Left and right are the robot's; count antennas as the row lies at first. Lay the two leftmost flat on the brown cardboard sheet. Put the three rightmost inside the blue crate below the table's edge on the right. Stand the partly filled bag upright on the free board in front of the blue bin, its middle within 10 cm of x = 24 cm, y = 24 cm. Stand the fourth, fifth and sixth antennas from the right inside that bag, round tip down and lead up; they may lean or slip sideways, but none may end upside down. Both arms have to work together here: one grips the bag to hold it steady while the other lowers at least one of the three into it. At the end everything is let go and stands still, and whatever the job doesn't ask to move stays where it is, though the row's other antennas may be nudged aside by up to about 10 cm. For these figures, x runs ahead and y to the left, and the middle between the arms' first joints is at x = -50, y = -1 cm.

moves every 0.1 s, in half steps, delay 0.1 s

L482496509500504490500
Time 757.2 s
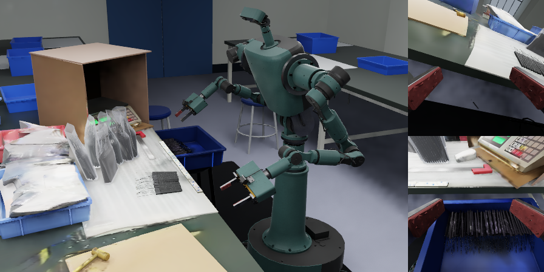C520 R467676812426560471465503594086e579665866 L521687614413539470457470585086e646670668

L463488520501506480500
L437480531502510466500
L414470542504516458500
L402464546502518456500
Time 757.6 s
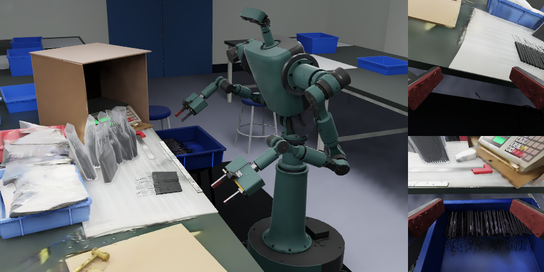C520 R467676812426560471465503594086e579665866 L510685619422557476457478588086e628675662

L400470546502516454500
L400482550502516452500
L392482551502518454500
L395496553504518454500
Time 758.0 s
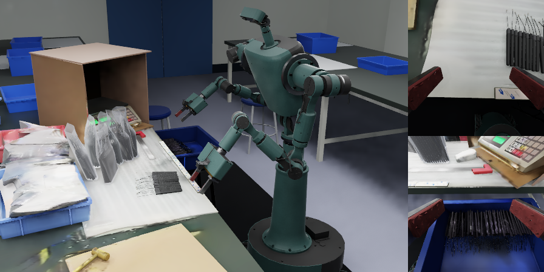C520 R467676812426560471465503594086e579665866 L490683629446583485463492593086e583672651

L395498553504516456500
L420498542503512468500
L443494531503510478500
L471498519500506490500
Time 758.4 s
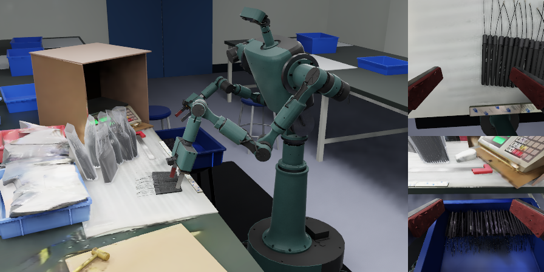C520 R467676812426560471465503594086e579665866 L471684638471595492472500596086e555655649

L490494510
L500498506
L500500506
L500500504
hold
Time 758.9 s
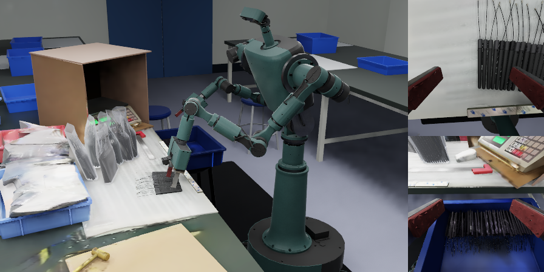C520 R467676812426560471465503594086e579665866 L469683639473596492474501597086e551651649

hold
hold
L500520498500500500460
L500540494500500500460
L500544494500500500461
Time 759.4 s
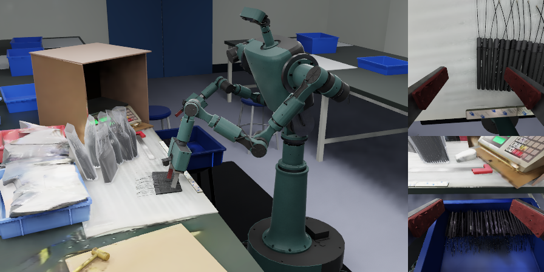C520 R467676812426560471465503594086e579665866 L469686640473596492474500597063e552652649

L500540496500500500479
L500522498500500500491
L500506500
hold
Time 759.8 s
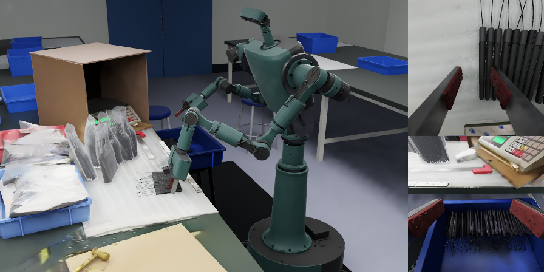C520 R467676812426560471465503594086e579665866 L469692639473596492474500597035e555654649

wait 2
L500502498
L500506498
L500508500
L502508500
L502508500
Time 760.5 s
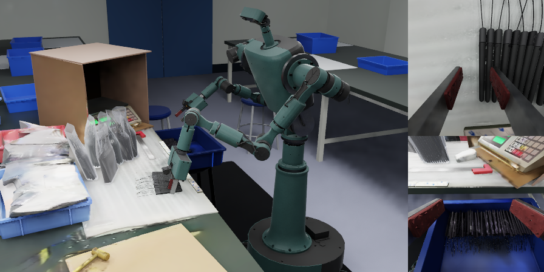C520 R467676812426560471465503594086e579665866 L469693639473596493474500597034e555655649

L500508500
L500508498
L500500500
L500500500
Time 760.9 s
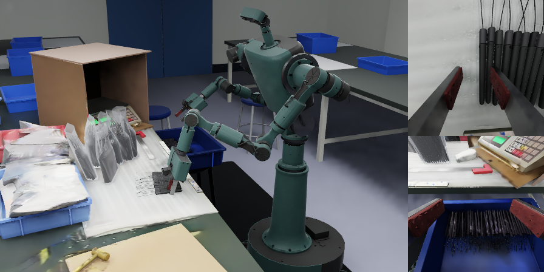C520 R467676812426560471465503594086e579665866 L468693639472596492474500597034e555655649

L502502500
L500498500
hold
L504502496
L504502494
L505502486
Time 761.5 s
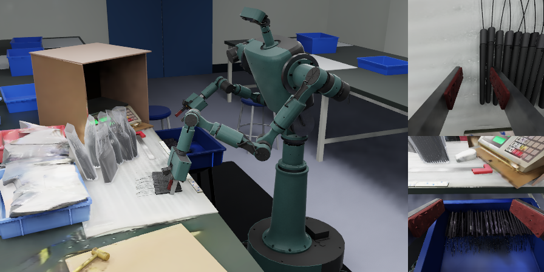C520 R467676812426560471465503594086e579665866 L468693639472596492474500597034e555655648

L507502480
L509502476
L509502476
L505496484
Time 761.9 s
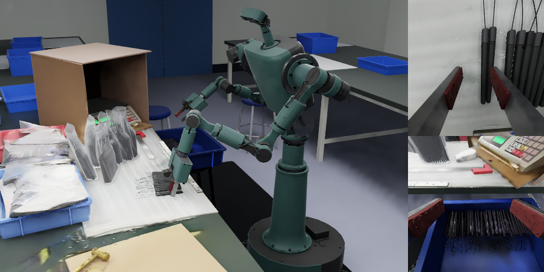C520 R467676812426560471465503594086e579665866 L469693635472596492474500597034e556656647

L502490492
L500486500
L500486506
L495494520
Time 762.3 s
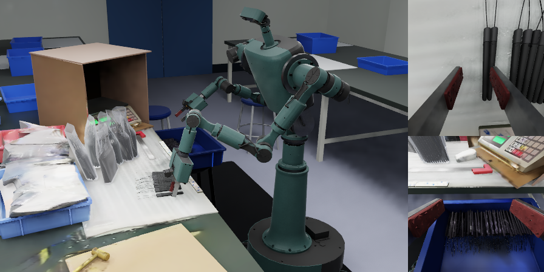C520 R467676812426560471465503594086e579665866 L471692633473596492474501597034e556655646

L491502532
L493502522
L498500506
hold
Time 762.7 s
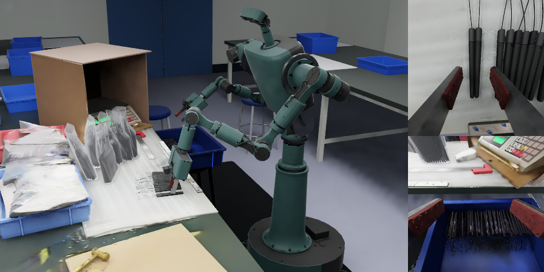C520 R467676812426560471465503594086e579665866 L470692638473596493475500597034e555655648

hold
L502506496
L502512494
L500516496
L500518498
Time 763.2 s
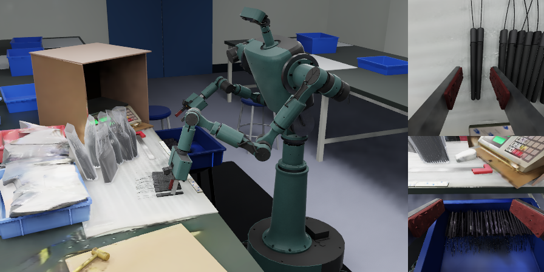C520 R467676812426560471465503594086e579665866 L469693637473596492474500597034e555655648

L502516500
L502512500
L500506500500500500467
L500502500500500500467
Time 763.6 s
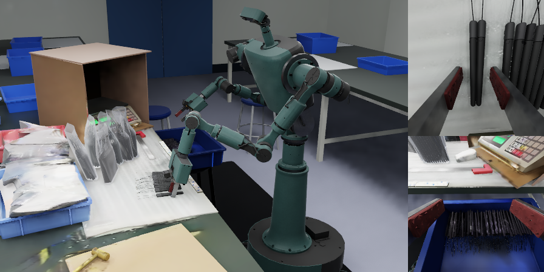C520 R467676812426560471465503594086e579665866 L469695637473596493474500597026e556656648

L500502498500500500482
L504506500500500498486
L502500500500500498486
L500500500500500500486
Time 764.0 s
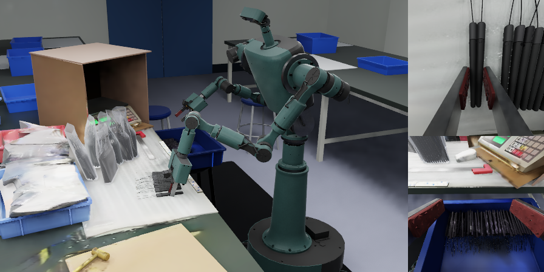C520 R467676812426560471465503594086e579665866 L469695637472596493474500597016e556656648

hold
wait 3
L500478496
L500454492
L501452472
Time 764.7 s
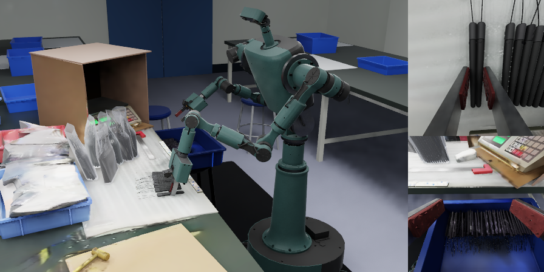C520 R467676812426560471465503594086e579665866 L470693637473596492474501597016e555655647

L500456456
L501474424500496500490
L503490394
L503498382500496500490
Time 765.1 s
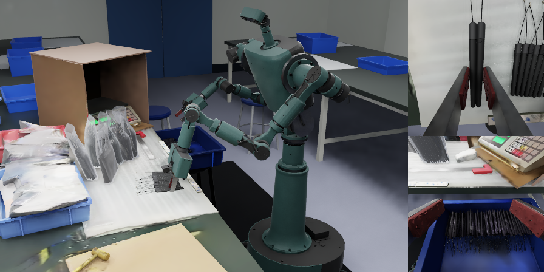C520 R467676812426560471465503594086e579665866 L470686624473596492473500596016e553651640

L504498378500494500490
L503498380500494500490
L504498376
L505500380500496500490
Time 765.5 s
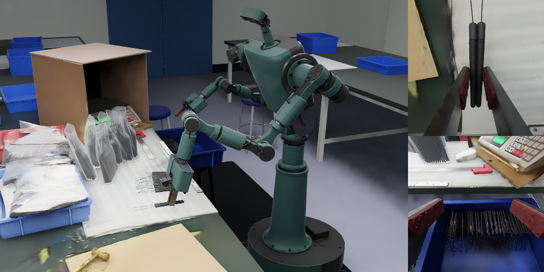C520 R467676812426560471465503594086e579665866 L471686598474596492470500595016e553646627

L505500382500494500490
L503506396
L504512410500496502490
L503522428
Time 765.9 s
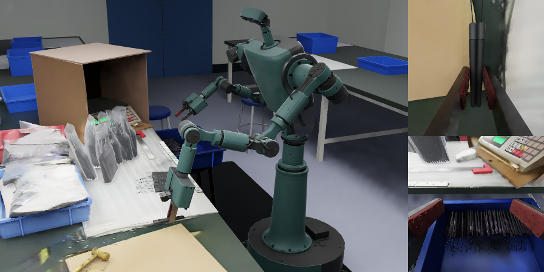C520 R467676812426560471465503594086e579665866 L472687575474596491467500594016e554638614

L503532442
L499528470
L498522490e507494484
L500512498e507498486
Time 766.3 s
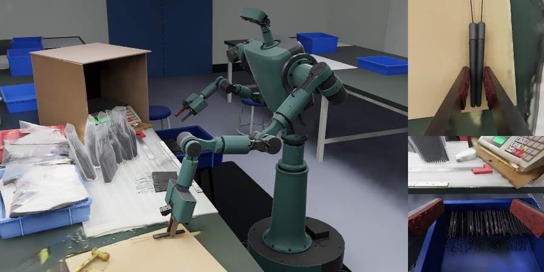C520 R467676812426560471465503594086e579665866 L473693565474596491466500594016e554634609

L502504496
hold
hold
hold
L500500500500500500514
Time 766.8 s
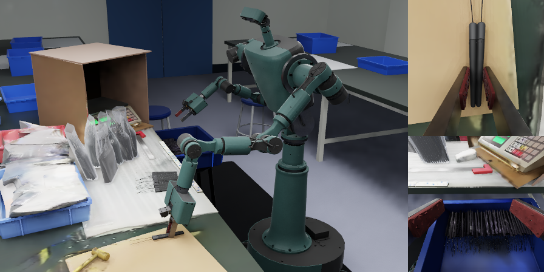C520 R467676812426560471465503594086e579665866 L472694565473596491466500594016e555634608

L500500500500500500513
L500500500500500500507
hold
hold
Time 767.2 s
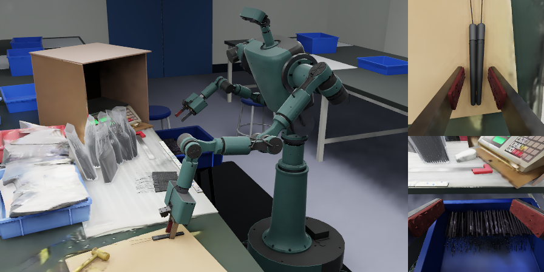C520 R467676812426560471465503594086e579665866 L472694565473596491466500594029e555634608

hold
L500474500
L500450500
L497448520
L496456542500502500500
L492474580500506498508
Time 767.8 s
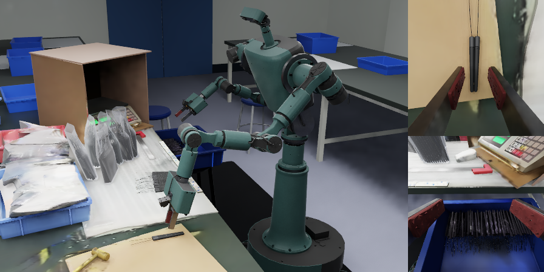C520 R467676812426560471465503594086e579665866 L472685567473596491466500594029e554633609

L491484610500508498508
L488488624500510498509e498538542
L488488626500510498506e494530544
L490490630500510500508
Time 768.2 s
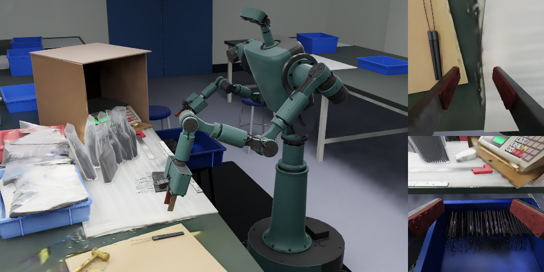C520 R467676812426560471465503594086e579665866 L470681590474596492472500596042e553640617

L488490630500510500506
L488494630500510498509
L488496628500508498507
L490498628500508498508
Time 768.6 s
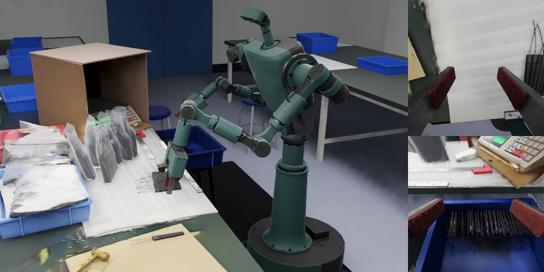C520 R467676812426560471465503594086e579665866 L467679618474596494478501598054e550644630

L488500630502510500506
L488502628502510500508
L490504628500508498506
L488506630500508498507
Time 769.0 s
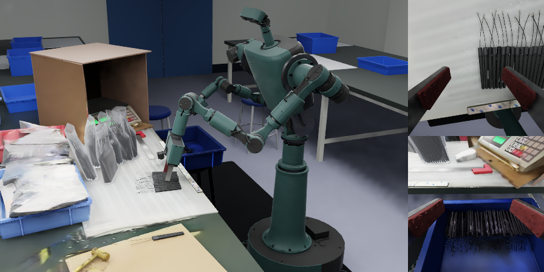C520 R467676812426560471465503594086e579665866 L464679646474597496485500599066e547645644

L488508630500510500506
L488508626500508500508
L490508624500508498506e492480580
L492504598500508500500e495482566
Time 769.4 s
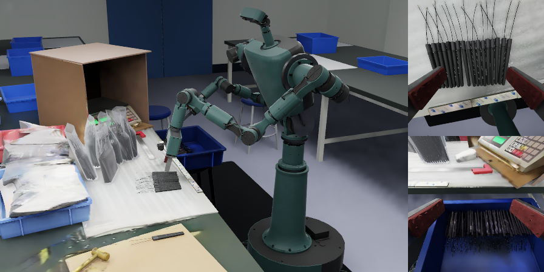C520 R467676812426560471465503594086e579665866 L462681672476597497490501600077e545643658

L493502568
L497502532
L500500508
hold
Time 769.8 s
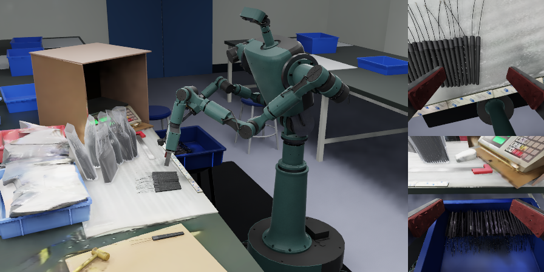C520 R467676812426560471465503594086e579665866 L462682685476597498493501600078e544641666

hold
hold
L496516504500498498482
L494530508500496498482
L494538508500494500475
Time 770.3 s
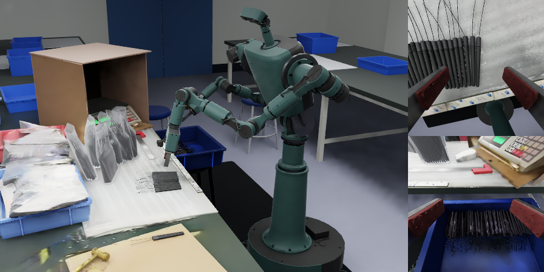C520 R467676812426560471465503594086e579665866 L461684685476597497492501600065e544640666

L494540508500494500480
L498534506500498500491
L498528502
L500516500
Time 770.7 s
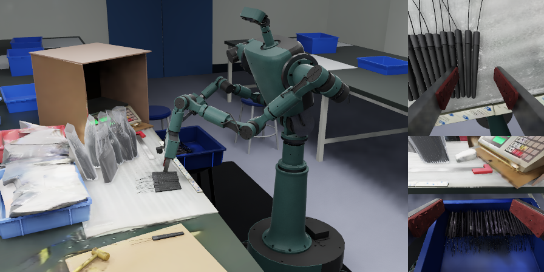C520 R467676812426560471465503594086e579665866 L460691686476597497489500599044e545641667

L502504500
hold
hold
hold
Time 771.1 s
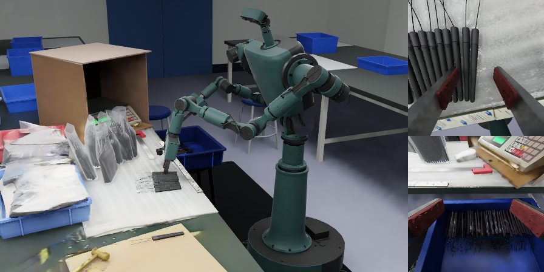C520 R467676812426560471465503594086e579665866 L460693686476597497489500599043e545642667

L500504500
L500508500
L500508500
L500508500
L500504500
hold
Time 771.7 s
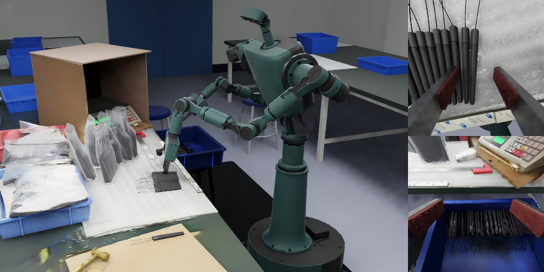C520 R467676812426560471465503594086e579665866 L459694686475597497490501599043e545642667

hold
L500498500
L502496500
L502496500
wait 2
L500502502
L498502506
L497500514
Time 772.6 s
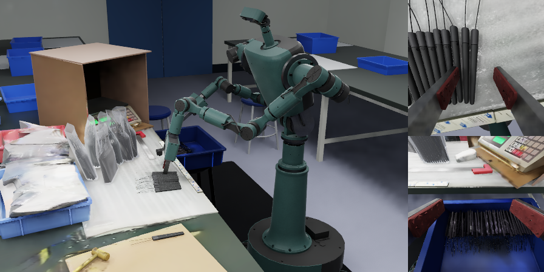C520 R467676812426560471465503594086e579665866 L459693686475597497489501599043e545642668

L497500522
L497500524
L497500524
L499494516
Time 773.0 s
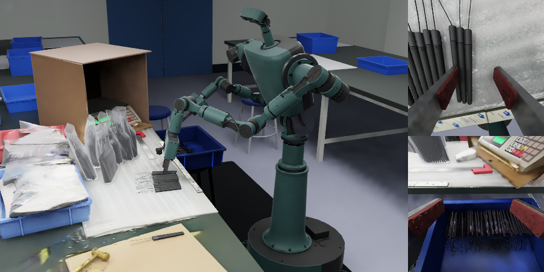C520 R467676812426560471465503594086e579665866 L459693690476597496489501599043e544641669

L500488510
L500488500
L500486496
L501494482
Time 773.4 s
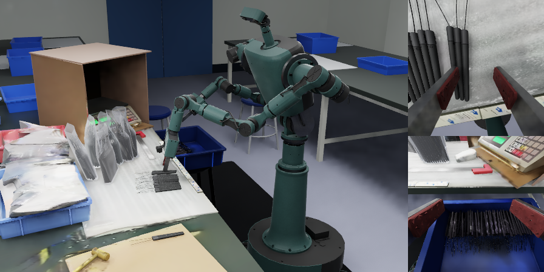C520 R467676812426560471465503594086e579665866 L459692692476597497489500599043e544640670

L503500468
L503504476e508510498
L500502494e506504508
hold
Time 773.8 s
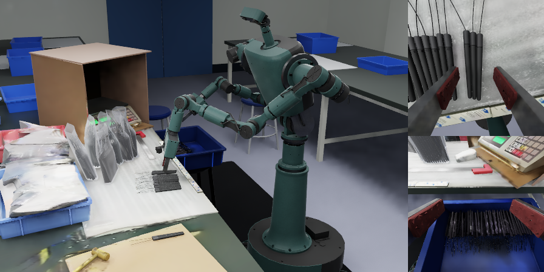C520 R467676812426560471465503594086e579665866 L459691687475597497489500599043e545641669

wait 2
L500506498
L500512498500496500500
L500516498
L500518500
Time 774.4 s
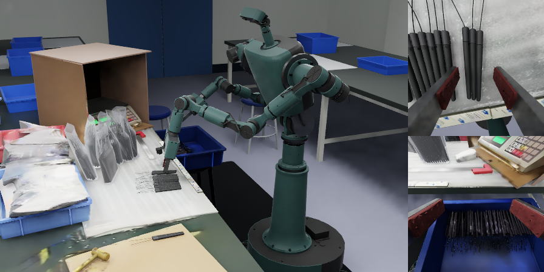C520 R467676812426560471465503594086e579665866 L459692687476597497488501599043e545641670

L500516500
L500512500
L500506500500500500460
L500502500500500500460
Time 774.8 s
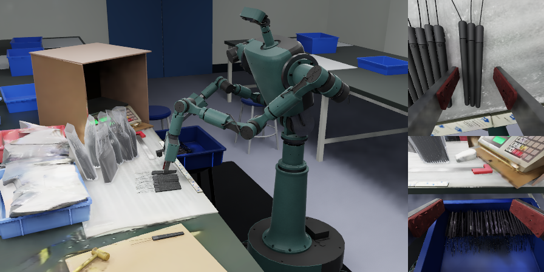C520 R467676812426560471465503594086e579665866 L459695688476597497488500599035e545642670

L500500500500500500473
L500500500500500500478
L500500500500500500478
L500500500500500500478
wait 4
R503494476492506492500 L500486500498510504490
R506488454487512481500 L500472500494518506490
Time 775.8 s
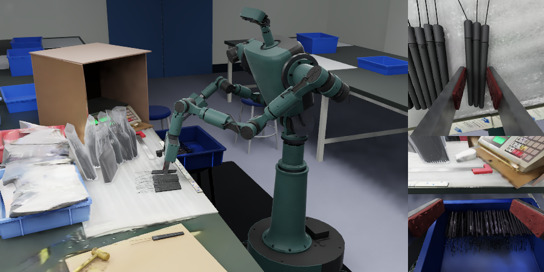C520 R468676812427561471466504594086e577666864 L459695688475597497489501599024e546642669

R508480422477518473491e389556421 L506464504488530509490
R511472396470524465491e365554376 L510458508483540513490
R509470390470524463491 L517466515483542513490
R509466382468524461493 L521472517481544515490
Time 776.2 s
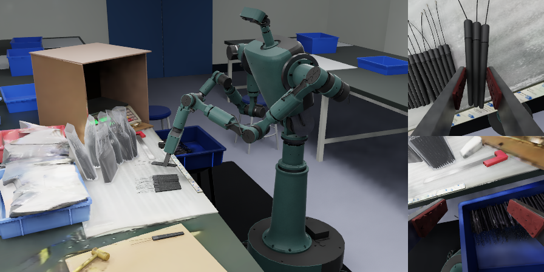C520 R470673795437572470485527595077e558675843 L460687689466594495514510599024e548647667

R507468382468524461491 L525478519481546515490
R503470382468526461493 L525476521483546515490
R501474382468526461492 L523476521483544515490
R501476386468524461493 L523478519481544515490e525526487
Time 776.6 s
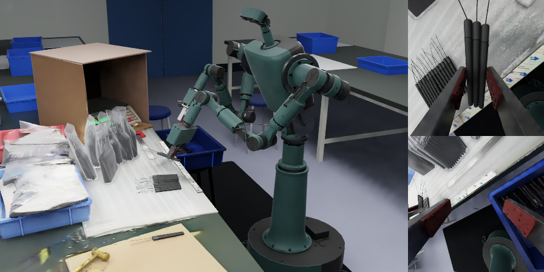C520 R471667770454580462515549586066e542672808 L465681694453588496544527586024e553653662

R499478384468524461491 L525478521481546515490e526528491
R497478382468526461493 L525478521483544513490
R497478382468526461492 L523478519483542513490
R497478382468524461493 L521478519483542515490e523520489
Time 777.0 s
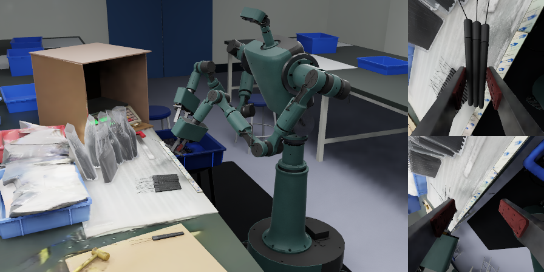C520 R471663746470581450548558566055e539661787 L470675698444583502566544562024e557658658

R497488384470522463492 L515484515487532511490e526520509
R499500380471520467494 L514490511492520506490
R504514408483512479500 L508496506496510504490
R505522440494504492500e498508510 Le517510527
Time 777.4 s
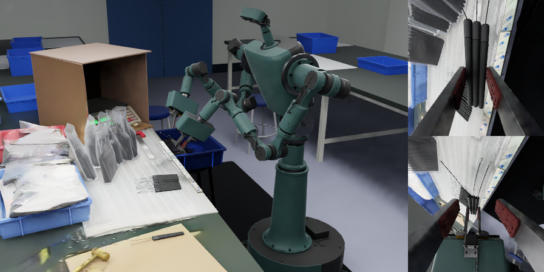C520 R471662721481576437571554545046e540653777 L473672701439579507573553543024e561661657

R501516470e491514516 Le515508529
R500508496
hold
hold
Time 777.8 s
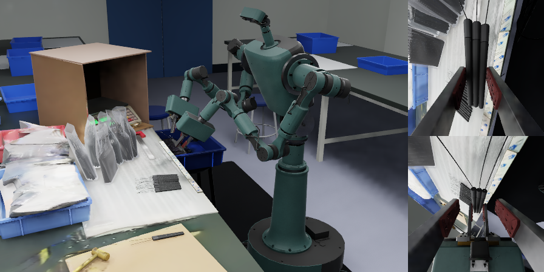C520 R471664715483575436573553542045e540654778 L474672701439578508573553542024e563662660

hold
hold
R497516486
R491532472
R491538470
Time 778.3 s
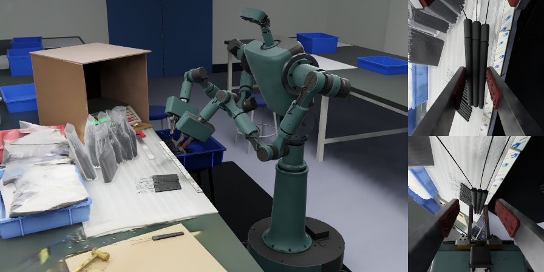C520 R470666713482575436573554542045e540654778 L474673701439579508573553542024e563662660

R493536472e491514518
R497520484500500500460e489512516
R498504498500500500460
R500500500500500500470
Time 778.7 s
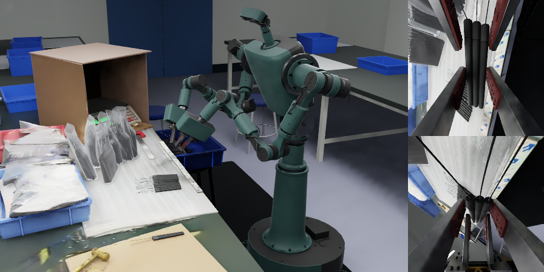C520 R469672709483575436573553543028e539656781 L474672701438578507573554542024e563662660

R500500498500500500475
R500500498500500500475
R500500500500500500475
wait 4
L500500500500500500516
L500500500500500500516
L500500500500500500511
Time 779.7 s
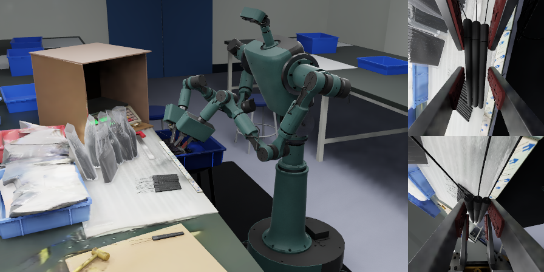C520 R469672709483575436573553543026e539656781 L474672701438578507573554542034e563662660

hold
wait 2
L514480497
L528462493500498498500
R491496524500500498490 L525468475506482492505e506498542
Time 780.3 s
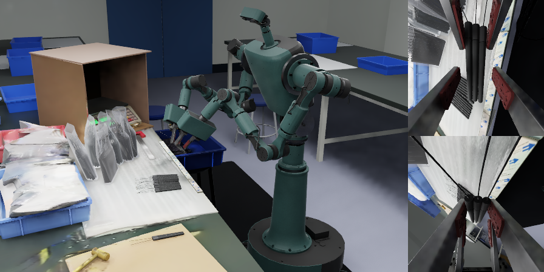C520 R469672709483575436573553543025e539656781 L476670701439579508573553542039e563662661

R484490547500502496490 L518474457514466491505e509496556
R490492582500504490490 L510488450519454487509
R503494606503502484490e473520531 L502498448519450483507
R521498615505504480490e476522533 L490508454521450483509
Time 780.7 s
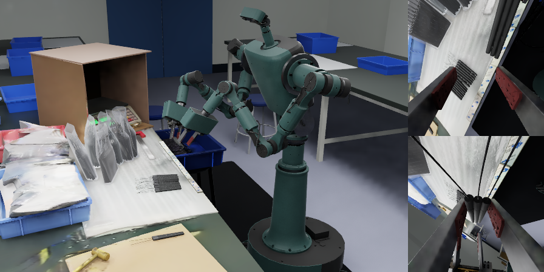C520 R468671722487576437577548542025e536658783 L479665691444583500563542566050e563660670

R533502622505506478490 L480514459521448485507
R529514619505504478490 L473524469519450485509
R523524619505504478490 L467530474519450485507
R514530623505506478490 L461534476521450485509
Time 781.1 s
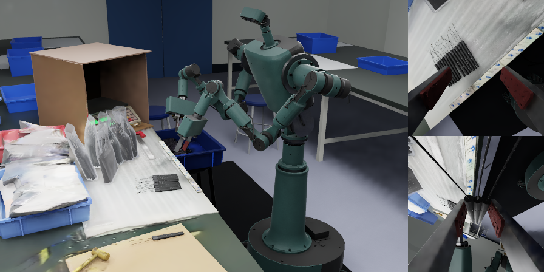C520 R474672747498580440585533541025e531662790 L475670683457590494535523591063e559655676

R507536618505506478490 L461534476521450485507
R501544618505504478490 L461534478519450485509
R497550618505504480490 L461532480519452485506
R495552616503504482490e474530585 L469524485515464489505
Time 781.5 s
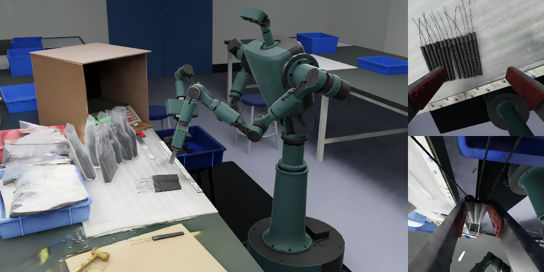C520 R475681773509582443591517539025e526667800 L467679677471595494499506600077e552646680

R493554614503504482490e476528593 L476514489510476492500
R493562606505504482490 L486506493504488498500
R494566590505504486490 L496498498
R495576568502504490490
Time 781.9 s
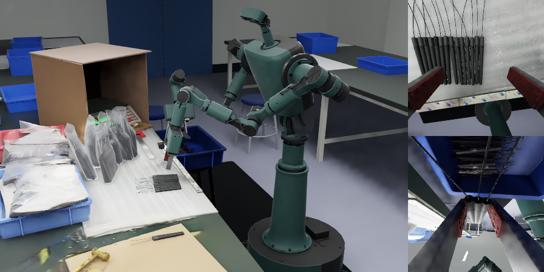C520 R474693796518581445593505537025e521672817 L463682675476597495484501599081e548640678

R496582548500502492490e521516561
R497586532e526514549
R497590522
R497574512
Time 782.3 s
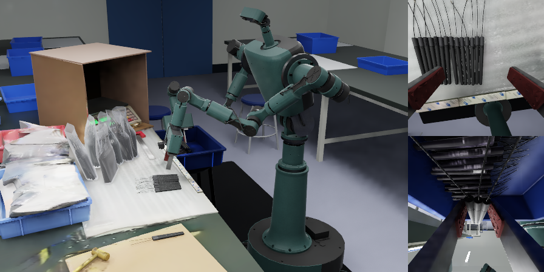C520 R472711805521581445593500536025e525675827 L463682675476597495484501599081e548641678

R498556508
R500532504
R502508502
hold
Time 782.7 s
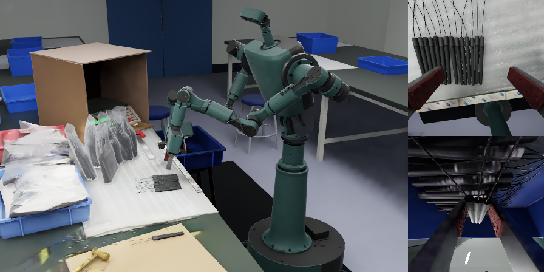C520 R472721806521581445593500536025e528676830 L463682675476597495484501599081e548641678

hold
R500504500
R500506500
R500506500
R500506500
R500506500
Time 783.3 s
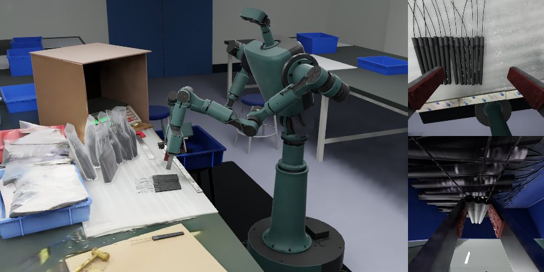C520 R472722806521581445593500536025e528676830 L463682675476597495484501599081e548641678

R500506500
R500506500
R500506500
R500506500
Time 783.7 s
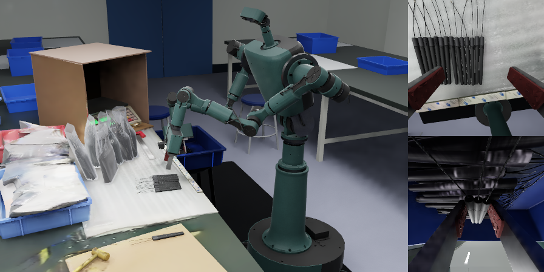C520 R472723806521581445593500536025e528676830 L463682675476597495484501599081e548641678

R500506502
R500500500
R500500500
R500500502
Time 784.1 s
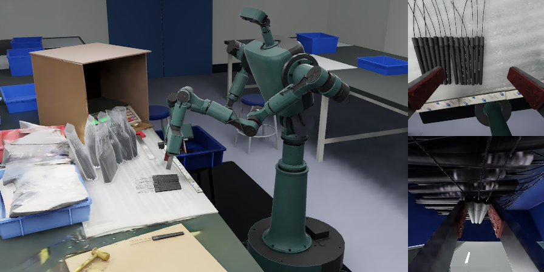C520 R472724806521580444594500535025e528676830 L463682675476597495484501599081e548641678

R500498500
hold
R500498500500500500514
R500500502500500500513
R500500500500500500509
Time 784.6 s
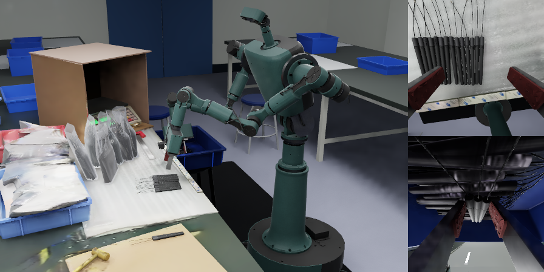C520 R472724806521581445594500535034e528676830 L463682675476597495484501599081e548641678

hold
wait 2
R500472504
R498444508
R500418490 L496514508500498498480
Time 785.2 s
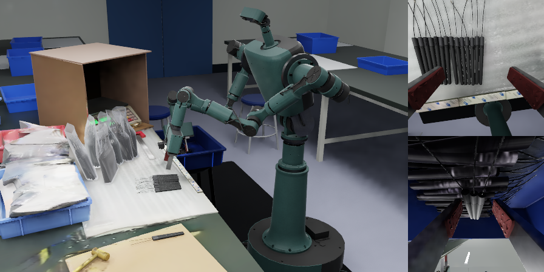C520 R473720807522581445593499536038e527676830 L463682675476597495484501599081e548641678

R501396472 L491530518500498500480
R504386458 L491536520502500500474
R504382454 L493540518502500500479
R504410462 L496534510500498500490
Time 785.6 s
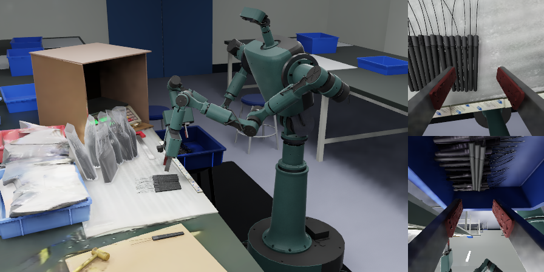C520 R473698802521581445594499535038e521673824 L461687679476597496483500599048e548641679

R501460484e486496507 L500518504e502504496
R500492496e500506534 L500504500e500502496
R502476492 L500514500
R500476492 L500514500
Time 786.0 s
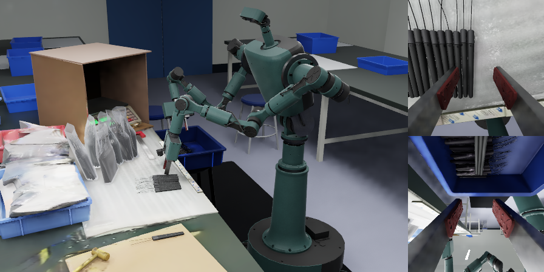C520 R474688797521581445594500535038e517671822 L461691680476597495483500599042e548641678

R498492496
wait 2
L500502500
L500506502
L500508502
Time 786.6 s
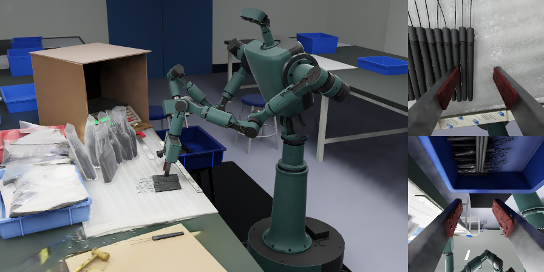C520 R473686796521581445593501536038e515671821 L461693680476597495483500598042e549642678

L500508500
L500506500
L500506500
L500500500
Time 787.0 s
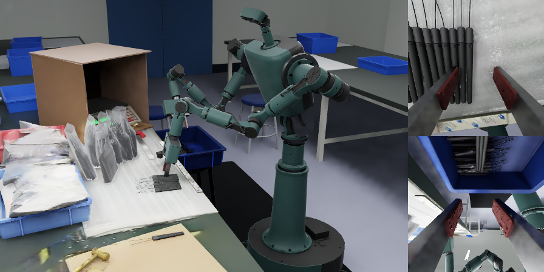C520 R473686796521581445593501536038e515671821 L460693680476597495483500598042e549642678

L500500500
L502502500
L502498500
hold
hold
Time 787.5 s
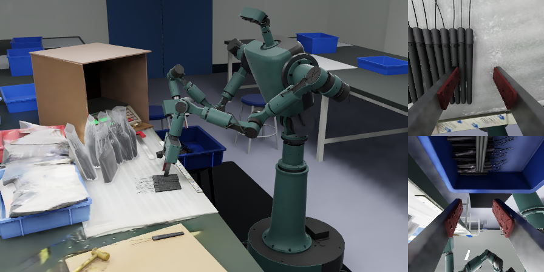C520 R473686796521581445593501536038e515671821 L460693680475597496483500598042e549642678

hold
L500500502
L498502502
L497502512
L497500520
L497500524
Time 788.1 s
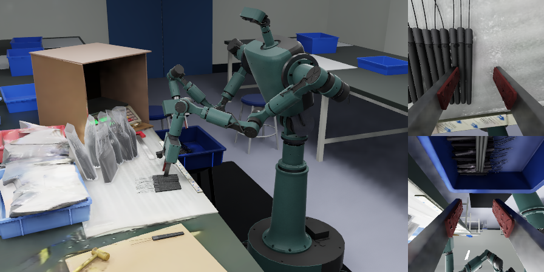C520 R473686796521581445593501536038e515671821 L460694681476597495483501598042e549642679

L497500526
L497494518
L498488508
L500486500
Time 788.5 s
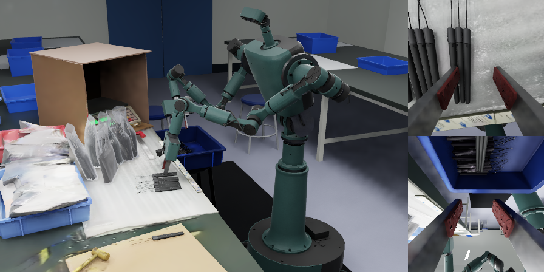C520 R473686796521581445593501536038e515671821 L459693685476597495483500598042e548640680

L500486496
L503494480
L506500466
L503500478
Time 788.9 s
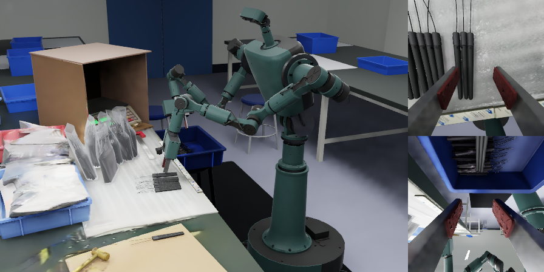C520 R473686796521581445593501536038e515671821 L460691683475597496483500598042e548640680

L502500494
hold
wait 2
L500506500
L500512498
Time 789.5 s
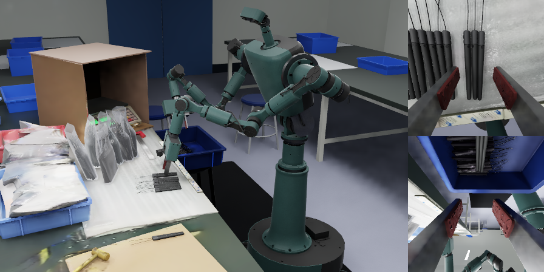C520 R473686796521581445593501536038e515671821 L460692681476597495482500598042e548641679

L500516498
L500518500
L500516500
L500512500
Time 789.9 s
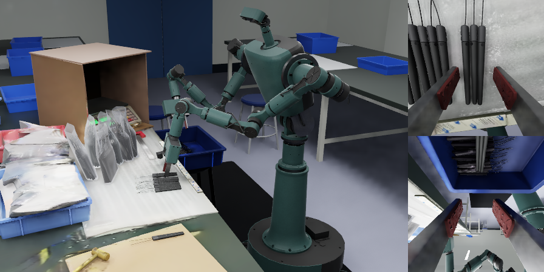C520 R473686796521581445593501536038e515671821 L460695681476597496483500598042e549642678

L500506500500500500460
L500500500500498500460
L500500500500498500474
L500500500500500500478
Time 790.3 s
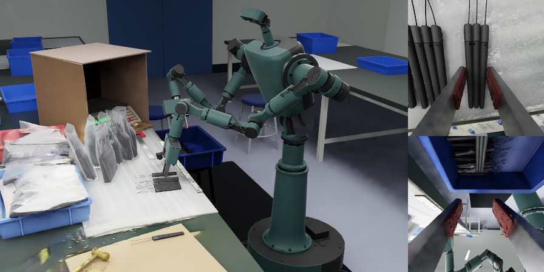C520 R473686796521581445593501536038e515671821 L460695681475597496482500598024e549643678

L500500500500500500478
L500500498500500500478
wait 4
L500490500498510506490
L500478500498520510490
R499488480494500502500 L502470504495534516490
R498476460490498506500e502502508 L504464508493544522490
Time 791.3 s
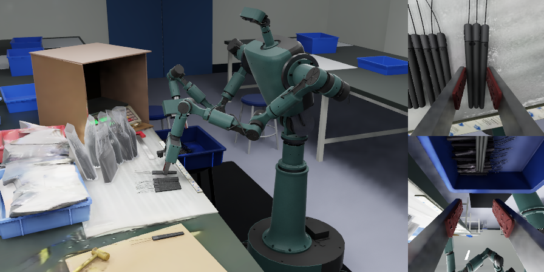C520 R473685796521580444593501536038e516671821 L460692681470595497494501600024e552646678

R495460432484496509500e502500500 L511474515493546524490
R494448412479496513500 L515480517493548524490
R495448400477496513500 L515484519493548524490
R493448392473496513500 L515484521493548524490
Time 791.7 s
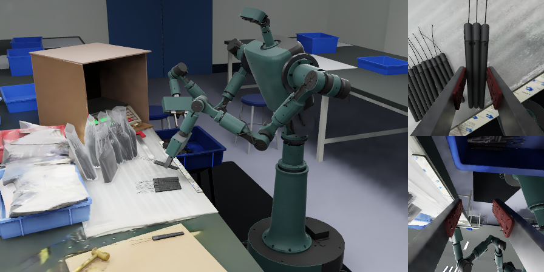C520 R472677780517574435592512537038e516670817 L462686684454588505529509595024e560656676

R493458390473496515500e516496467 L519488521493548522490
R491464383475494515500e521498473 L519486521493548524490
R491474383475494513500 L517482521493548526490
R491480383475496515500 L517484521493548524490
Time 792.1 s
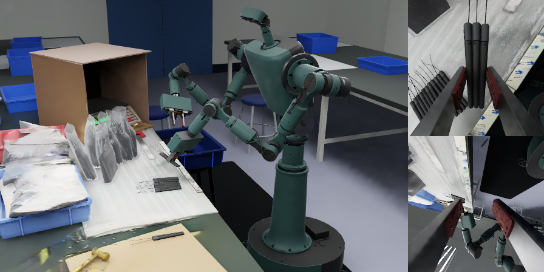C520 R470667756511561422589529536038e520668808 L465682688443580520559523578024e568664668

R491486381475496515505 L517484521493548524490
R491490383475496513505 L517484521493548524490
R499500386480496509500 L517484521493548524490
R507506388484496509500e525494475 L517484521493546524490
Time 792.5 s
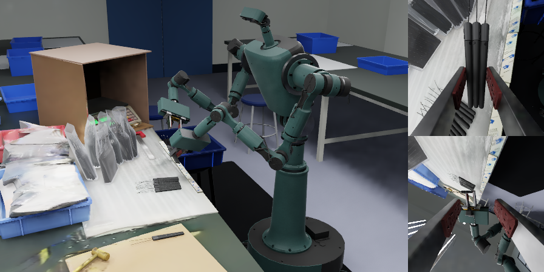C520 R468665730508547412584544532043e526667800 L469678693440570538577539550024e573668656

R510508418490498506500e519498487 L511486515495534518490
R513512445494498504500 L508490510497524512490
R505506474 L504496504498512506490
R502502494
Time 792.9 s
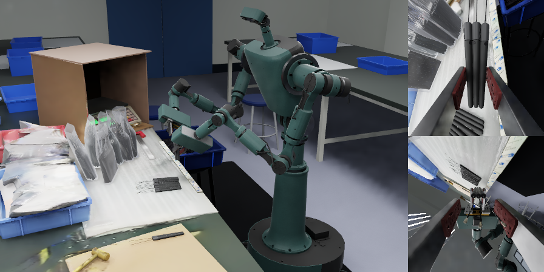C520 R470666715508541409581550530043e530666797 L471676696442565550582550530024e574669648

hold
hold
R501508480
R504518460
R506520454
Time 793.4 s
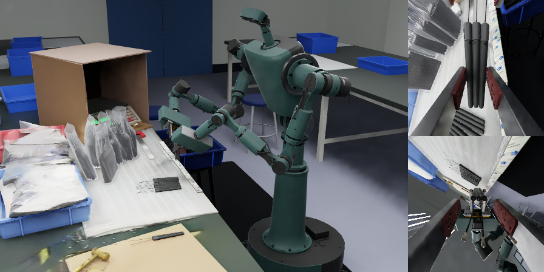C520 R470668712508541409581550530043e530666796 L471676696442565550582550529024e574669647

R504518456
R501510476500500500460
R502502494500500500460
R500500500500500500472
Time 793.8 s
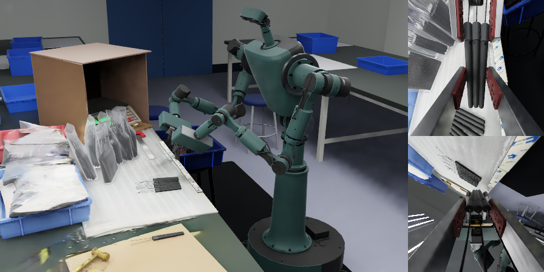C520 R471671705509541409581550530027e531665793 L471676696442565550582550529024e574669647

R500500500500500500475
R500500500500500500475
R500500500500500500475
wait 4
L500500500500500500516
L500500500500500500516
L500500500500500500511
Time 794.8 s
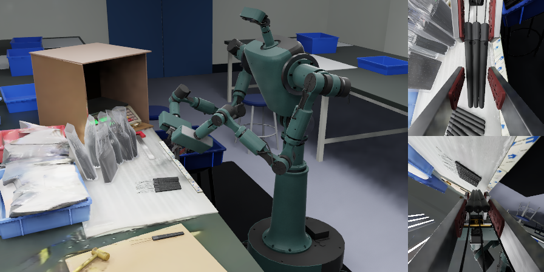C520 R471671705508541409581550530026e531664793 L471676696442565550581550529034e574669647

hold
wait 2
L513484489
L525468477
L501468476494498504500
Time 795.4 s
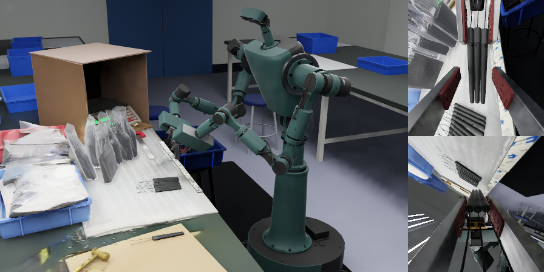C520 R471671705508541409581550530026e531664793 L473673695442564550581551529039e573669646

L473468477490498510500
L433460477483496517513
L399452475475492523513
R506484506502510492490 L387448475473492525514
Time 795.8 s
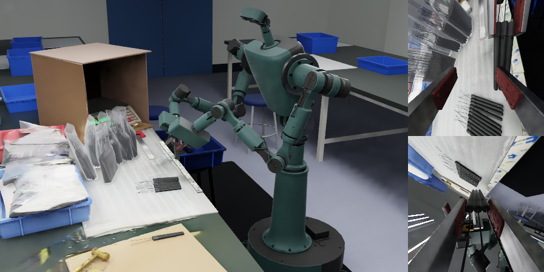C520 R471671705508541409581550530025e532664793 L464666689435564541576560526050e567665644

R511468515505520484490 L383446475471492525510
R523440527507536474490 L383442475471492527513
R532420536510550462490 L379440475471492527510
R538402540510558456490e570466451 L385446475471492525513
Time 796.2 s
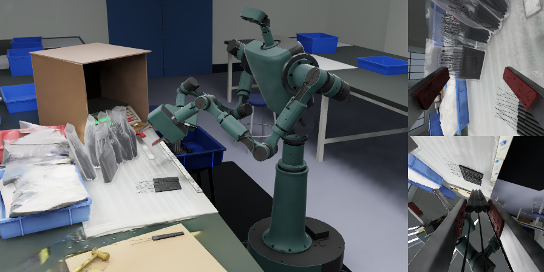C520 R474661709496545411593534513025e540663789 L439655683421557524561578515071e554654645

R542396546512562453490e557452445 L385442475471494527510
R527438527507534474490e521476473 L435466487483496515508e469464511
R525442525509534474490 L464478494492498508505
R517456523507530478490e495482482 L476488495496498506500e490486506
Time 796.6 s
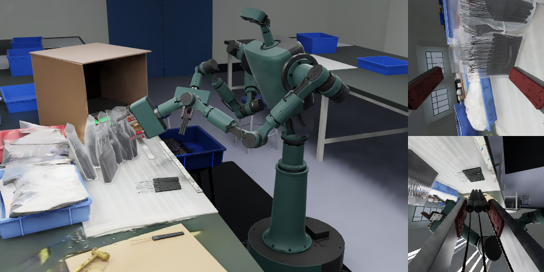C520 R481645717479556420597506478025e549656780 L420646679413548512549587503086e545644647

R508476502500506498490e482508509 L492490498e496496502
R517458525507528478490 L476488497494498506500
R517456521507528478490e479474475 L476490495494498504500e490484506
R523440517505528480490e467464468 L492492500
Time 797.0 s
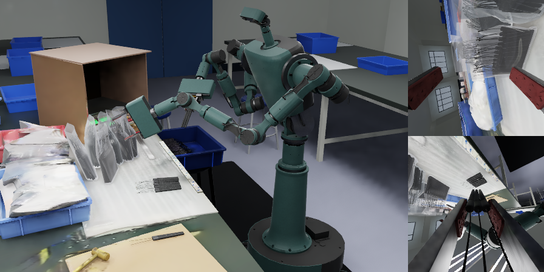C520 R485636721472562427592494461025e547651775 L416644678411546509546589500086e543641648

R513468521507524482490e469478483 Le500500500
R521446519505528480490
R519450527507532474490
R517456517505522484490
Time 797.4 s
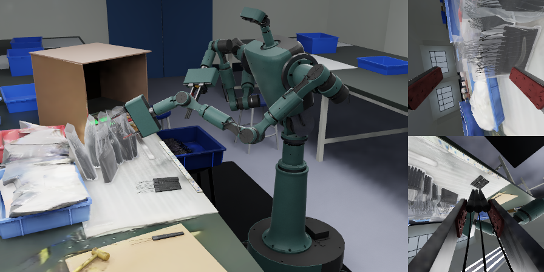C520 R489627726468570436579482441025e541644770 L415644678411545509545589500086e542640648

R508480508502512492490e472484493
R502492500e478500503
hold
hold
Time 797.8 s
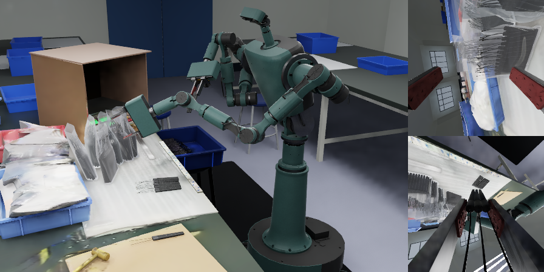C520 R490622727468573440573479435025e537639767 L415644678411545509545589500086e542640649

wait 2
L480512503
L460524506
L450526506
L446526508
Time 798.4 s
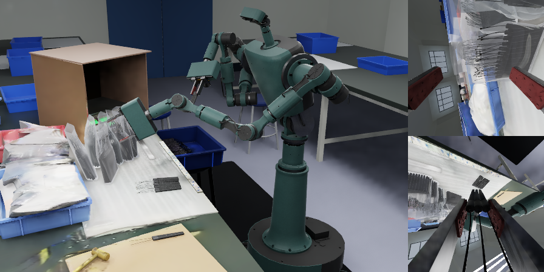C520 R490622727468573440573479435025e537639767 L410648679412546508546589500086e540637650

L458522508
L470518505
L484520503e495488524
L496520502e503504520
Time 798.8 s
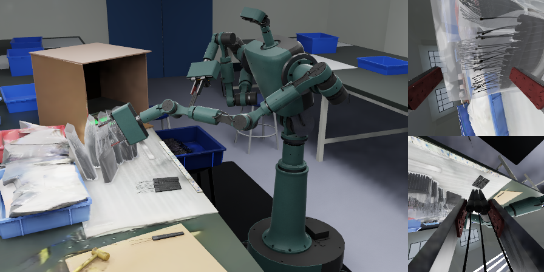C520 R490622727468573440573479435025e537639767 L401653679411546508546589500086e536629655

L506514504500502500500
L512504501500502498500
L520500499500502492500
L526500499503504486500
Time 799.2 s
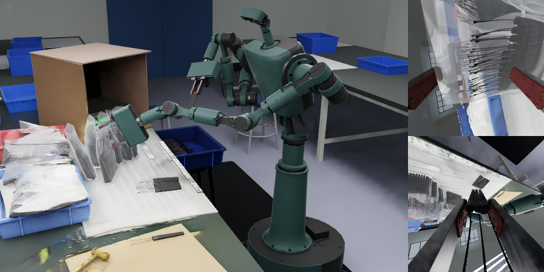C520 R490622727468573440573479435025e537639767 L403654680412546510546589500087e537631656

L534498500505506480500
L542496500505508474500
L544494502509512476500e498496496
L546494502511512480500e504504496
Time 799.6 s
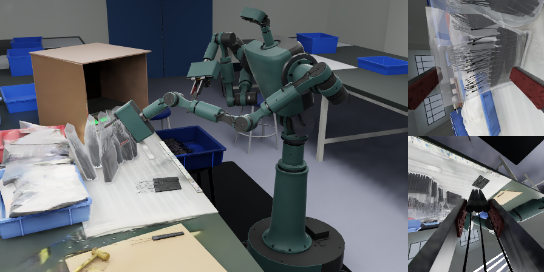C520 R490622727468573440573479435025e537639767 L410652681420558516559581499087e537631652

L548494504515514483484
L550496504517518485484
L556502505523522479478
L566508505527526471483
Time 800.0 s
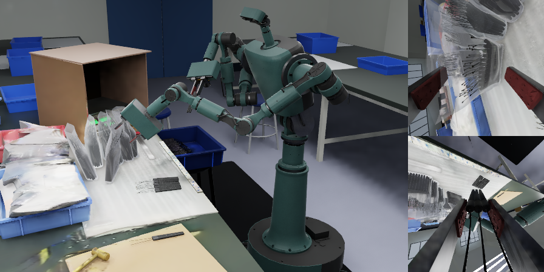C520 R490622727468573440573479435025e537639767 L421652682433566533570571500068e538632649

L560508507529524475478
L550508506529520481482e501496486
L546512506527518487478e504504490
L542514508528520491483
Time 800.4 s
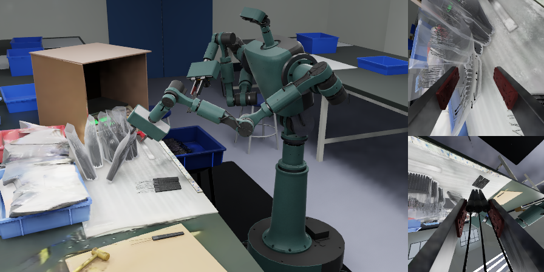C520 R490622727468573440573479435025e537639767 L433655683451566557581559501038e538631644

L536520506528520497477
L532518503528518503482
L518510503516510503483
L506504500504502498488
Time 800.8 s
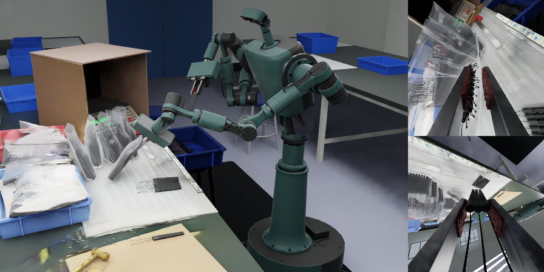C520 R490622727468573440573479435025e537639767 L441658684461554574581558500010e540633641

hold
hold
hold
hold
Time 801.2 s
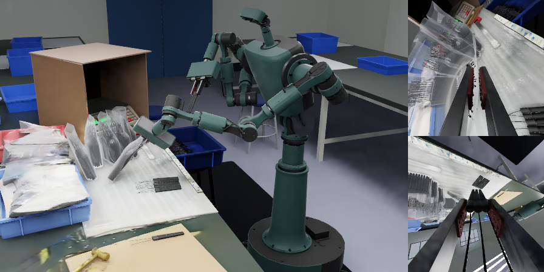C520 R490622727468573440573479435025e537639767 L441659684462554575582558500006e540633640

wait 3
L500482498500490494496
L500464498500480490496
L500468490503468484496
L501470482505458478496
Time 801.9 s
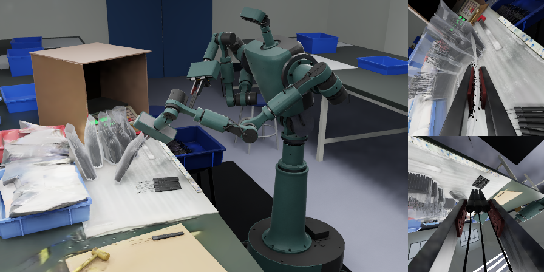C520 R490622727468573440573479435025e537639767 L441654683457556571585551511006e541635642

L499476474505456476496
L495474470507456478496
L492478460509456478496
L490482452509456478496
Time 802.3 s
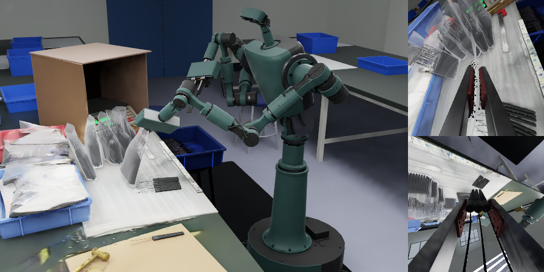C520 R490622727468573440573479435025e537639767 L441648677446561558584534543006e543639646

L485484439513454479496
L481486431515454481496
L480488421517454483496
L480492417517456485496e495486476
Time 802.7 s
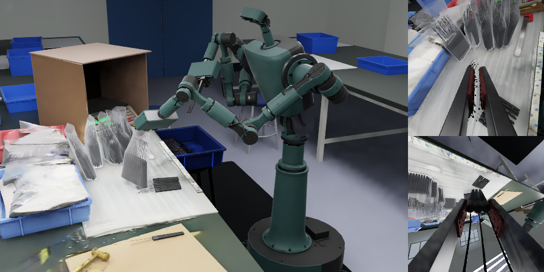C520 R490622727468573440573479435025e537639767 L438645664438565544567514573006e542638647

L482494407519454485496e497488468
L485498397519454487496
L487502391521456489496
L491506387522456491496
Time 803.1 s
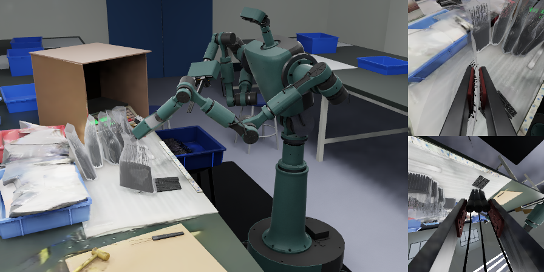C520 R490622727468573440573479435025e537639767 L434645644433567532539496592006e541635642

L493506398520460493496
L494508412516466493496e506494458
L497510438510476496496e510502460
L502514458506486500496
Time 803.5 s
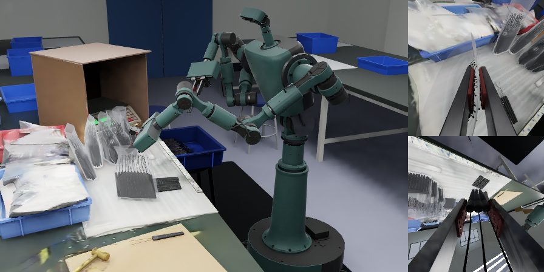C520 R490622727468573440573479435025e537639767 L433646624429567521511481597006e542634636

L501508482504494500496
L500502494
hold
hold
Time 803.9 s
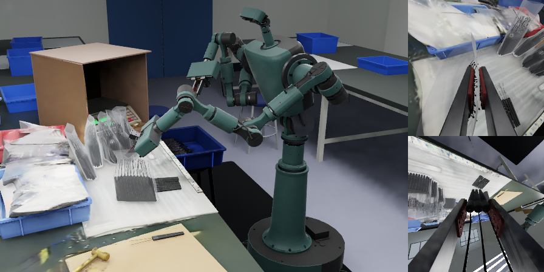C520 R490622727468573440573479435025e537639767 L433648620428567520507479597006e543635634

hold
L500500498500500500514
L498500496500500500514
L512480491500500502509
L529462485500500506500
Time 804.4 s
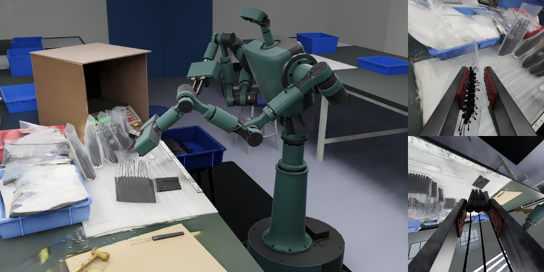C520 R490622727468573440573479435025e537639767 L433646620427566520507479597019e543635633

L539460484498498508507e521526477
L543462484498498510506e527530473
L561486483495496518516
L579504484495494528515
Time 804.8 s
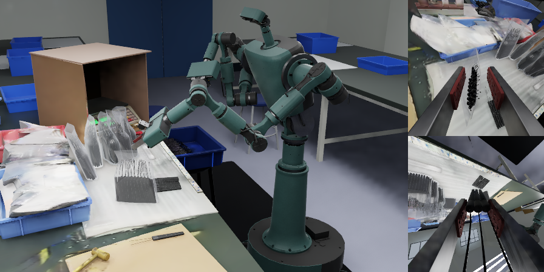C520 R490622727468573440573479435025e537639767 L441637616422559518508481598032e548641631

L589518484495494530521
L591518484495494530516
L564538491495494524516
L536556496497496518512e583560532
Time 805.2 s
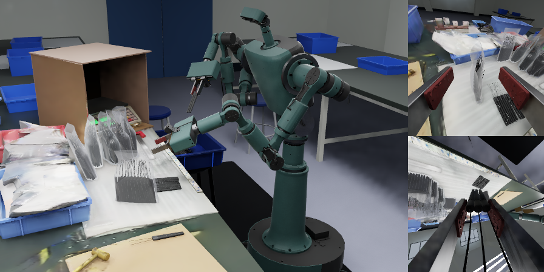C520 R490622727468573440573479435025e537639767 L459639613410541511507488599061e565660637

L516576501497496516515e579552532
L502590500497496514511
L498578502500498510510
L500566502500498508507
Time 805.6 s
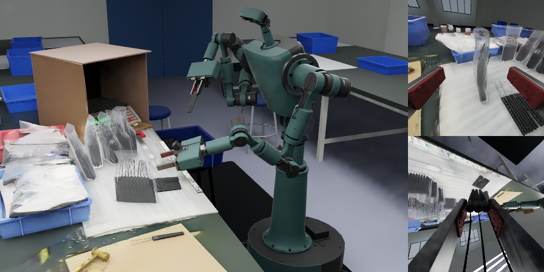C520 R490622727468573440573479435025e537639767 L461654613405530508506491599082e580670644

L500536502
L500512500
L500500500
hold
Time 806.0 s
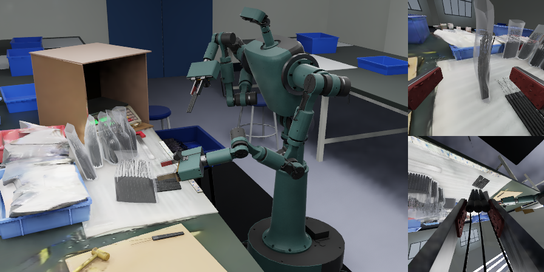C520 R490622727468573440573479435025e537639767 L461660613404528508505491599087e584672647

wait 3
L493504512500496500500
L487508523500492500500
L471512521500494500494
L457514512500498500494
L452512506500500500491
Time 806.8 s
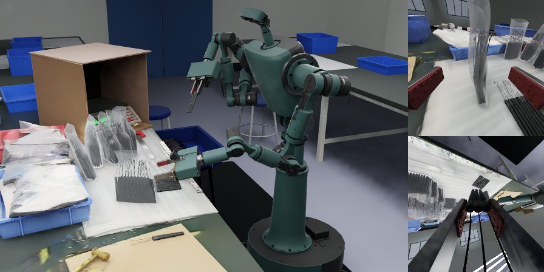C520 R490622727468573440573479435025e537639767 L457662616404527504502491600083e581671653

L452510504500500500493
L456508502500500500493
L462508500500500500494
L480502499500500502460
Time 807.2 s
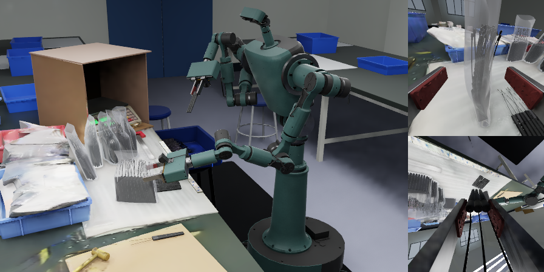C520 R490622727468573440573479435025e537639767 L447665617404528504501491600073e576669652

L494498500500500502460
L500500500500500500460
L500500500498500500460
L500500500498500500460
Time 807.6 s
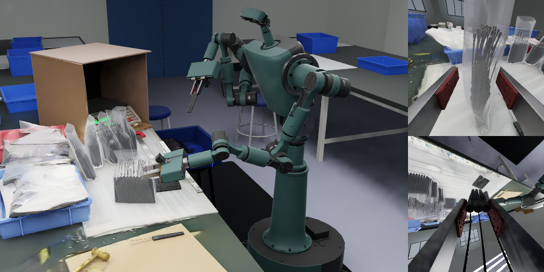C520 R490622727468573440573479435025e537639767 L445664617404527504502491600044e574668651

L500500500500500500460
L500500500500500500460
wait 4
L508480500498502500490
L518460499
L522460511492508502490
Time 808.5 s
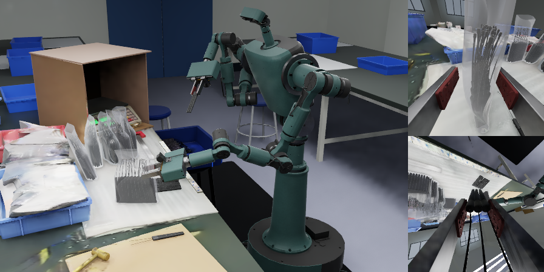C520 R490622727468573440573479435025e537639767 L447663617404528505502492600044e575668651

L521464525486514503490
L527476559480522505490
L534482590472528507490
L538488600470532505490
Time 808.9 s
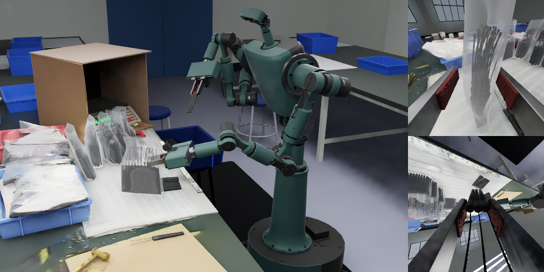C520 R490622727468573440573479435025e537639767 L452655626404526513516507599044e579670648

L537488606470532507490e537514476
L537490604470532507490
L539490606468532507490
L539496602470530507490
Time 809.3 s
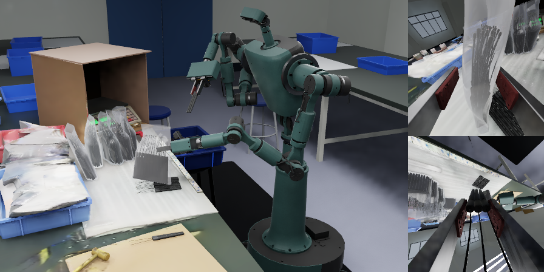C520 R490622727468573440573479435025e537639767 L460653649409527530538531587044e586673644

L541502602472528505490
L543506602474528505490
L543508602474528507490
L544512600474526507490
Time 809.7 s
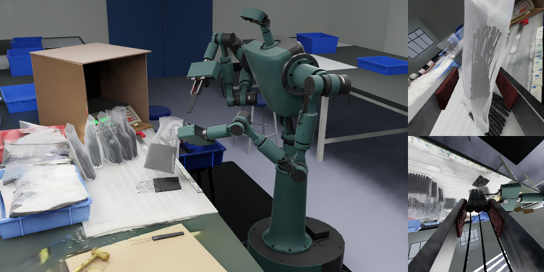C520 R490622727468573440573479435025e537639767 L469653672416531544554551567044e589675643

L544516598476524505490
L535514576482518503490
L526510555486514503490e500500496
L513504527492508502490e498500492
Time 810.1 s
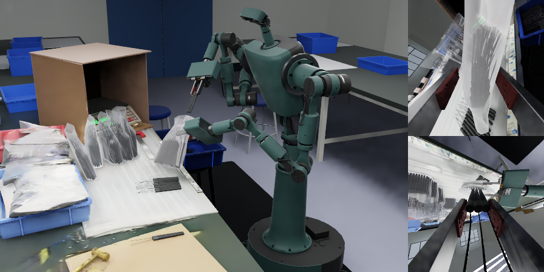C520 R490622727468573440573479435025e537639767 L477656690422536551561563548044e591676645

L502500506
hold
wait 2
R488516489
R475532477502500500490
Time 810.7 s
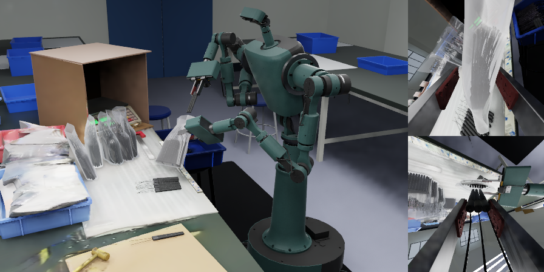C520 R490623727467573440573479435025e537640767 L478657692423537552562564545044e591676644

R471550467
R476558459e497542532
R478560459e494540534
R476562459
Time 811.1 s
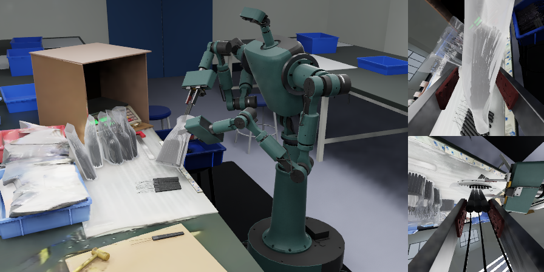C520 R484632719467573440573479435025e538646772 L478657692423537552562564545044e591676644

R480556461
R482550465
R483544469
R485536473
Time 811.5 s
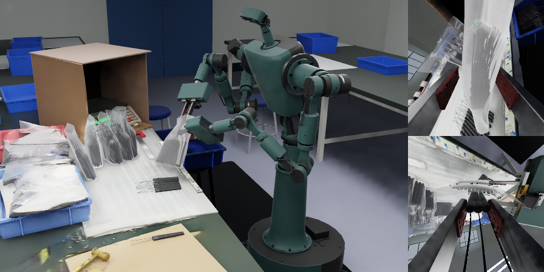C520 R480644711467573440573479435025e539651776 L478657692423537552562564545044e591676644

R485532475e487512513
R485534475e485512515
R485534475
R487530477
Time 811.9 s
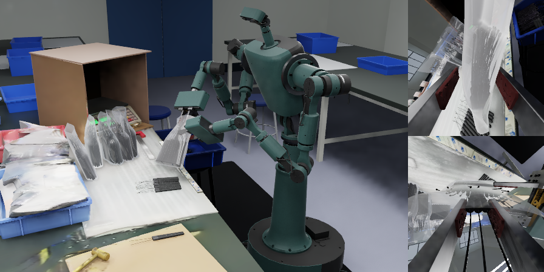C520 R477651705467573440573479435025e538653779 L478657692423537552562564545044e591676644

R493516488
R500504498
hold
hold
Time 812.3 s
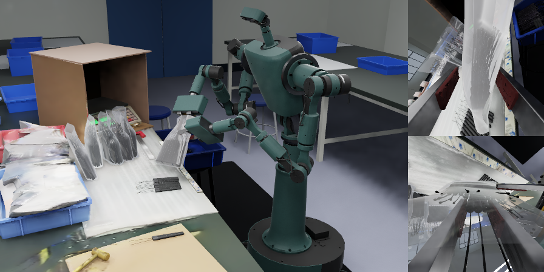C520 R476654703468573440573480435025e538654779 L478657692423537552562564545044e591676644

hold
R500500500500500500514
R500500500500500500511
R498500500500500500506
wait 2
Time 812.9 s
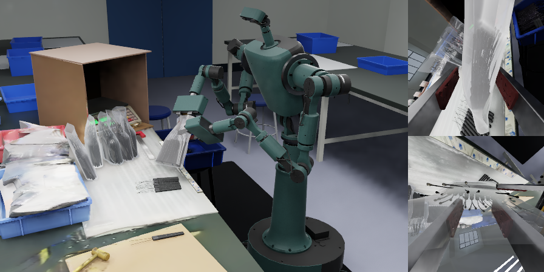C520 R476654703468573440573480435036e538654779 L478657692423537552562564545044e591676644

hold
hold
R507482514
R517464529
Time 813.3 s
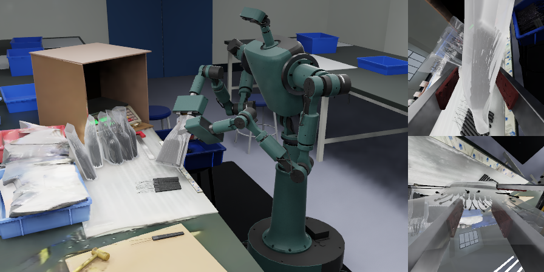C520 R476654703468574440573479435036e538654779 L478657692423537552562564545044e591676644

R522448541
R526438547
R524444541
R519458533
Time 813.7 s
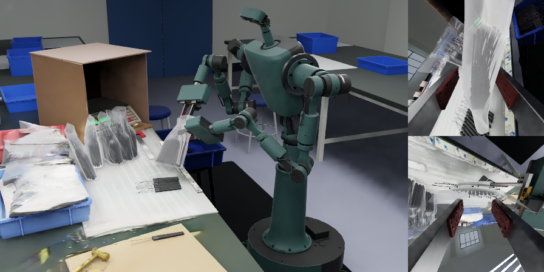C520 R481643712468574441573479435036e537652777 L478657692423537552562564545044e591676644

R509478516
R500494502
hold
hold
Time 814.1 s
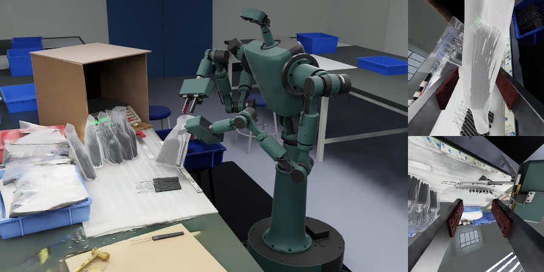C520 R482639716468574441573479435036e537650776 L478657692423537552562564545044e590675644

hold
R501494522 L495492486502492492490
R502490544 L487482471505486484490
R503484568 L476466453509478474490
R502480588 L469456441512472464490
R501484572 L463452432512470462490
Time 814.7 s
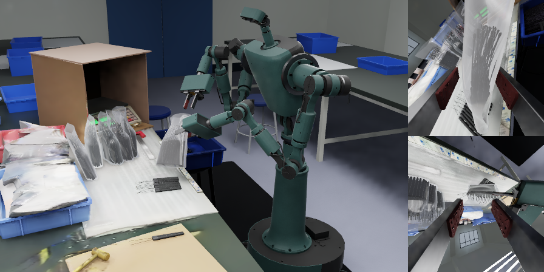C520 R483636727468574440573479435036e535650776 L475652684424548544565550557044e580672647

R500486552 L461450428512470462490
R501492526 L456462416518472467490
R500498506 L448474402523472469490
L447488395527474473490
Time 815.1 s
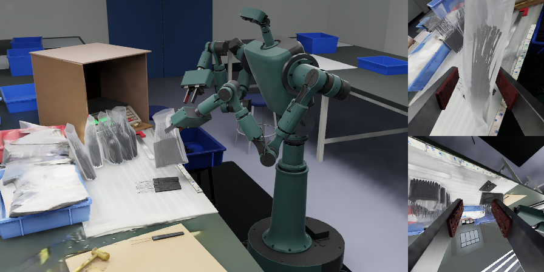C520 R483634736468574440573479435036e531650776 L466644667430563534560525576044e560659646

L445496395527476477490
L447504391529476483490
L447510391529476487490
L449526398526478505490
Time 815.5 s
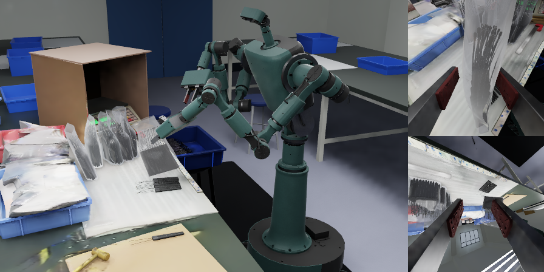C520 R483634736468574440573479435036e531650776 L455645644434566536546498589044e552650639

L448538400523480525490
Re490502506 L456550408519482529490e545538476
Re490502506 L460552412519482529490e541532478
L471552437517488527490
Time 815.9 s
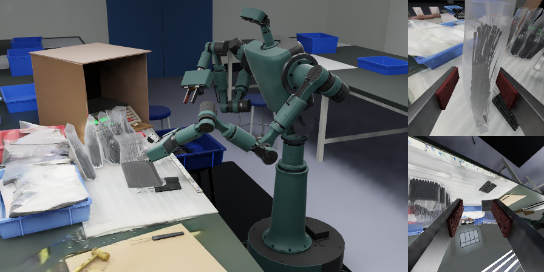C520 R483634736468574440573479435036e531650777 L443653623419547534534491593044e557652633

L482548463513494523490
L487544481509496518490
L491540488507498516490
L496522496506500508490
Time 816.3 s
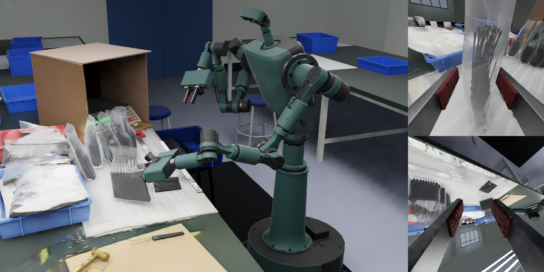C520 R483634736468574441573479435036e531650777 L439662615411530534532489594044e562656632

L500504498
hold
hold
hold
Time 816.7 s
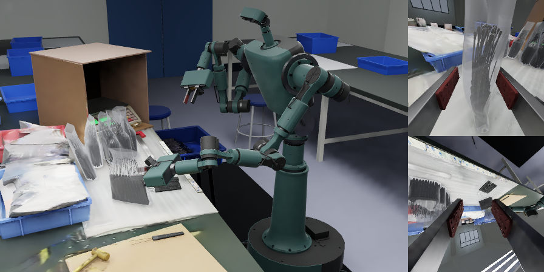C520 R483634736468574440573479435036e530650777 L439664615410527534532488594044e563657632

hold
L500504502
L500508502
L500506500
L500506500
L500508500
L502506500
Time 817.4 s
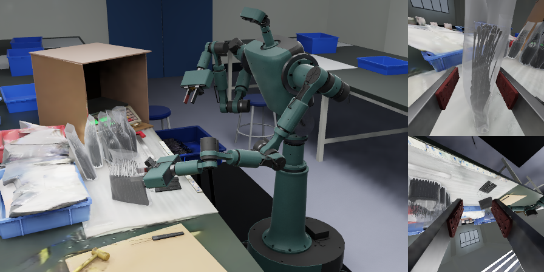C520 R483634736468574440573479435036e530650777 L439665615410527534532488594044e563657632

L502506500
L500508500
L500508500
L500508500
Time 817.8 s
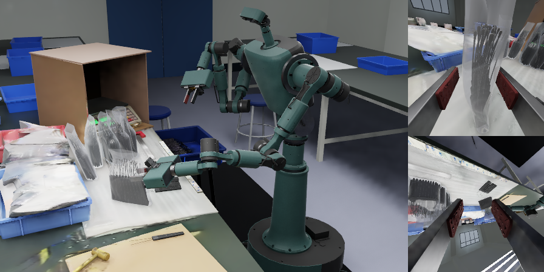C520 R483634736468574440573479435036e530650777 L439665615410526534532487594044e563657632

L500500500
L500500500500500500490
hold
hold
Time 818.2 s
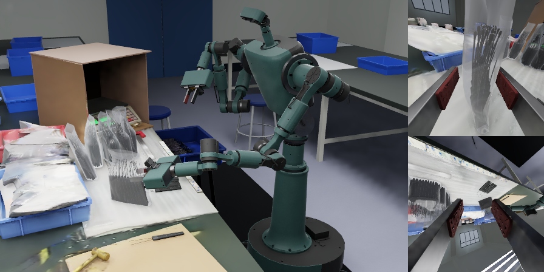C520 R483634736468574440573479435036e530650777 L438665614409526534531487594044e563657632

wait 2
L500502500500500500534
L500502500500500500534
L500500500500500500526
L500500500500500500508
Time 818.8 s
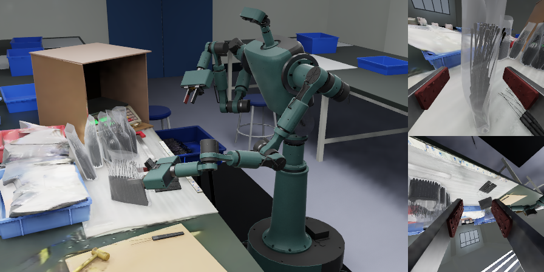C520 R483634736468574440573479435036e530650777 L438665614409526533531487594073e563657632

hold
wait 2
L527490489
L555484480
L579480470
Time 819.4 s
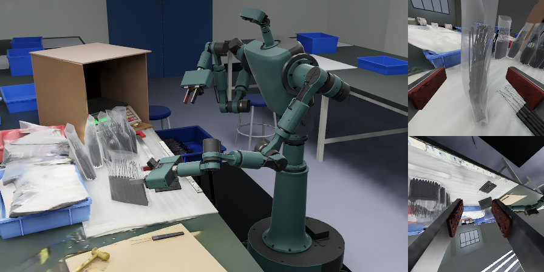C520 R483634736468574440573479435036e530650777 L442664613410526534532487594077e566659632

L594476464
L582482468
L565486475
L535492488
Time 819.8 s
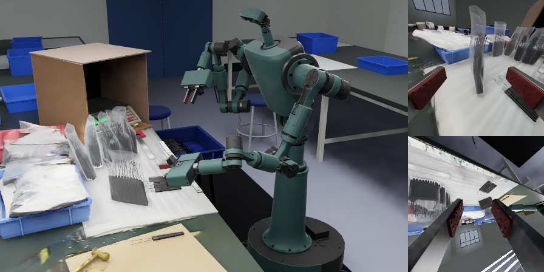C520 R483634736468574440573479435036e530650777 L459659606409526534531488594077e574664630

L508500496
hold
hold
hold
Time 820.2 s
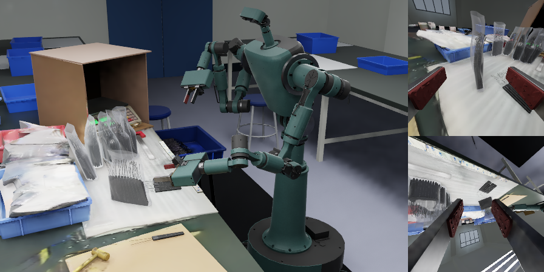C520 R483634736468574440573479435036e530650777 L462659605409526533531488594077e577665630

hold
hold
hold
hold
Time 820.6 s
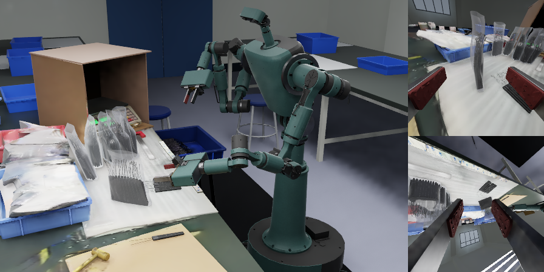C520 R483634736468574440573479435036e530650777 L462659605409526533531488594077e577665630

hold
hold
hold
hold
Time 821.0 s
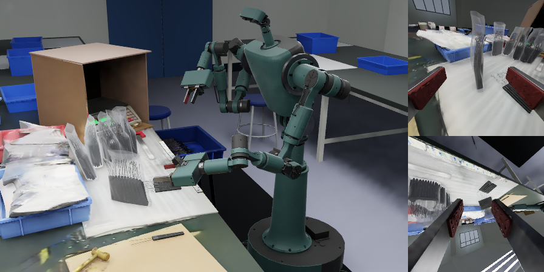C520 R483634736468574440573479435036e530650777 L462659605409526533531488594077e577665630

hold
hold
hold
hold
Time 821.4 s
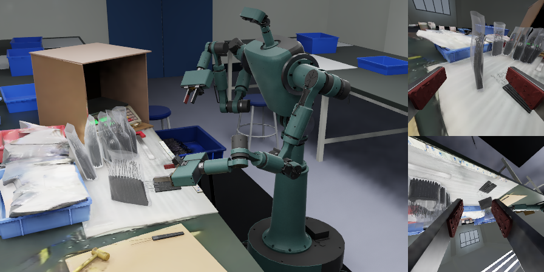C520 R483634736468574440573479435036e530650777 L462659605409526533531488594077e577665630

done
